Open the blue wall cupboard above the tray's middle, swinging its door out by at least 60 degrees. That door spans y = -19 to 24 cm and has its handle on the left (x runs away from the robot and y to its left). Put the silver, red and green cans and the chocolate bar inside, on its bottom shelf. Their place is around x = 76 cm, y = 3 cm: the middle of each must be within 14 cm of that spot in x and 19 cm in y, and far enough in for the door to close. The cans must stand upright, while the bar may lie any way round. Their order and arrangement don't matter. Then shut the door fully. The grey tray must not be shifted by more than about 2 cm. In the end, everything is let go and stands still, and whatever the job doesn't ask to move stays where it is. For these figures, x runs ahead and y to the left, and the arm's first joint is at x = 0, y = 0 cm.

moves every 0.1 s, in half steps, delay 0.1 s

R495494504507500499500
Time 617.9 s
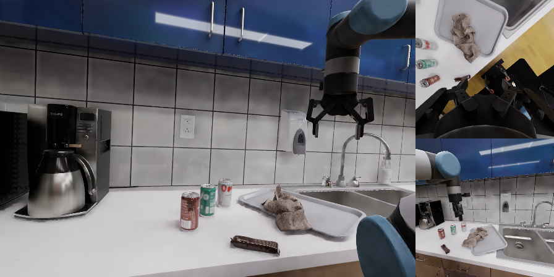C503 R584507384502600501589499455085

R488488510516498499500
R473472522536496496483
R462462530552494496483
R447446540572492492468
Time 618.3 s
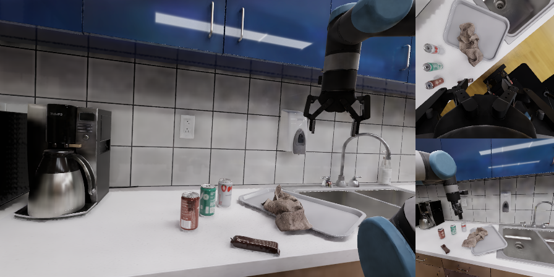C503 R582503387503599516590504457078

R440438545583490492482
R436434545586490491472
R439438543581490493486
R446444539572492492479
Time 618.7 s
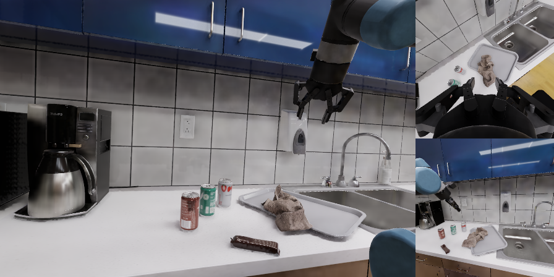C503 R571491396505578562593519468046

R449448537567492492490
R453454534563494492484
R454456532560494493492
R457460530557494494487
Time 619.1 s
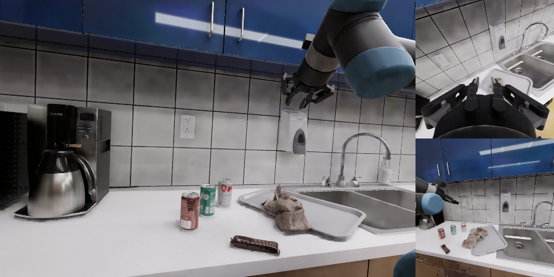C503 R562480403505543590595526483027

R457462530555494495494
R458464528553492494489
R457462530553494494495
R457460530557494491491
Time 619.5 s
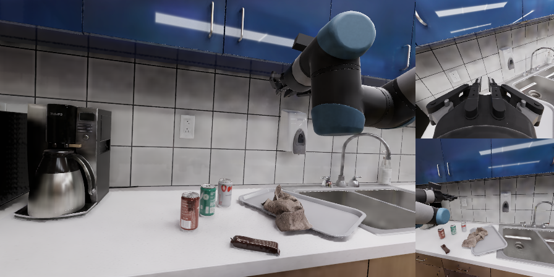C503 R554472409502509600596527496015

R455458530560494493500
R449450532567492492491
R443442536572492492495
R436436541582490491492
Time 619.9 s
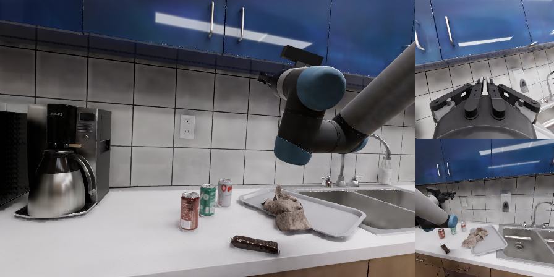C503 R546462414497469595597521510006

R435432543587490489500
R441440539580492490500
R448448534568494491500
R465466524546496495500
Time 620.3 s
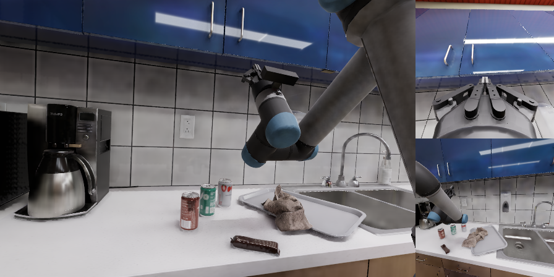C503 R535450421489426566597507523001

R477478517531496496500
R491492509512498499499
R496500507
R500504504
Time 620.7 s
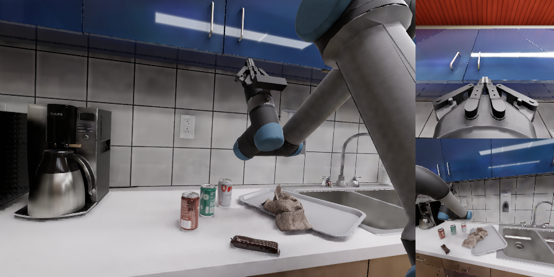C503 R531446423486415551597500526001

R499504502
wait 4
R497502514
R494500529
R487498559
R481496580
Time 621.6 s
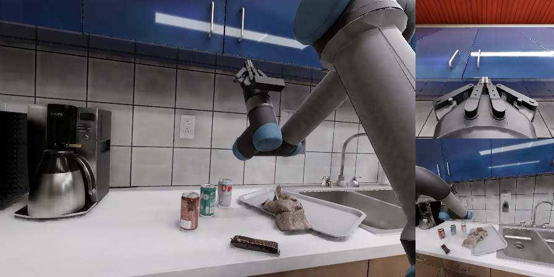C503 R530446427486415551597500526001

R476492598
R477488601
R482466581
R486446561
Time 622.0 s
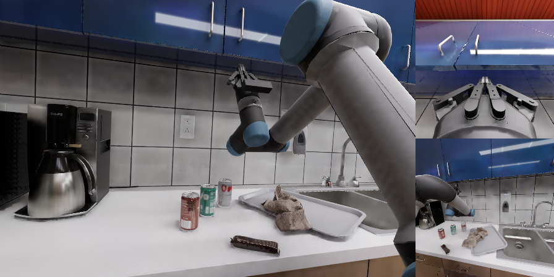C503 R526444443486415552597500526001

R495436527
R500440509
R506464488
R508480477
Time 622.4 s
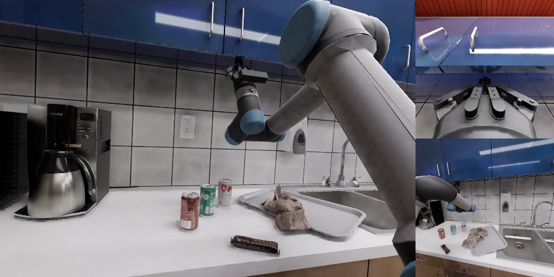C503 R525434449486416552597500526001

R512494464
R517494455
R527494440503504499499
R536494426
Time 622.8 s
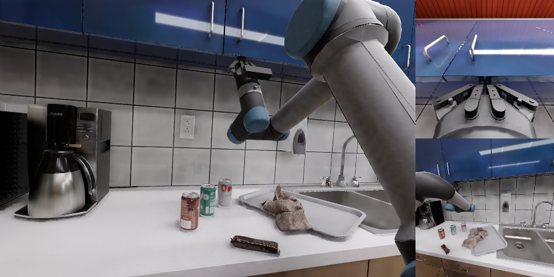C503 R527434443486416552597500526001

R553492412502508501499
R563492409502506501499
R580492407502508501499
R591492408502508501499
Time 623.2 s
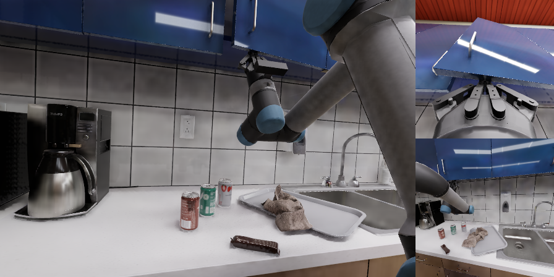C503 R536434428488416552598500522001

R603492412502508501499
R606492418502508501499
R612494428503508499499
R612494432502510501499
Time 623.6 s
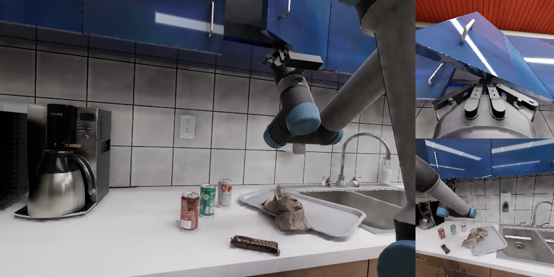C503 R551434415490416553598500518001

R500500500500500500499
R500500500
R410506550500492500499
hold
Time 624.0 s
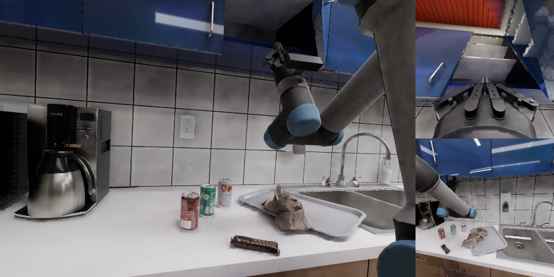C503 R552435415490416554598500518001

R494496499
hold
hold
R501496498
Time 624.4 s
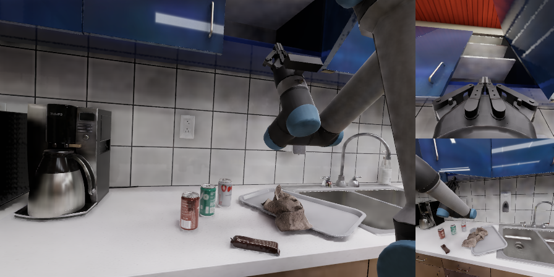C503 R551435416491416554598500518001

R501496498
hold
hold
hold
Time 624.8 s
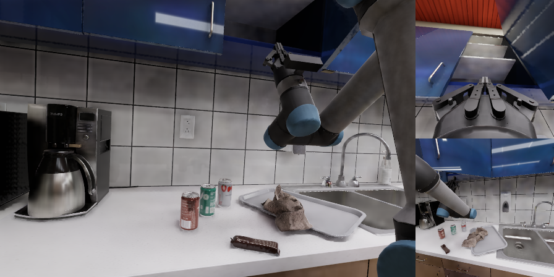C503 R551435416491416554598500518001

hold
hold
R513498493
R523498487500502500499
R552496471500506500499
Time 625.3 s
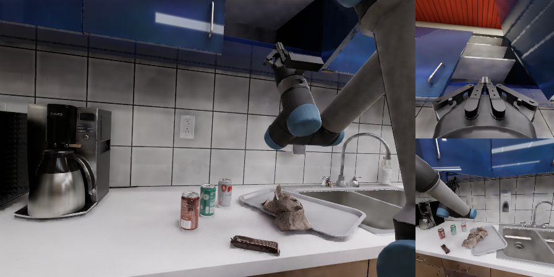C503 R553434415491416553598501518001

R569496459501508498499
R591494446501508498499
R595494444503508499499
R593494447502508501499
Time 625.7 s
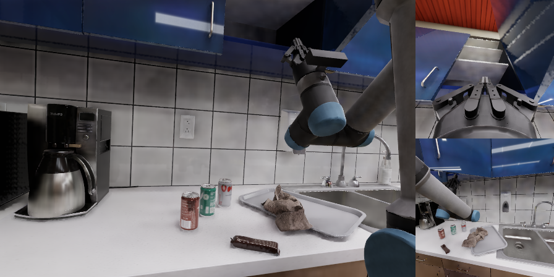C503 R565433407493416553599500513001

R584494451502508501499
R562498467
R545500478
R531502489
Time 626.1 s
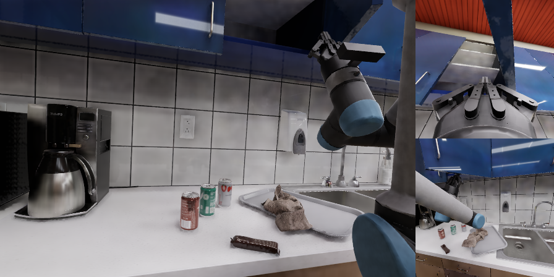C503 R580432400495415553600500509001

R531500489
R534502491
R539502491498502499499
R546502490
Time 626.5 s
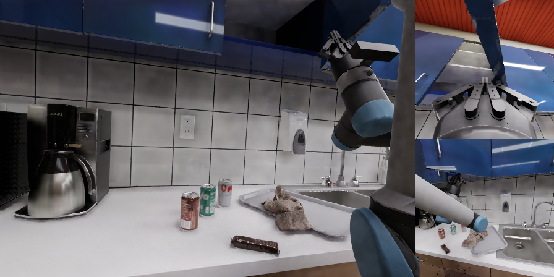C503 R586432398495415553600500509001

R548502491500504500499
R557502494500504500499
R561502496500506500499
R565502496
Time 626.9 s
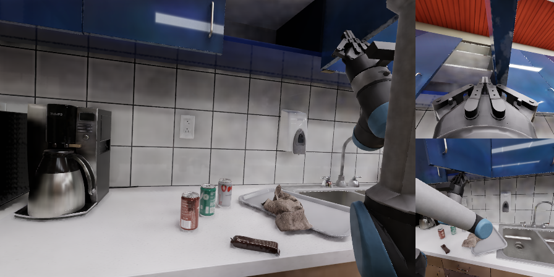C503 R595432396496415553600500507001

R564502498500506500499
R564502498
R562502498499506502499
R560500498
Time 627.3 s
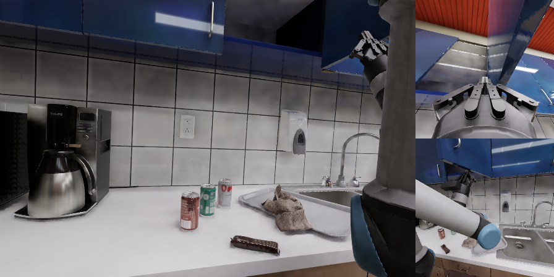C503 R606432396498415553600500504001

R557500498500504500499
R553500498
R547502500500504500499
R536502501
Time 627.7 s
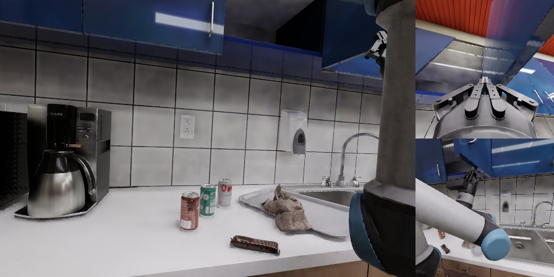C503 R616432395499415553600500502001

R528502503
R514500503
R507502504
hold
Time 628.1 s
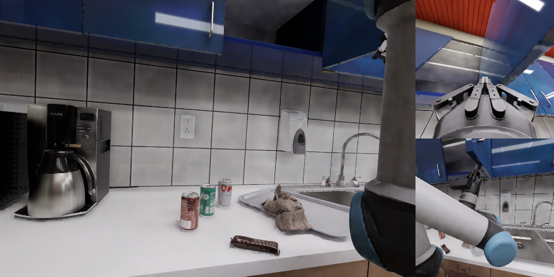C503 R620432395500415553600500501001

hold
hold
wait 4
R487504500
R475510500
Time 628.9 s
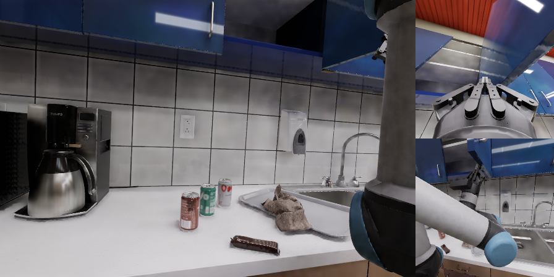C503 R620432395500415553600500501001

R444526503496498498514
R422540507493496496500
R399564517483492493514
R389578526474490489500
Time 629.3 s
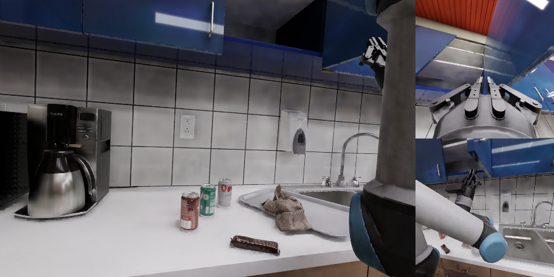C503 R610437396497417556600498502014

R384594532466486487513
R384600532463486485513
R383606529461484484524
R382608526459484483513
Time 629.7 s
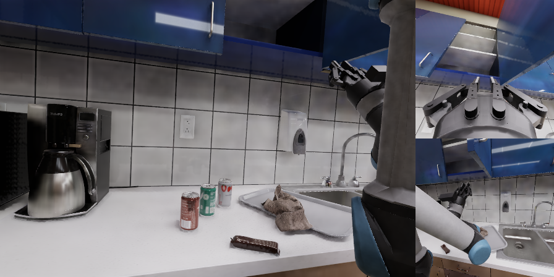C503 R589454402486431570599491511028

R382608522459482483522
R384610518458482485512
R385612512459482483520
R386614506459482483511
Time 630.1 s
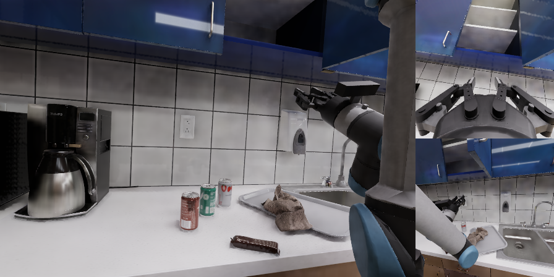C503 R568473406471453583596486525050

R387614500457482482517
R388616498456482484509
R389618492456482481514
R391620488457482482507
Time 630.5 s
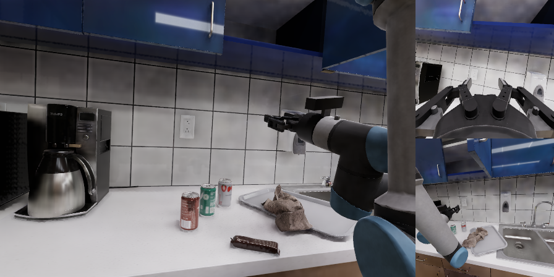C503 R548494406457479588590484540067

R394620478456482481511
R395620477456482481505
R397620469456482481508
R398620467456482481500
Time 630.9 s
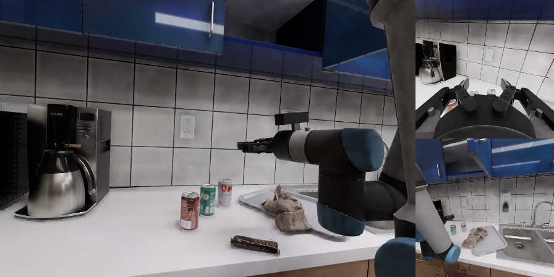C503 R528515402447509584583487554079

R401620460456482481505
R404618459457482482500
R419604460463484485500
R431590464466486487500
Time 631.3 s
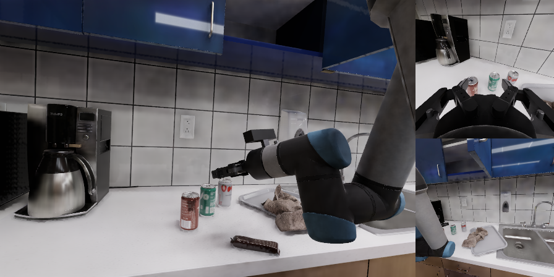C503 R511537395440537571575495566084

R456558472478490491500
R469540482486494493500
R489518492495498497500
R495510497
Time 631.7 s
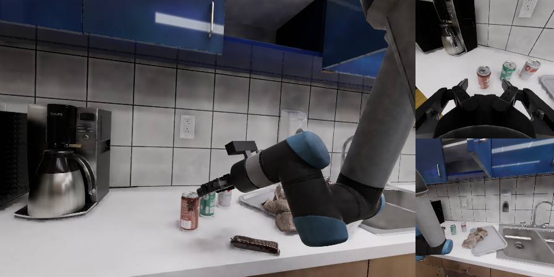C503 R502547391439549562571499571084

hold
hold
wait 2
R495508506
R489516512
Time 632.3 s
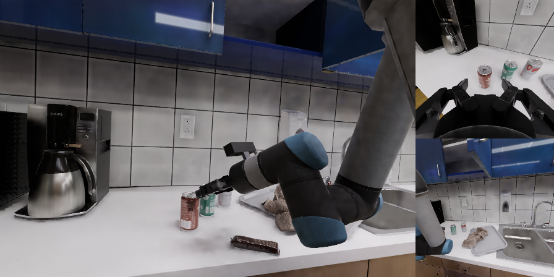C503 R502548391439550561571500571084

R474534527
R464546535
R454558544
R451560546
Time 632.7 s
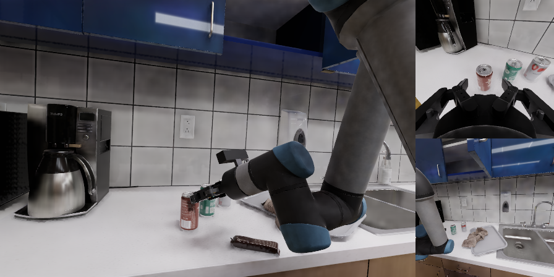C503 R497554396439550561571500571084

R458554541500500500495
R466544534500500500495
R478528520500500500495
R483520516
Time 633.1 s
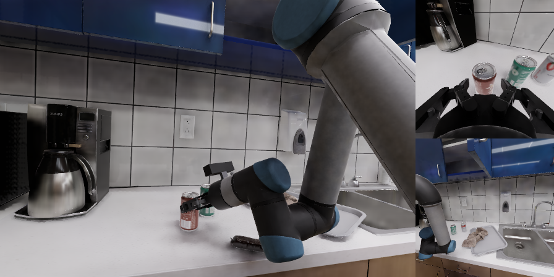C503 R490564403439550561571500571079

R492510507500500500460
R495506504500500500460
R500500500500500500460
R500500500500500500460
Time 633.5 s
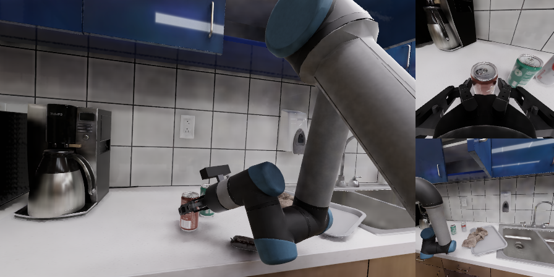C503 R489566404439550561571500571059

R500488500500500500460
R500476500500500500460
R500444500500500500460
R500422500
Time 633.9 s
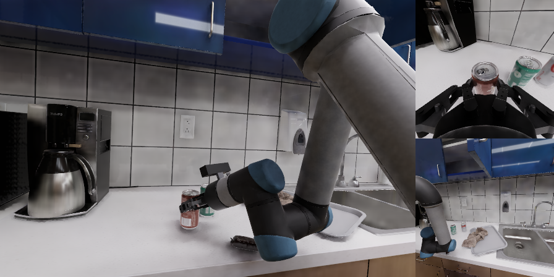C503 R489563404439551561571500571054

R500404500
R500404500
R500424500
R500444500
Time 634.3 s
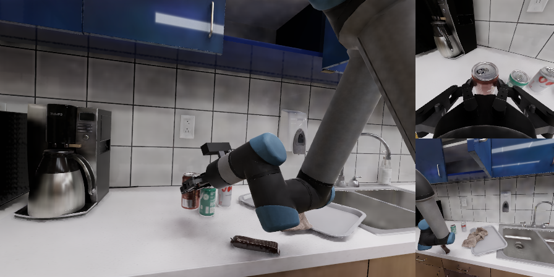C503 R489548404439551561571500571054

R500474500
R500484500
R500494500
R500494500
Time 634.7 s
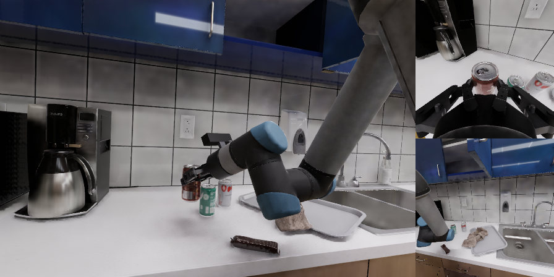C503 R489544404439551561571500571054

R500494500
R500494500
hold
hold
hold
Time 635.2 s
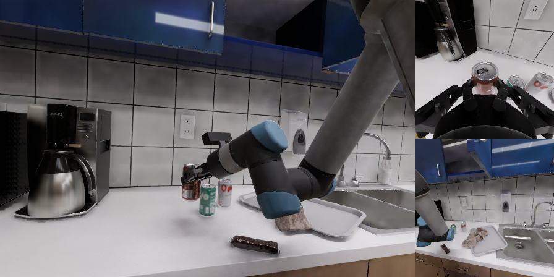C503 R489543404439550561571500571054

hold
R505488503500502500490
R512478506500506500490
R529446513500512500490
R541426517500516500490
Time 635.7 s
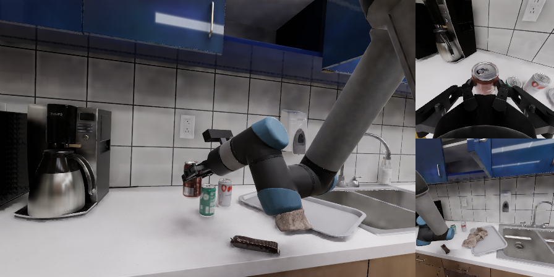C503 R490540405440550563572500569054

R558392523500524500490
R567380526500528500490
R575366530500530500490
R575366530500530500490
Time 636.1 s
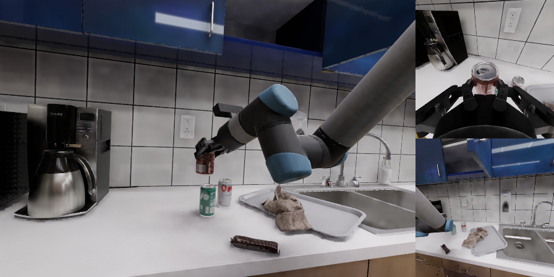C503 R500522409450550570582500558054

R574364532500530500490
R574364532500530500490
R575364533500530500490
R575364530500530500490
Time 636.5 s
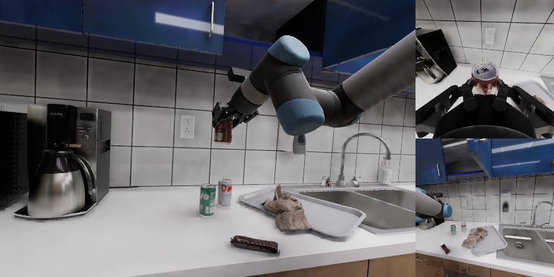C503 R513497414464551578591500542054

R575364530502530501490
R575364530502530501490
R575366533500530500490
R574366532500530500490
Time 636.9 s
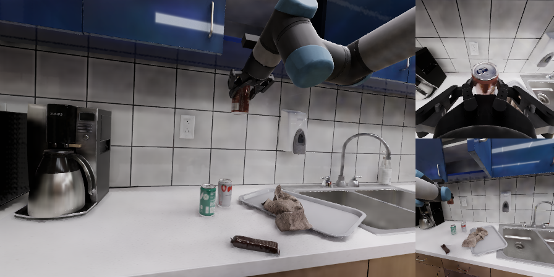C503 R526473419479550584597500524054

R575366530500530500490
R575364530500530500490
R575364530500530500490
R575366530500530500490
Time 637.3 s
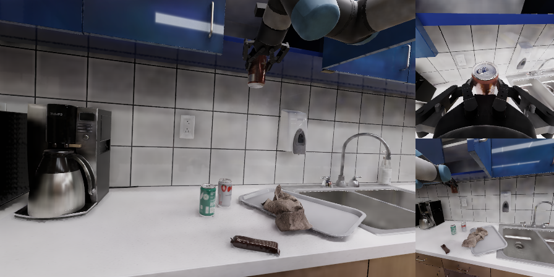C503 R540448424495550586600500506054

R575368530500530500490
R575368530500530500490
R574368532500530500490
R574370532500530500490
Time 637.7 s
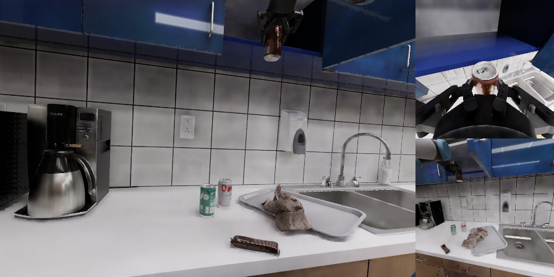C503 R553423429511550586599500487054

R571386546498526499490
R569400559498522499490
R559436585498516499490
R554460600500510500490
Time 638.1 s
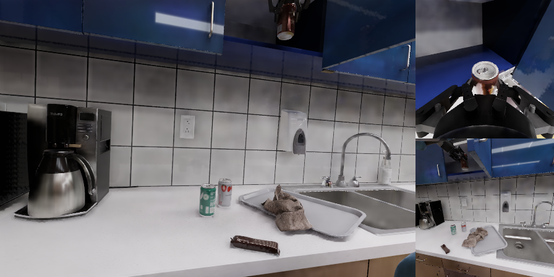C503 R565402437524550583596500472054

R543490608
R538498608
R535506606
R535504606
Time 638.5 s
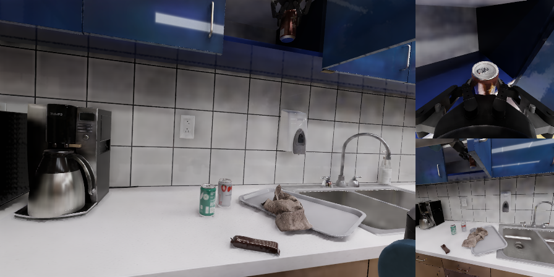C503 R573398455527550583595500469054

R531514595
R526522584
R518528552
R509526530
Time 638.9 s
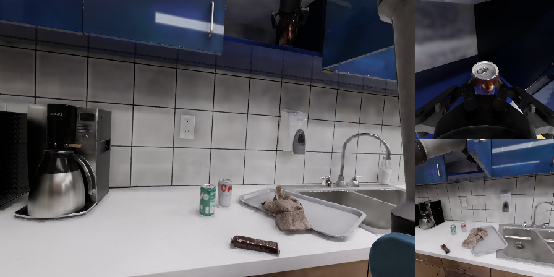C503 R578400471527550583595500469054

R503520511
R502510505
R503504504
hold
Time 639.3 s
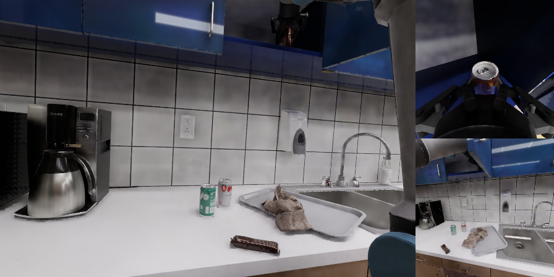C503 R579403473527550582595500469054

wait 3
R501502503500500500520
R501502503500500500520
R497502489500500500520
R491500475498500499515
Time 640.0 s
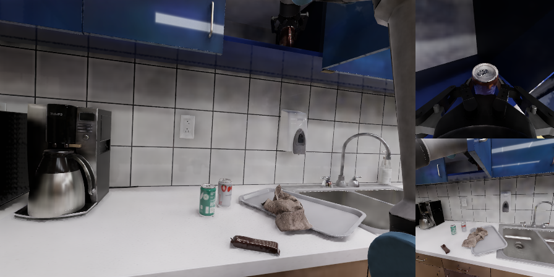C503 R579403473527550583595500469065

R480496440
R472490415
R464490393
R462488387
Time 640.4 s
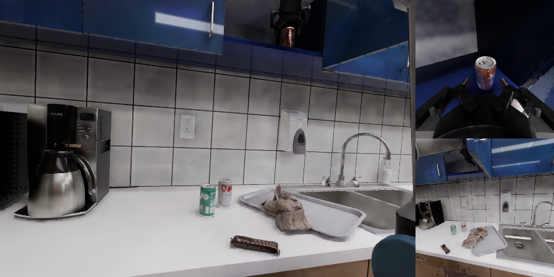C503 R575402462527550582595499469074

R459492384
R459494384
R454518394
R449540403
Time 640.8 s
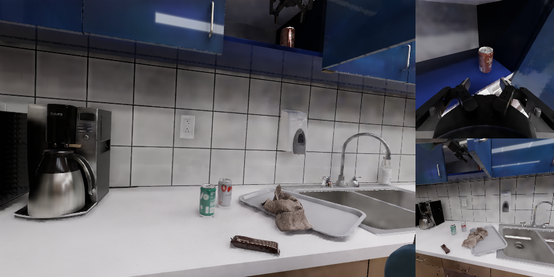C503 R568401442527550582595499469074

R443586432499496502500
R440612451499494502500
R437636469500492500500
R437638474500494500500
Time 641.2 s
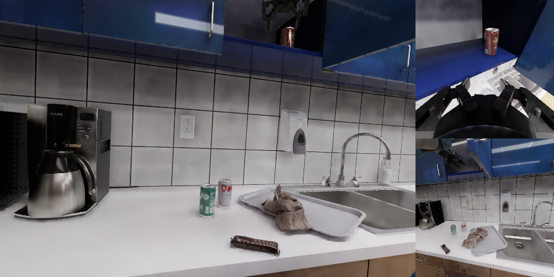C503 R558417431525551583596500471074

R438642476502494501506
R438642476502494501506
R436642476500494500507
R438640476500494500500
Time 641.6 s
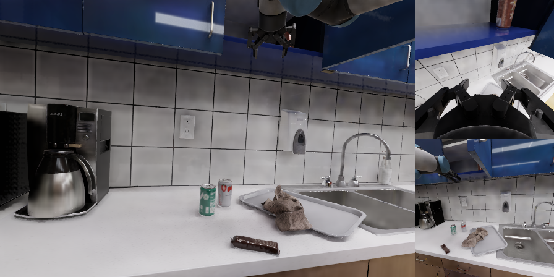C503 R547443427522550584597500475080

R438642476500494500500
R437646478500492500500
R437646478498492499500
R437646478498494499500
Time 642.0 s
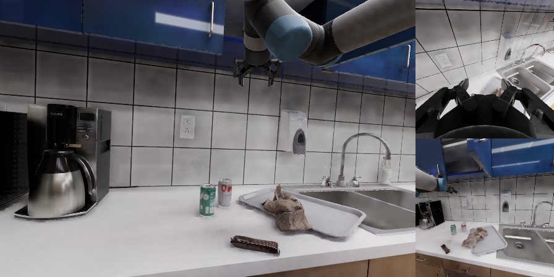C503 R536468423518550585598500479081

R437646478500494500500
R435648477
R437648478500494500500
R437648478498494499500
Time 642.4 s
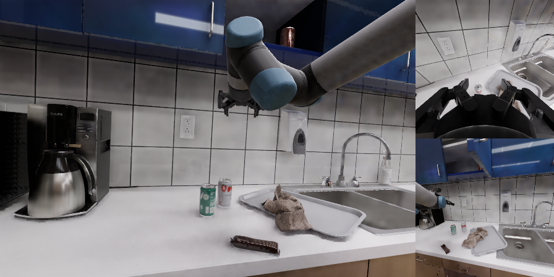C503 R525494419515550585598500483081

R437646478498492499500
R437646478498492499500
R438648476500494500500
R438648476500494500500
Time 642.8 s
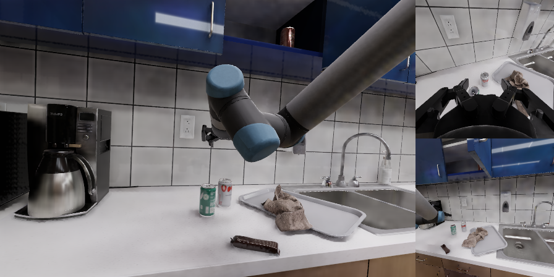C503 R514520416511550586599500487081

R444632477
R451616481498494499500
R466580487
R475556491
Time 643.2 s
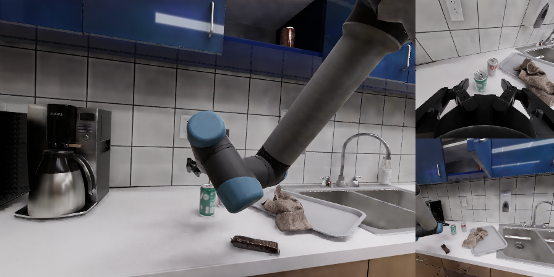C503 R505543412509550586600500490081

R487524495
R493512496
hold
hold
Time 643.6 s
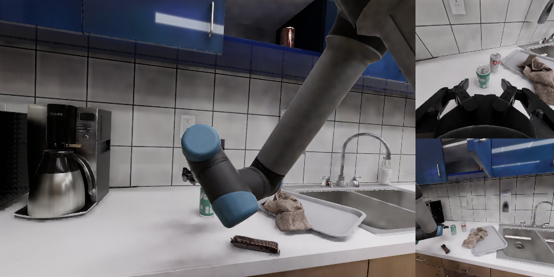C503 R502548412508551586600500491081

R498508508
R499516515
R498534538
R499548554
R500560570
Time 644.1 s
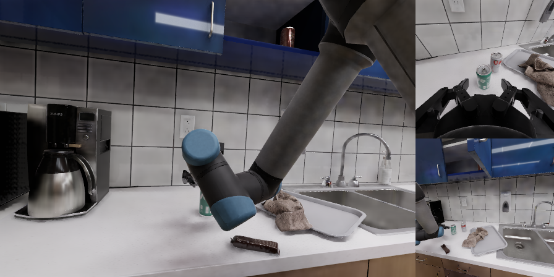C503 R502551416508551586600500491081

R500564572
R502554562
R501546550
R503530533
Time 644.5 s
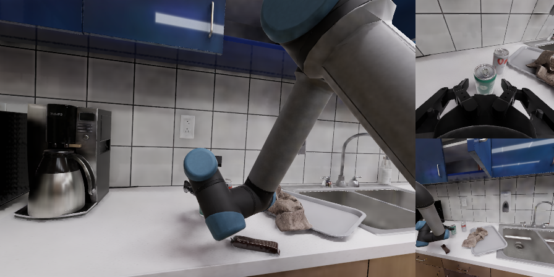C503 R502562427508551586600500491081

R502524526
R502514514501500498460
R500508509501500498460
R501502503500500500460
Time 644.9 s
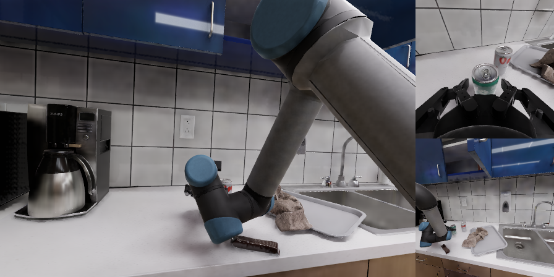C503 R503565431508550586600500491073

R500500500500500500460
R500490500500500500460
R500478500500500500460
R500446500500498500460
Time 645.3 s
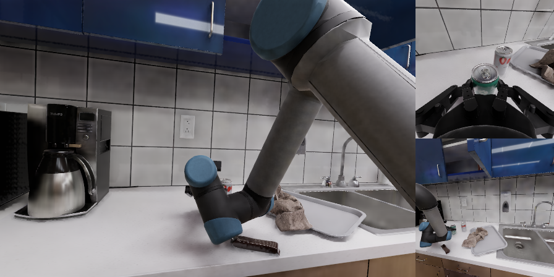C503 R503565432508550586600499491054

R500420500
R500402500
R500402500
R500424500
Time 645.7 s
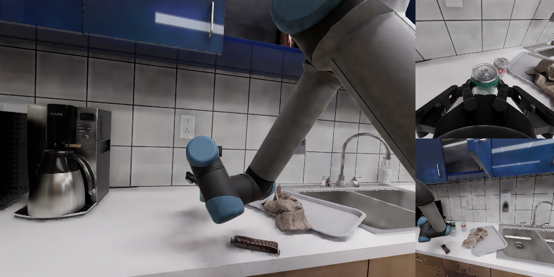C503 R503552431508551586600499492054

R500446500
R499474502
R499484502
R499492502
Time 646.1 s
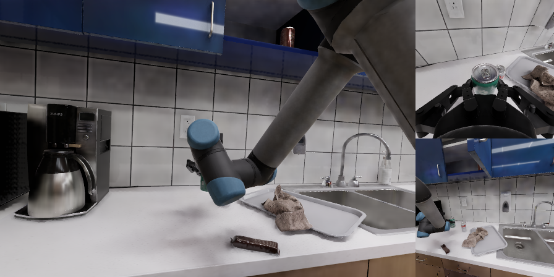C503 R503544431508551586600499492054

R500492500
R500492500
R500494500
hold
hold
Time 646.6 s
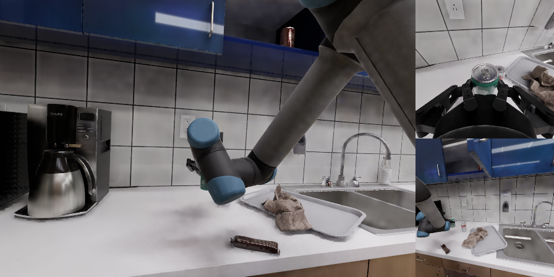C503 R503543432508550586600499492054

R505486498
R511472497
R524436492500502500490
R534412491
R548378487
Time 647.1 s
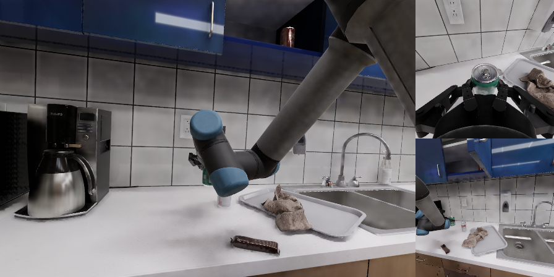C503 R505536431508550586600500491054

R553364485500502500490
R558352485
R557352487
R557352491500502500490
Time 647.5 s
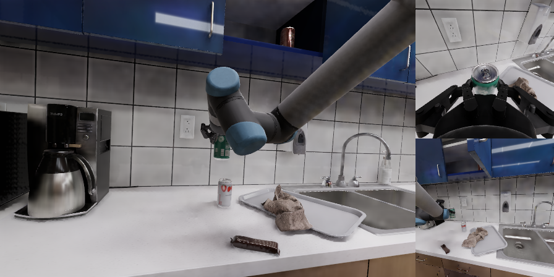C503 R514511428509550586599500490054

R556352493
R555350495
R554350497500502500490
R553348498
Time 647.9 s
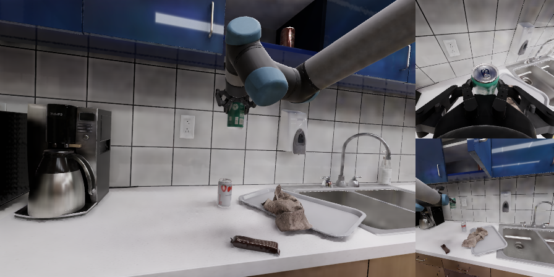C503 R524484427510550586599500489054

R552350500500504500490
R554348501
R553350503
R554348505
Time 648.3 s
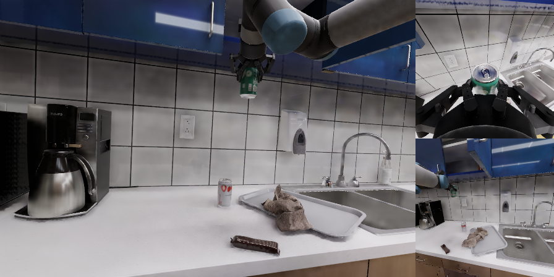C503 R534456427511550586599500487054

R550350508500502500490
R551348511
R550350513
R548354516500502500490
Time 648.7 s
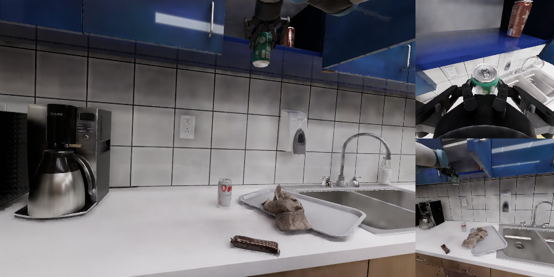C503 R543428428512550586599500486054

R546358520
R540384544
R538410565498502499490
R530454594
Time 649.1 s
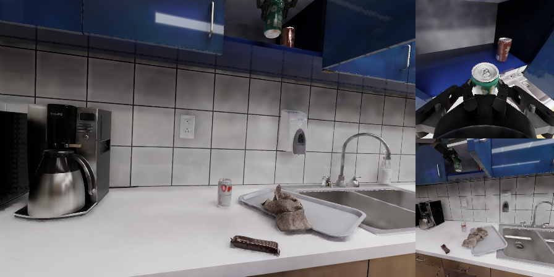C503 R551403432513550586599500485054

R525476608
R517498618
R517502615
R515514605
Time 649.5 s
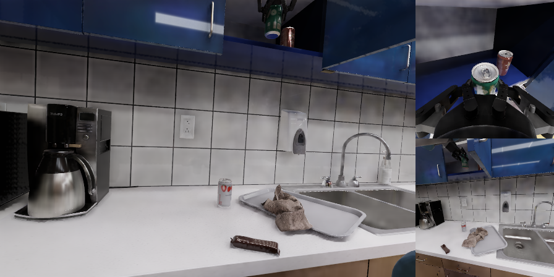C503 R556398451514550585599500484054

R514522593
R508530558
R503530533
R499522511
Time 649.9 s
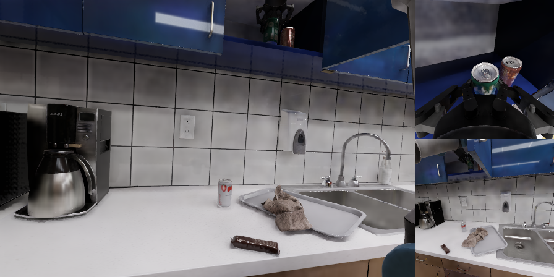C503 R558401464514550585599500484054

R501510507
R500504504
R500504504
R498504504
R500504504
R498504504
R498504504
R499504502
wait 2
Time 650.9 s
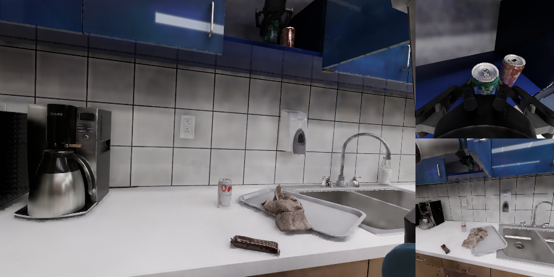C503 R558403465514550585599500484054

hold
hold
R500500500500500500520
R500500500500500500520
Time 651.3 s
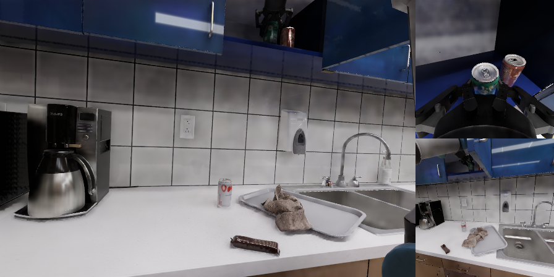C503 R558403465514550585599500484054

R498498487500500500520
R496496473500500500515
R490492436
R486490409
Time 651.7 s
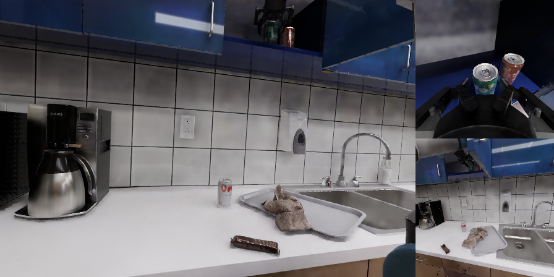C503 R558403463514550585599500484074

R481488386
R481488382
R480502379500496500500
R482516380498492499500
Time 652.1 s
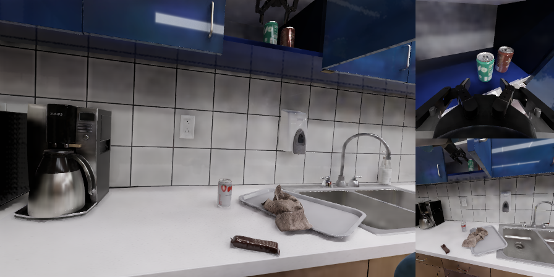C503 R555401444514550585599500484074

R485556395496482498500
R488582410495474497500
R493624431492462494500
R496636439492458494500
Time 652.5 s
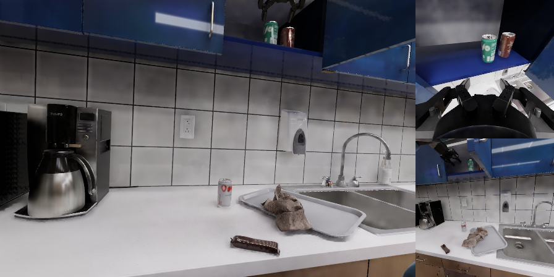C503 R552412426504552585600498496074

R499650445490454493505
R499648445492456494505
R498650447490456493506
R498650447492456494500
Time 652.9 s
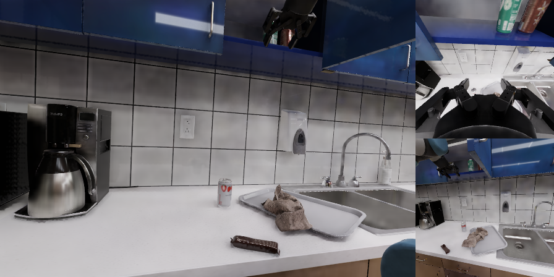C503 R551439416483557580597495525079

R498648447489456494500
R499648445492456494500
R499650445490456493500
R499652445492456494500
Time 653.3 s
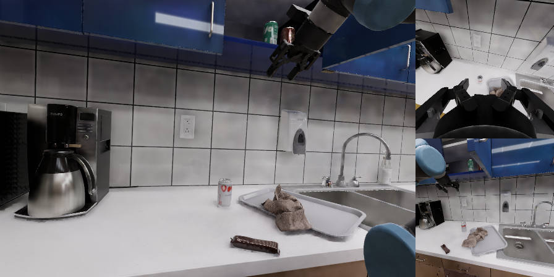C503 R551466406464563569586493551080

R498652447489456494500
R499652445491456495500
R499650445490456493500
R499652445492456494500
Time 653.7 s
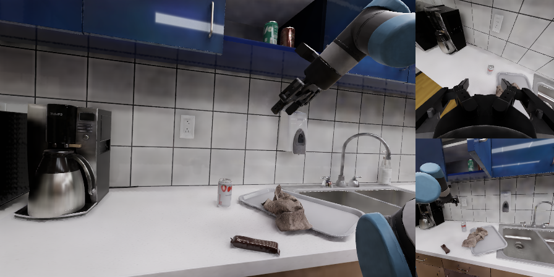C503 R551493396449568553568494573080

R499652445490456493500
R499652445489456494500
R499650445489456494500
R499652445489456494500
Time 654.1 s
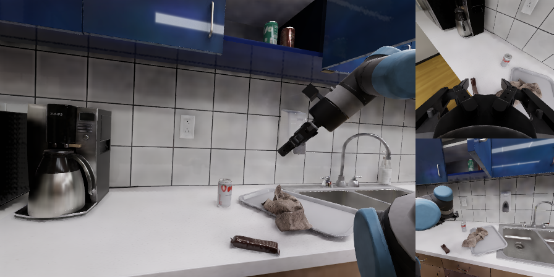C503 R551520387440573534545496589080

R498632452491462495500
R500616457491466495500
R500578470495478497500
R499556479496484498500
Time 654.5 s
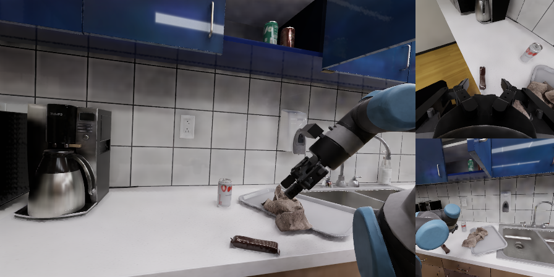C503 R550543379437576515523499597080

R498524490498494499500
R498512495
hold
hold
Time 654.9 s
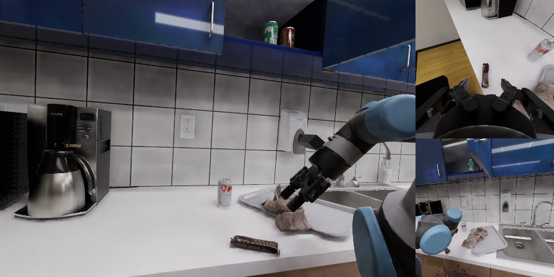C503 R550548377437577512518500598080

hold
R494514499
R488526501
R478554504500502500492
R469574507500502500492
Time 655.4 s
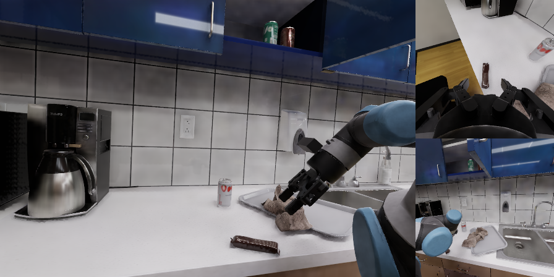C503 R549551377437577512518500598080

R461592506500502500482
R458596507499502502489
R461584505497502501486
R469570504497502501495
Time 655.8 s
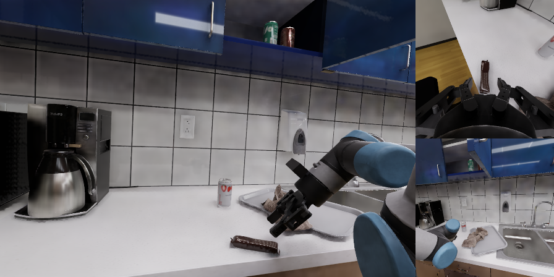C503 R543567379437577513520499598062

R478548502
R484536501
R491518500500500500460
R496508498500500500460
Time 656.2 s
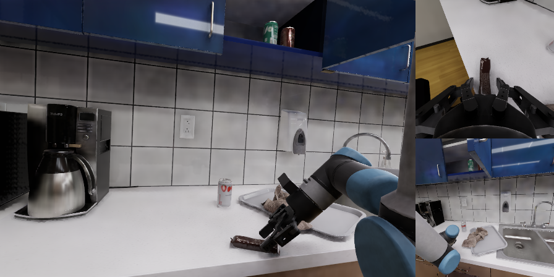C503 R539575380437577513520500598058

R499502497500500500460
R501500498500500500460
R500500500500500500470
R501500498500500500474
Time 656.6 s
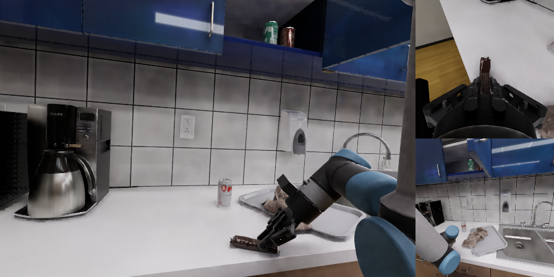C503 R539576380437577513520500598026

R498490499499500502474
R500478500500500500474
R500446500
R502422501
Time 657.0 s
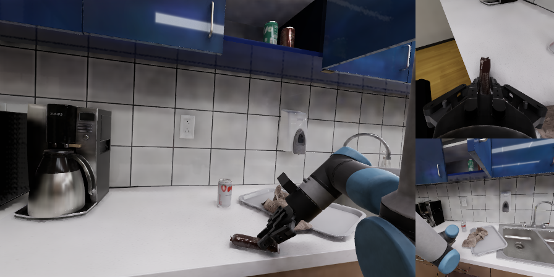C503 R538573379437577513520500598026

R501404503
R500404504
R500426504
R500448504
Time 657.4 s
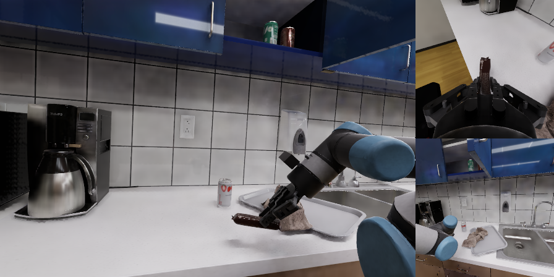C503 R539558379437577513520500598026

R501476503
R501486503
R501496503
R501496503
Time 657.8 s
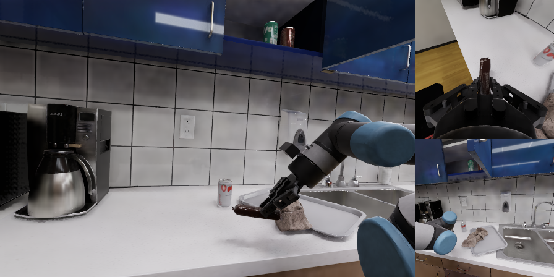C503 R539554379437577513520500598026

R501496503
R501496503
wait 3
R502486505500502500490
R503474508500504500490
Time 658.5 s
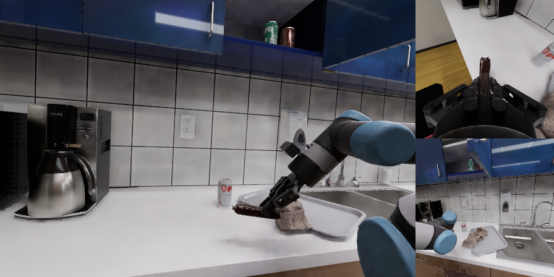C503 R539553379437577513520500598026

R505438516500508500490
R505414521500512500490
R508378531500518500490
R509362534500520500490
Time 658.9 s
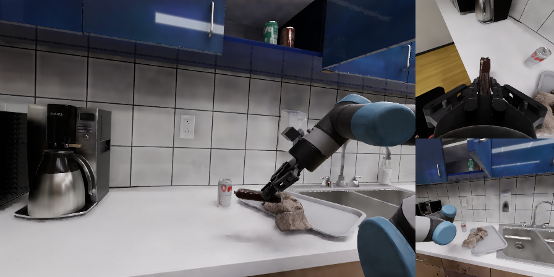C503 R539541382438577517526500597026

R510348537500522500490
R511348535500522500490
R511350535500522500490
R511350535500520500490
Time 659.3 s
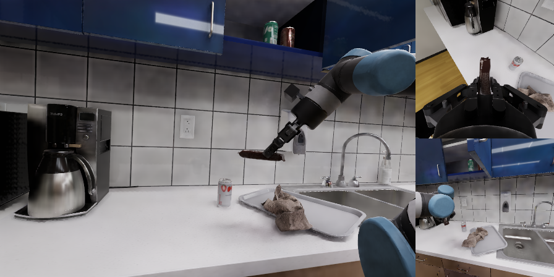C503 R541515389441577525539500592026

R510350537500522500490
R510350537498522499490
R510352537498522499490
R510350537498520499490
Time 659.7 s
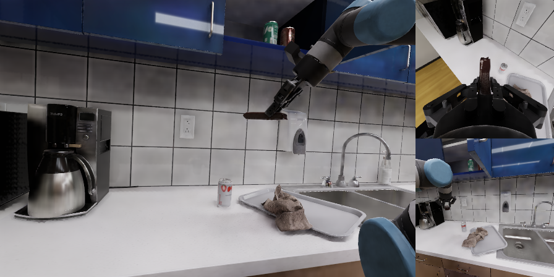C503 R543487396445577533551500586026

R510350537500520500490
R508352536499520502490
R508352536499522502490
R508352536499522502490
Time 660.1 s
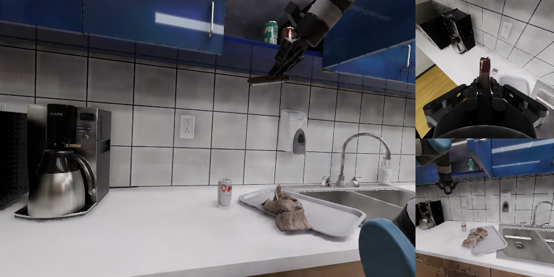C503 R546459403449576540562500579026

R510352537498522499490
R510352537498520499490
R509352539498520499490
R509354539500520500490
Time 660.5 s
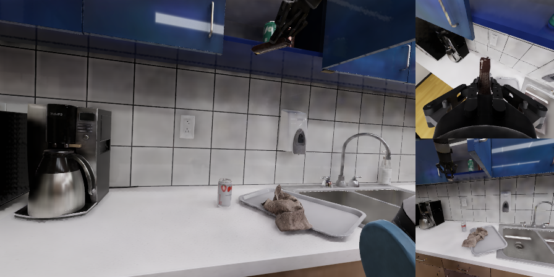C503 R548432409455577546572500570026

R496378546500518500490
R486400553500516500490
R460442572500510500490
R447468585
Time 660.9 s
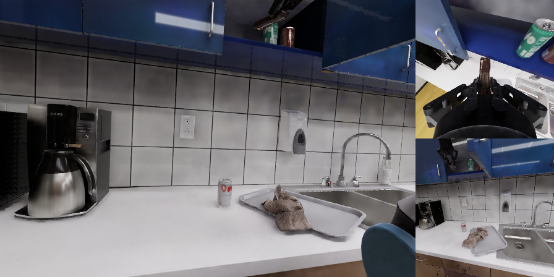C503 R547410418461576551579500561026

R434496592
R432504591
R431510588
R431510588
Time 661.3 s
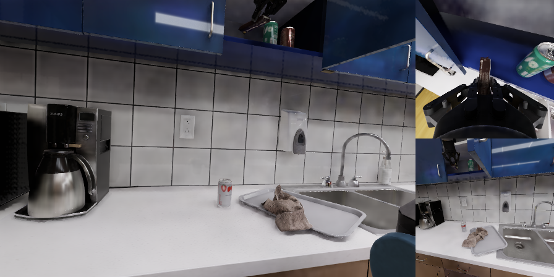C503 R536407434461576552580500560026

R434508587
R434508587
R440516577
R447526567
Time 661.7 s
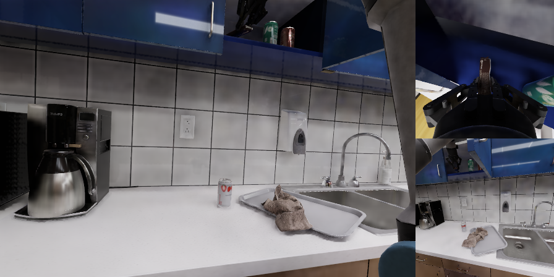C503 R524408449461576552580499560026

R467532541
R481530524
R493520505
R495508502
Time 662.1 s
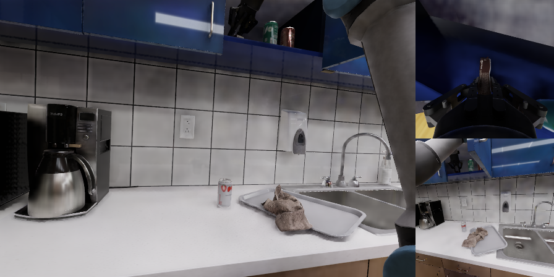C503 R519413456461577552580500560026

hold
hold
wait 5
R500502500497500501526
R500502500497500501526
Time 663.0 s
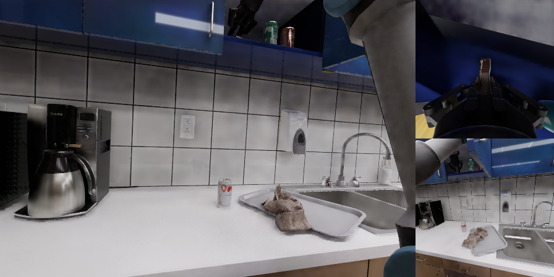C503 R519413456461577551580500560026

R508500489500500500526
R517498480500500500520
R540492449500500500508
R556488428
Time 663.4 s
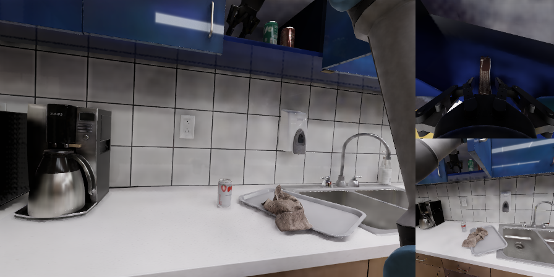C503 R520414454461577551580500560052

R572486407
R573482403
R572494405502504501500
R567506406
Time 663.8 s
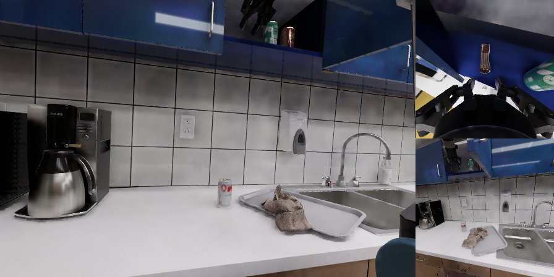C503 R532412438461577551580500560052

R544542433504510502505
R523566456504514500505
R496610487506522501511
R483630498506526501507
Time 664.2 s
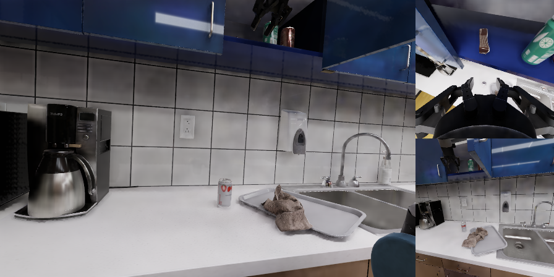C503 R539421427465576555584499555057

R471650508508528502512
R471650508508530502506
R471654508510530503510
R471652508510530503505
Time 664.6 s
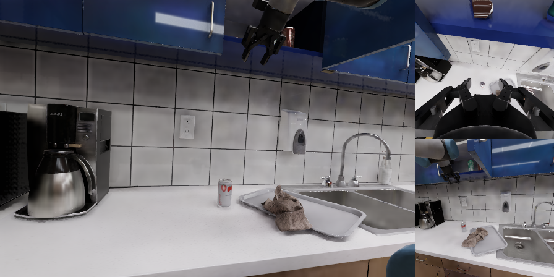C503 R535448429475572564592498539069

R471654508508528502509
R470654509508528502500
R470656509508528502506
R469658511509530500500
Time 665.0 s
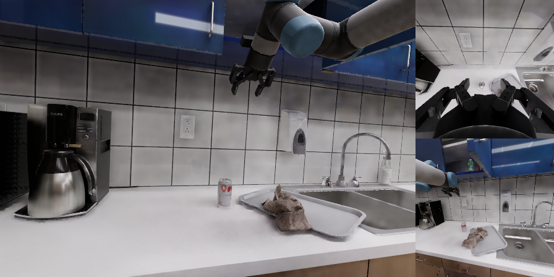C503 R529476430486568572598497521077

R469658511506530501505
R469660511506530501500
R470660509508528502500
R470660509509528500500
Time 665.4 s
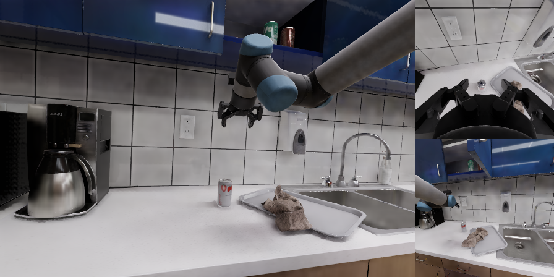C503 R524504432500564577600498502082

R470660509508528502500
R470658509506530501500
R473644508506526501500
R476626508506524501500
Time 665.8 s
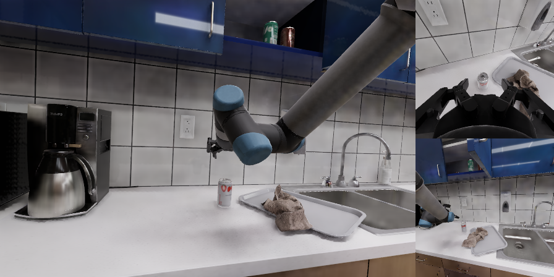C503 R519532433514560579599499484082

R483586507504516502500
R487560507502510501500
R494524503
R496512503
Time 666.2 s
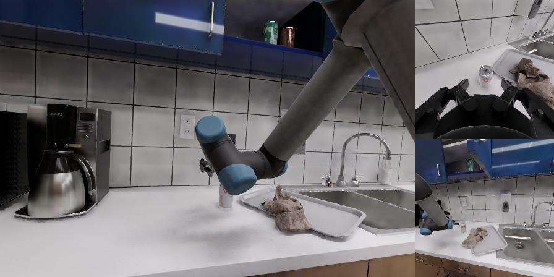C503 R516547434521558579597500474082

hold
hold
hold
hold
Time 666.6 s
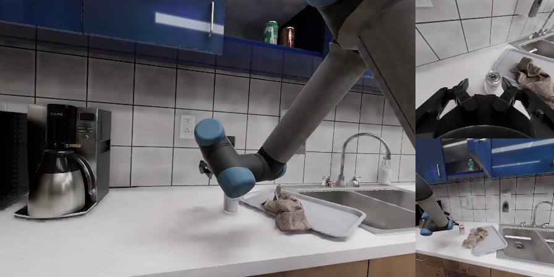C503 R516548434521558579597500474082

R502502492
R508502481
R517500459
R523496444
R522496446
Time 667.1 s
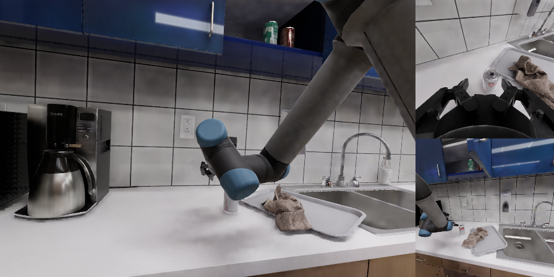C503 R518549430521558579597500474082

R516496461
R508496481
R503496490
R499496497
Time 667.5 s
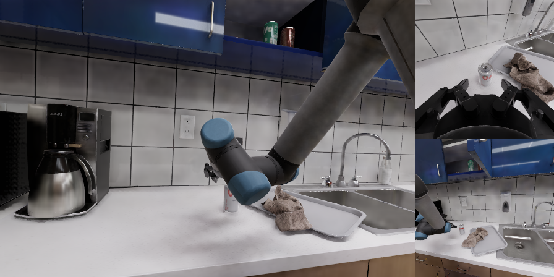C503 R520549424521558579597500474082

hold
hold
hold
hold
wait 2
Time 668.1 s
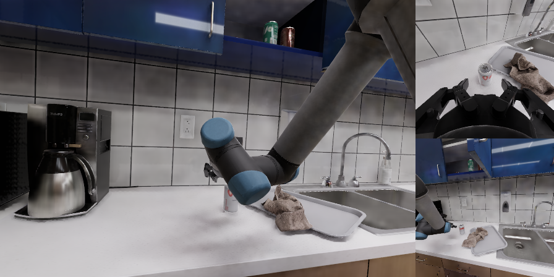C503 R520548423521558579597500474082

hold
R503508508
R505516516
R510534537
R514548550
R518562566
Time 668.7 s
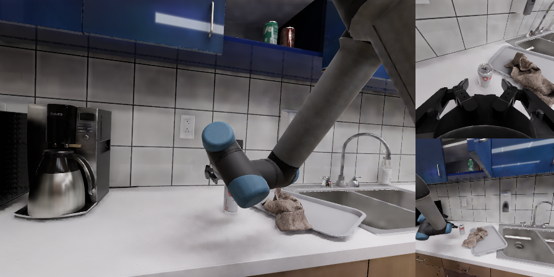C503 R521551427521558579597500474082

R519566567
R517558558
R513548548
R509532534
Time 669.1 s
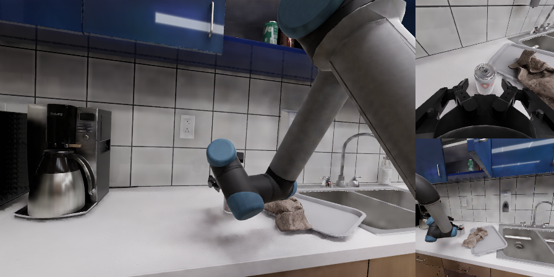C503 R524561437521558579597500474082

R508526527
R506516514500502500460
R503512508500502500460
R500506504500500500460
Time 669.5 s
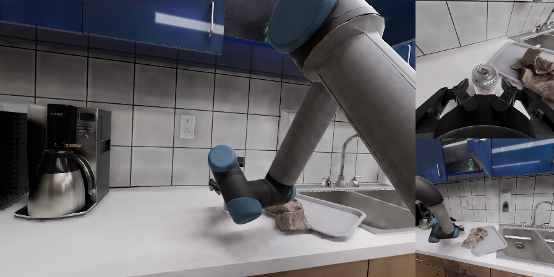C503 R525565441521557579597500474075

R501504503498500499460
R501494503498500499460
R502482501498500499460
R499448502500500500460
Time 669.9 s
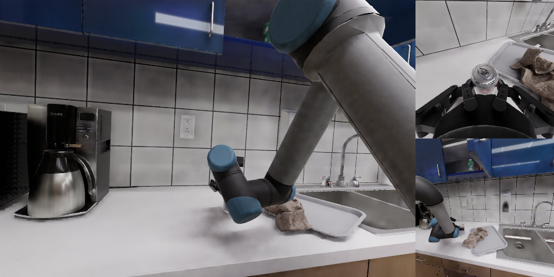C503 R525564441522558579596500474055

R501422503
R501404503
R501404503
R499424502
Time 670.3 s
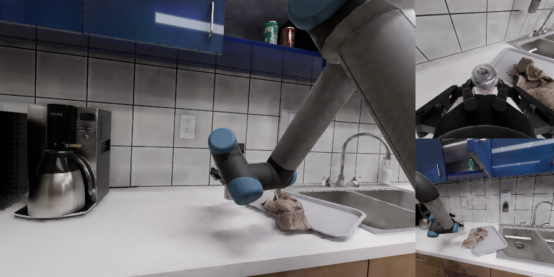C503 R525552441522558578596500474055

R499446502
R499476502
R500486504
R500494504
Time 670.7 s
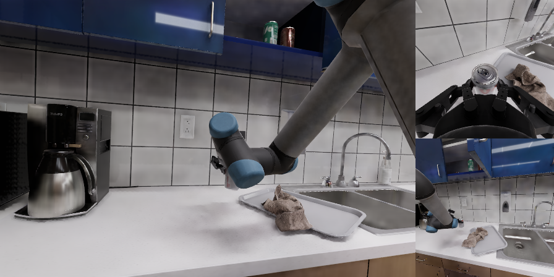C503 R525544441522558578596500474055

R499494502
R499496502
R499496502
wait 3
R503484499
R505470496500498500490
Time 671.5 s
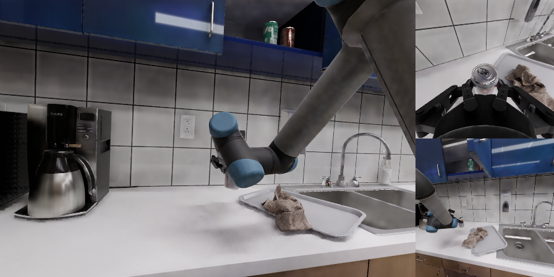C503 R525543441522558579596500474055

R509434487500496500490
R512410481500494500490
R516374474500492500490
R518360474500490500490
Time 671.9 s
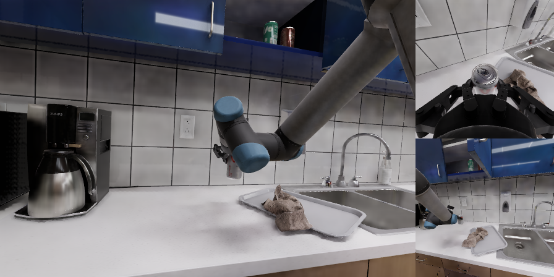C503 R527530439519558579597500476055

R519346472500490500490
R520346474500490500490
R519344476500490500490
R519344476500490500490
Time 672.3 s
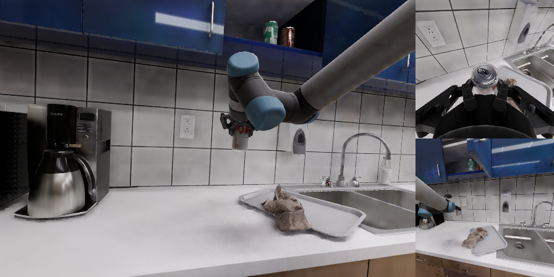C503 R530503434514558580598500482055

R517344480500492500490
R517344480500492500490
R516344483500490500490
R516342483500490500490
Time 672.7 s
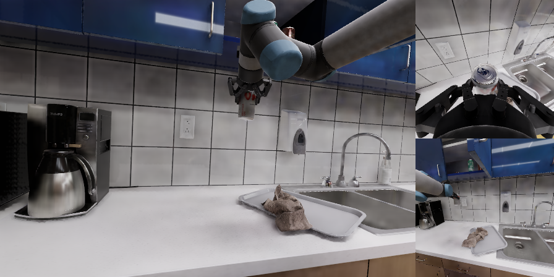C503 R533475431510558581599500488055

R515342488500490500490
R515342488500490500490
R515344492500490500490
R513342493500490500490
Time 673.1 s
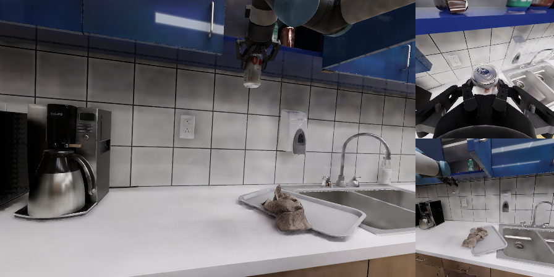C503 R536446428504558582600500495055

R513342496500492500490
R513344498500490500490
R511354506500492500490
R508362511498490499490
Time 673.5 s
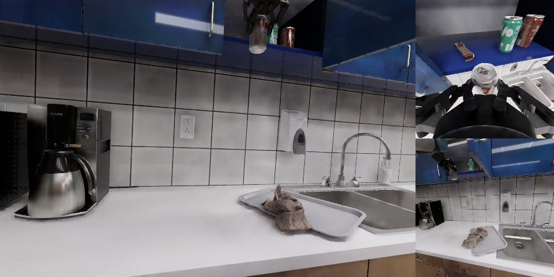C503 R538416427499557582600501501055

R503396542498494499490
R502422569
R498464598500498500490
R495482608
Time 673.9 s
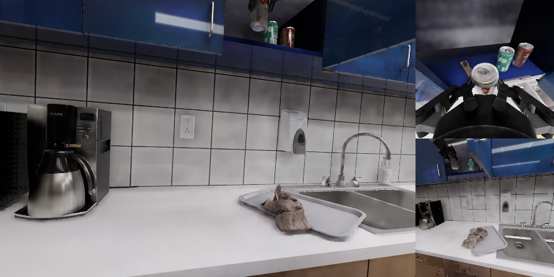C503 R539397434496557582600501504055

R493506609
R494512603
R497530571
R497540544
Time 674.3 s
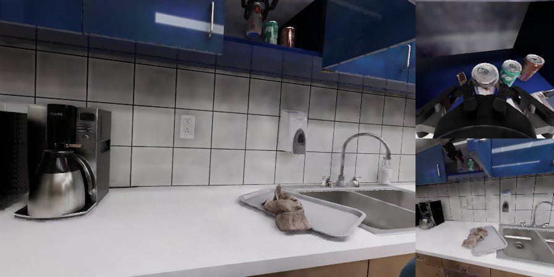C503 R538396452496557582600501505055

R498540517
R500530509
R501514503
R501508503
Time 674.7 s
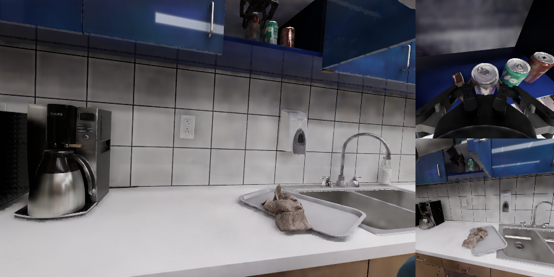C503 R538402456496557582600500505055

hold
R499504502
R499504502
R499504502
R499504502
R499504502
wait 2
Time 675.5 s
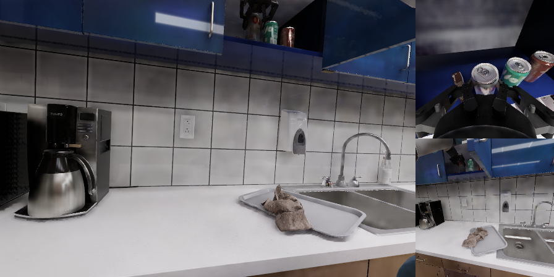C503 R538402456496557582600500505055

hold
R499500502500500500519
R499500502500500500519
R499498488500500500519
R502496474498500499515
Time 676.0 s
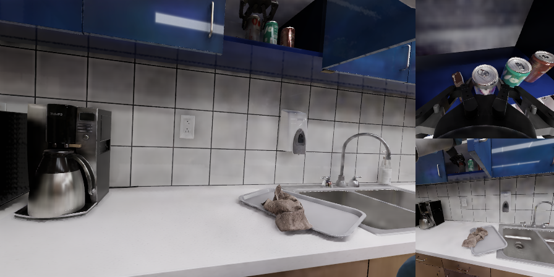C503 R538402456496557582600500505065

R503488438
R505482412
R507480387503500499500
R510480381
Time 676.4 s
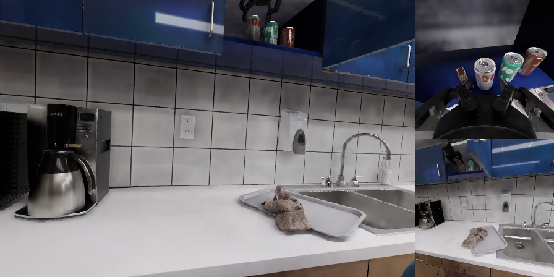C503 R538401445496558582600500505074

R522492385512500499492
R533502393520500501492
R556526419536500501478
R568538439545500501485
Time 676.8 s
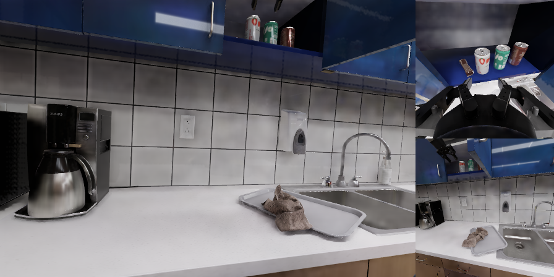C503 R543400426496550586600500505066

R582554455554502501472
R585556454555502502484
R590562452558502501474
R592560453560502502483
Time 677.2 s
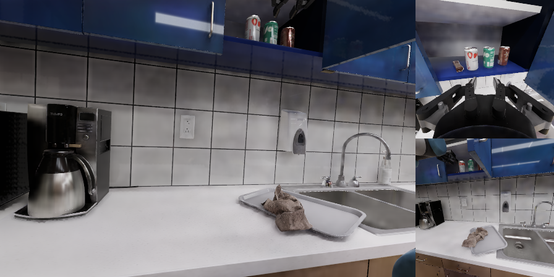C503 R557410417496520598600499504040

R592564453560502502478
R592562453560502502489
R588560453556502500483
R583558458555502499493
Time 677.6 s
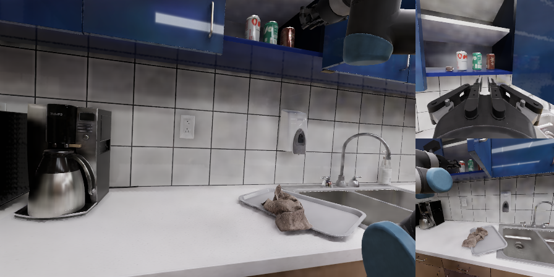C503 R574421409497482598600499502015

R575552460549502501490
R573552464546500502500
R570548466544500503493
R569550468542500502500
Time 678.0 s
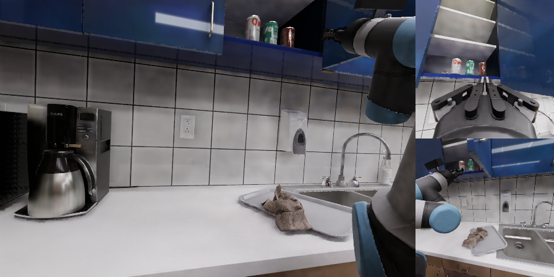C503 R587430401498451587600499501005

R570550466544502503500
R572552466544502503500
R580554468546502502500
R586552469545502501500
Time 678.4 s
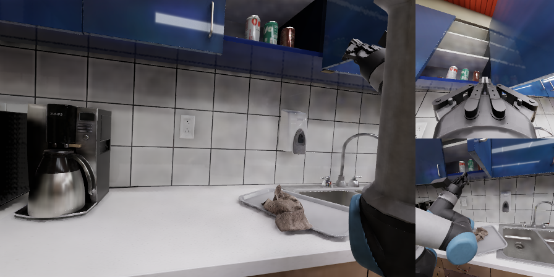C503 R600439395499429570600499500002

R613542482535500502499
R632528494524500501499
R642512509511500501499
R639504514
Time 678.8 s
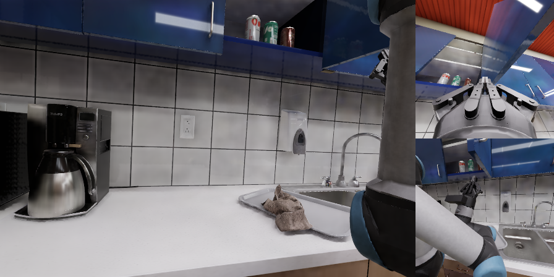C503 R620446392500416554600500500002

R620488516
R603478515
R559448508
R534428504
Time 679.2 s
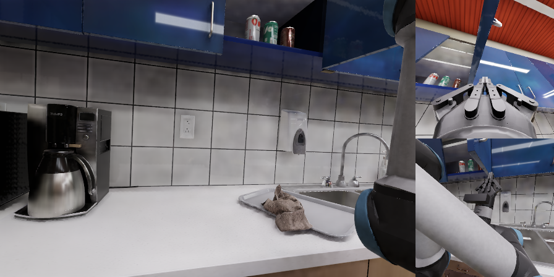C503 R640444394500415553600500500002

R507430499
R503448499
R498474499
R500486500
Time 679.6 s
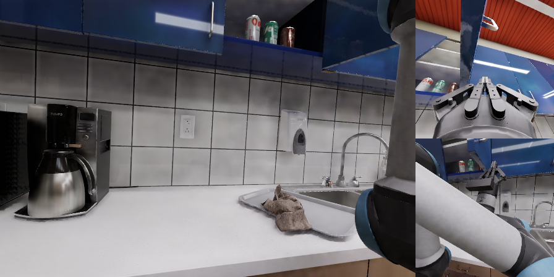C503 R643434394500415553600500500002

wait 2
R494498499
R486498497
R476498494
R471498494
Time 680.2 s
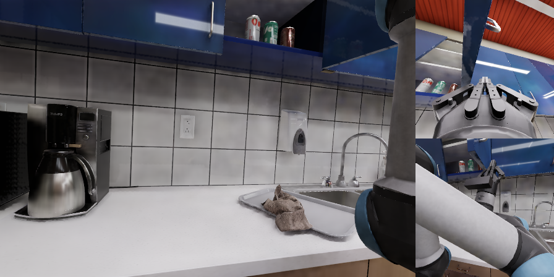C503 R641433394500415553600500500002

R462500487
R453500482
R437500474500496500499
R424498474
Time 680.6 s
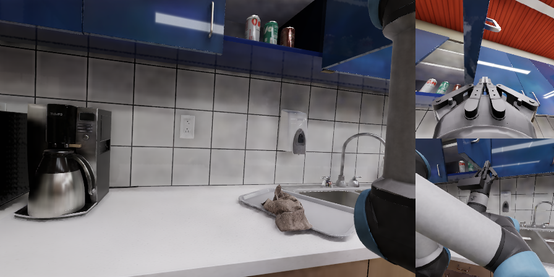C503 R634433392500415553600500500002

R410498473500492500499
R405498475500494500499
R396498479500492500499
R389500483502492501499
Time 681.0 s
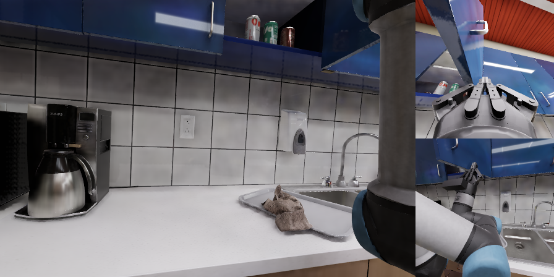C503 R619433387498415553600500504002

R380500492502492501499
R378500495500492500499
R375498507500492500499
R375500514500492500499
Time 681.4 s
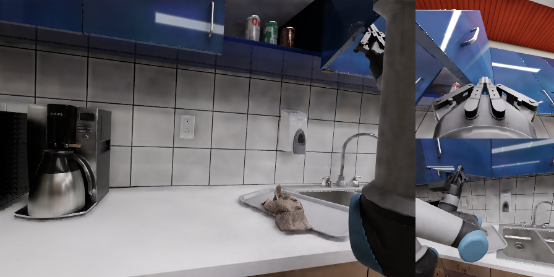C503 R597433386495415553600500508002

R375500527500492500499
R378500535498492499499
R380500548500490500499
R385500555499492502499
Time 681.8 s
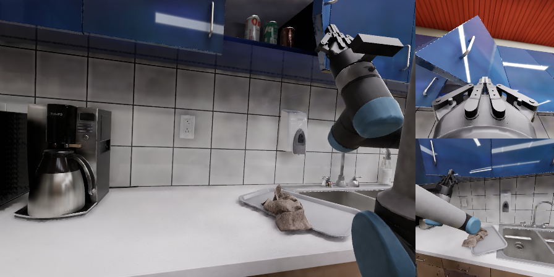C503 R575432390492415552599500514002

R390500564499492502499
R392500568498494499499
R404502572500492500499
R413502572500494500499
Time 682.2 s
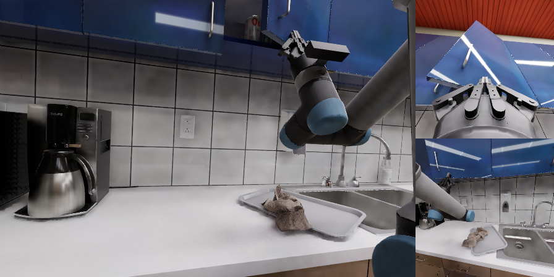C503 R555432402490415552598500518002

R426502572500494500499
R432500570498494499499
R441502569
R447502567498496499499
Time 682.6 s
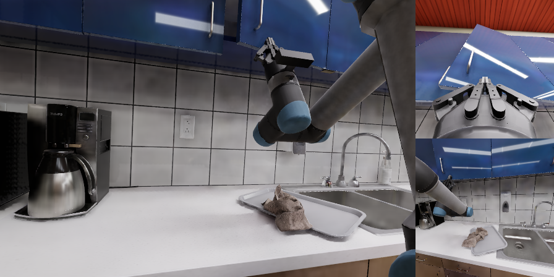C503 R542432414488415551598500522002

R455502564500496500499
R460502560
R467502550
R471502542498498499499
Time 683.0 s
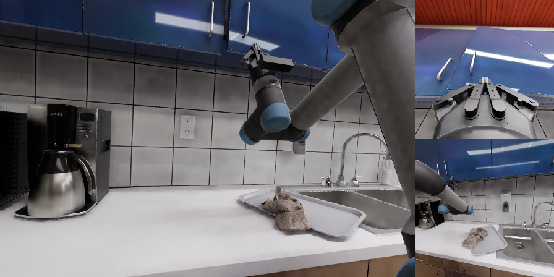C503 R534432425487415551597500524002

R480502530
R483502523
R491502513
R495502506
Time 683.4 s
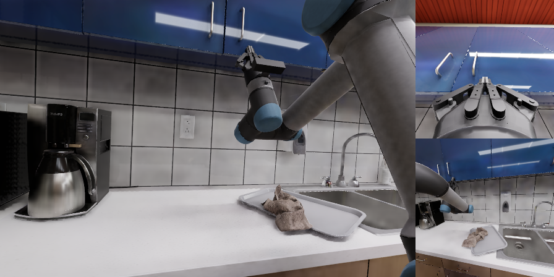C503 R531432430487415551597500525002

R498502504
R498502504
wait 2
R499512497500498500514
R500520491500498500506
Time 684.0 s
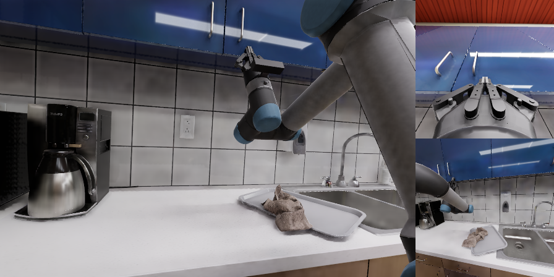C503 R531433431487415551597500525002

R503544481500498500528
R505562473500500500517
R506580467500500500540
R506586463500500500535
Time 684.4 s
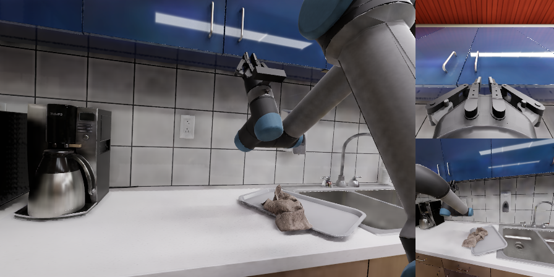C503 R531441427486415551597500526025

R506584463500500500540
R505580464500500500536
R504558475500500500533
R502542483498500499521
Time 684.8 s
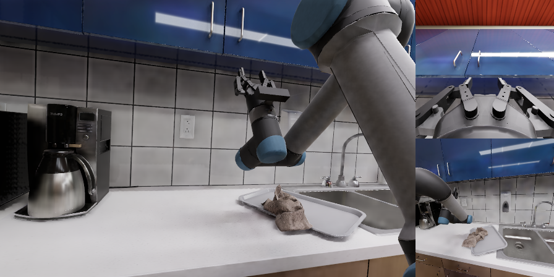C503 R533455421486415551597500526069

R502518492498500499510
R500508496
hold
hold
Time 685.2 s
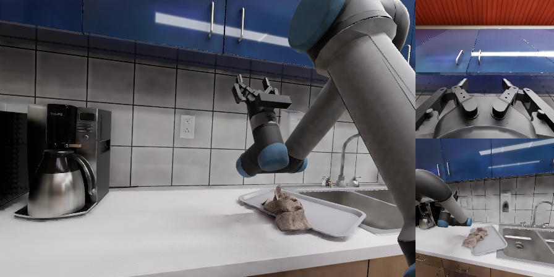C503 R533459419486415551597500526085

hold
hold
hold
hold
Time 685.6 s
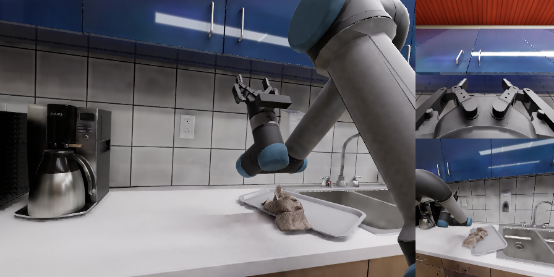C503 R533459419486415552597500526085

hold
hold
hold
hold
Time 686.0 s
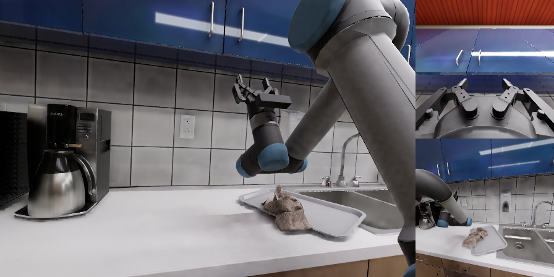C503 R533459419486415552597500526085

hold
hold
hold
hold
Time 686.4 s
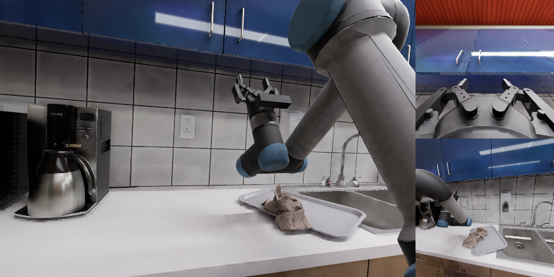C503 R533459419486415552597500526085

done
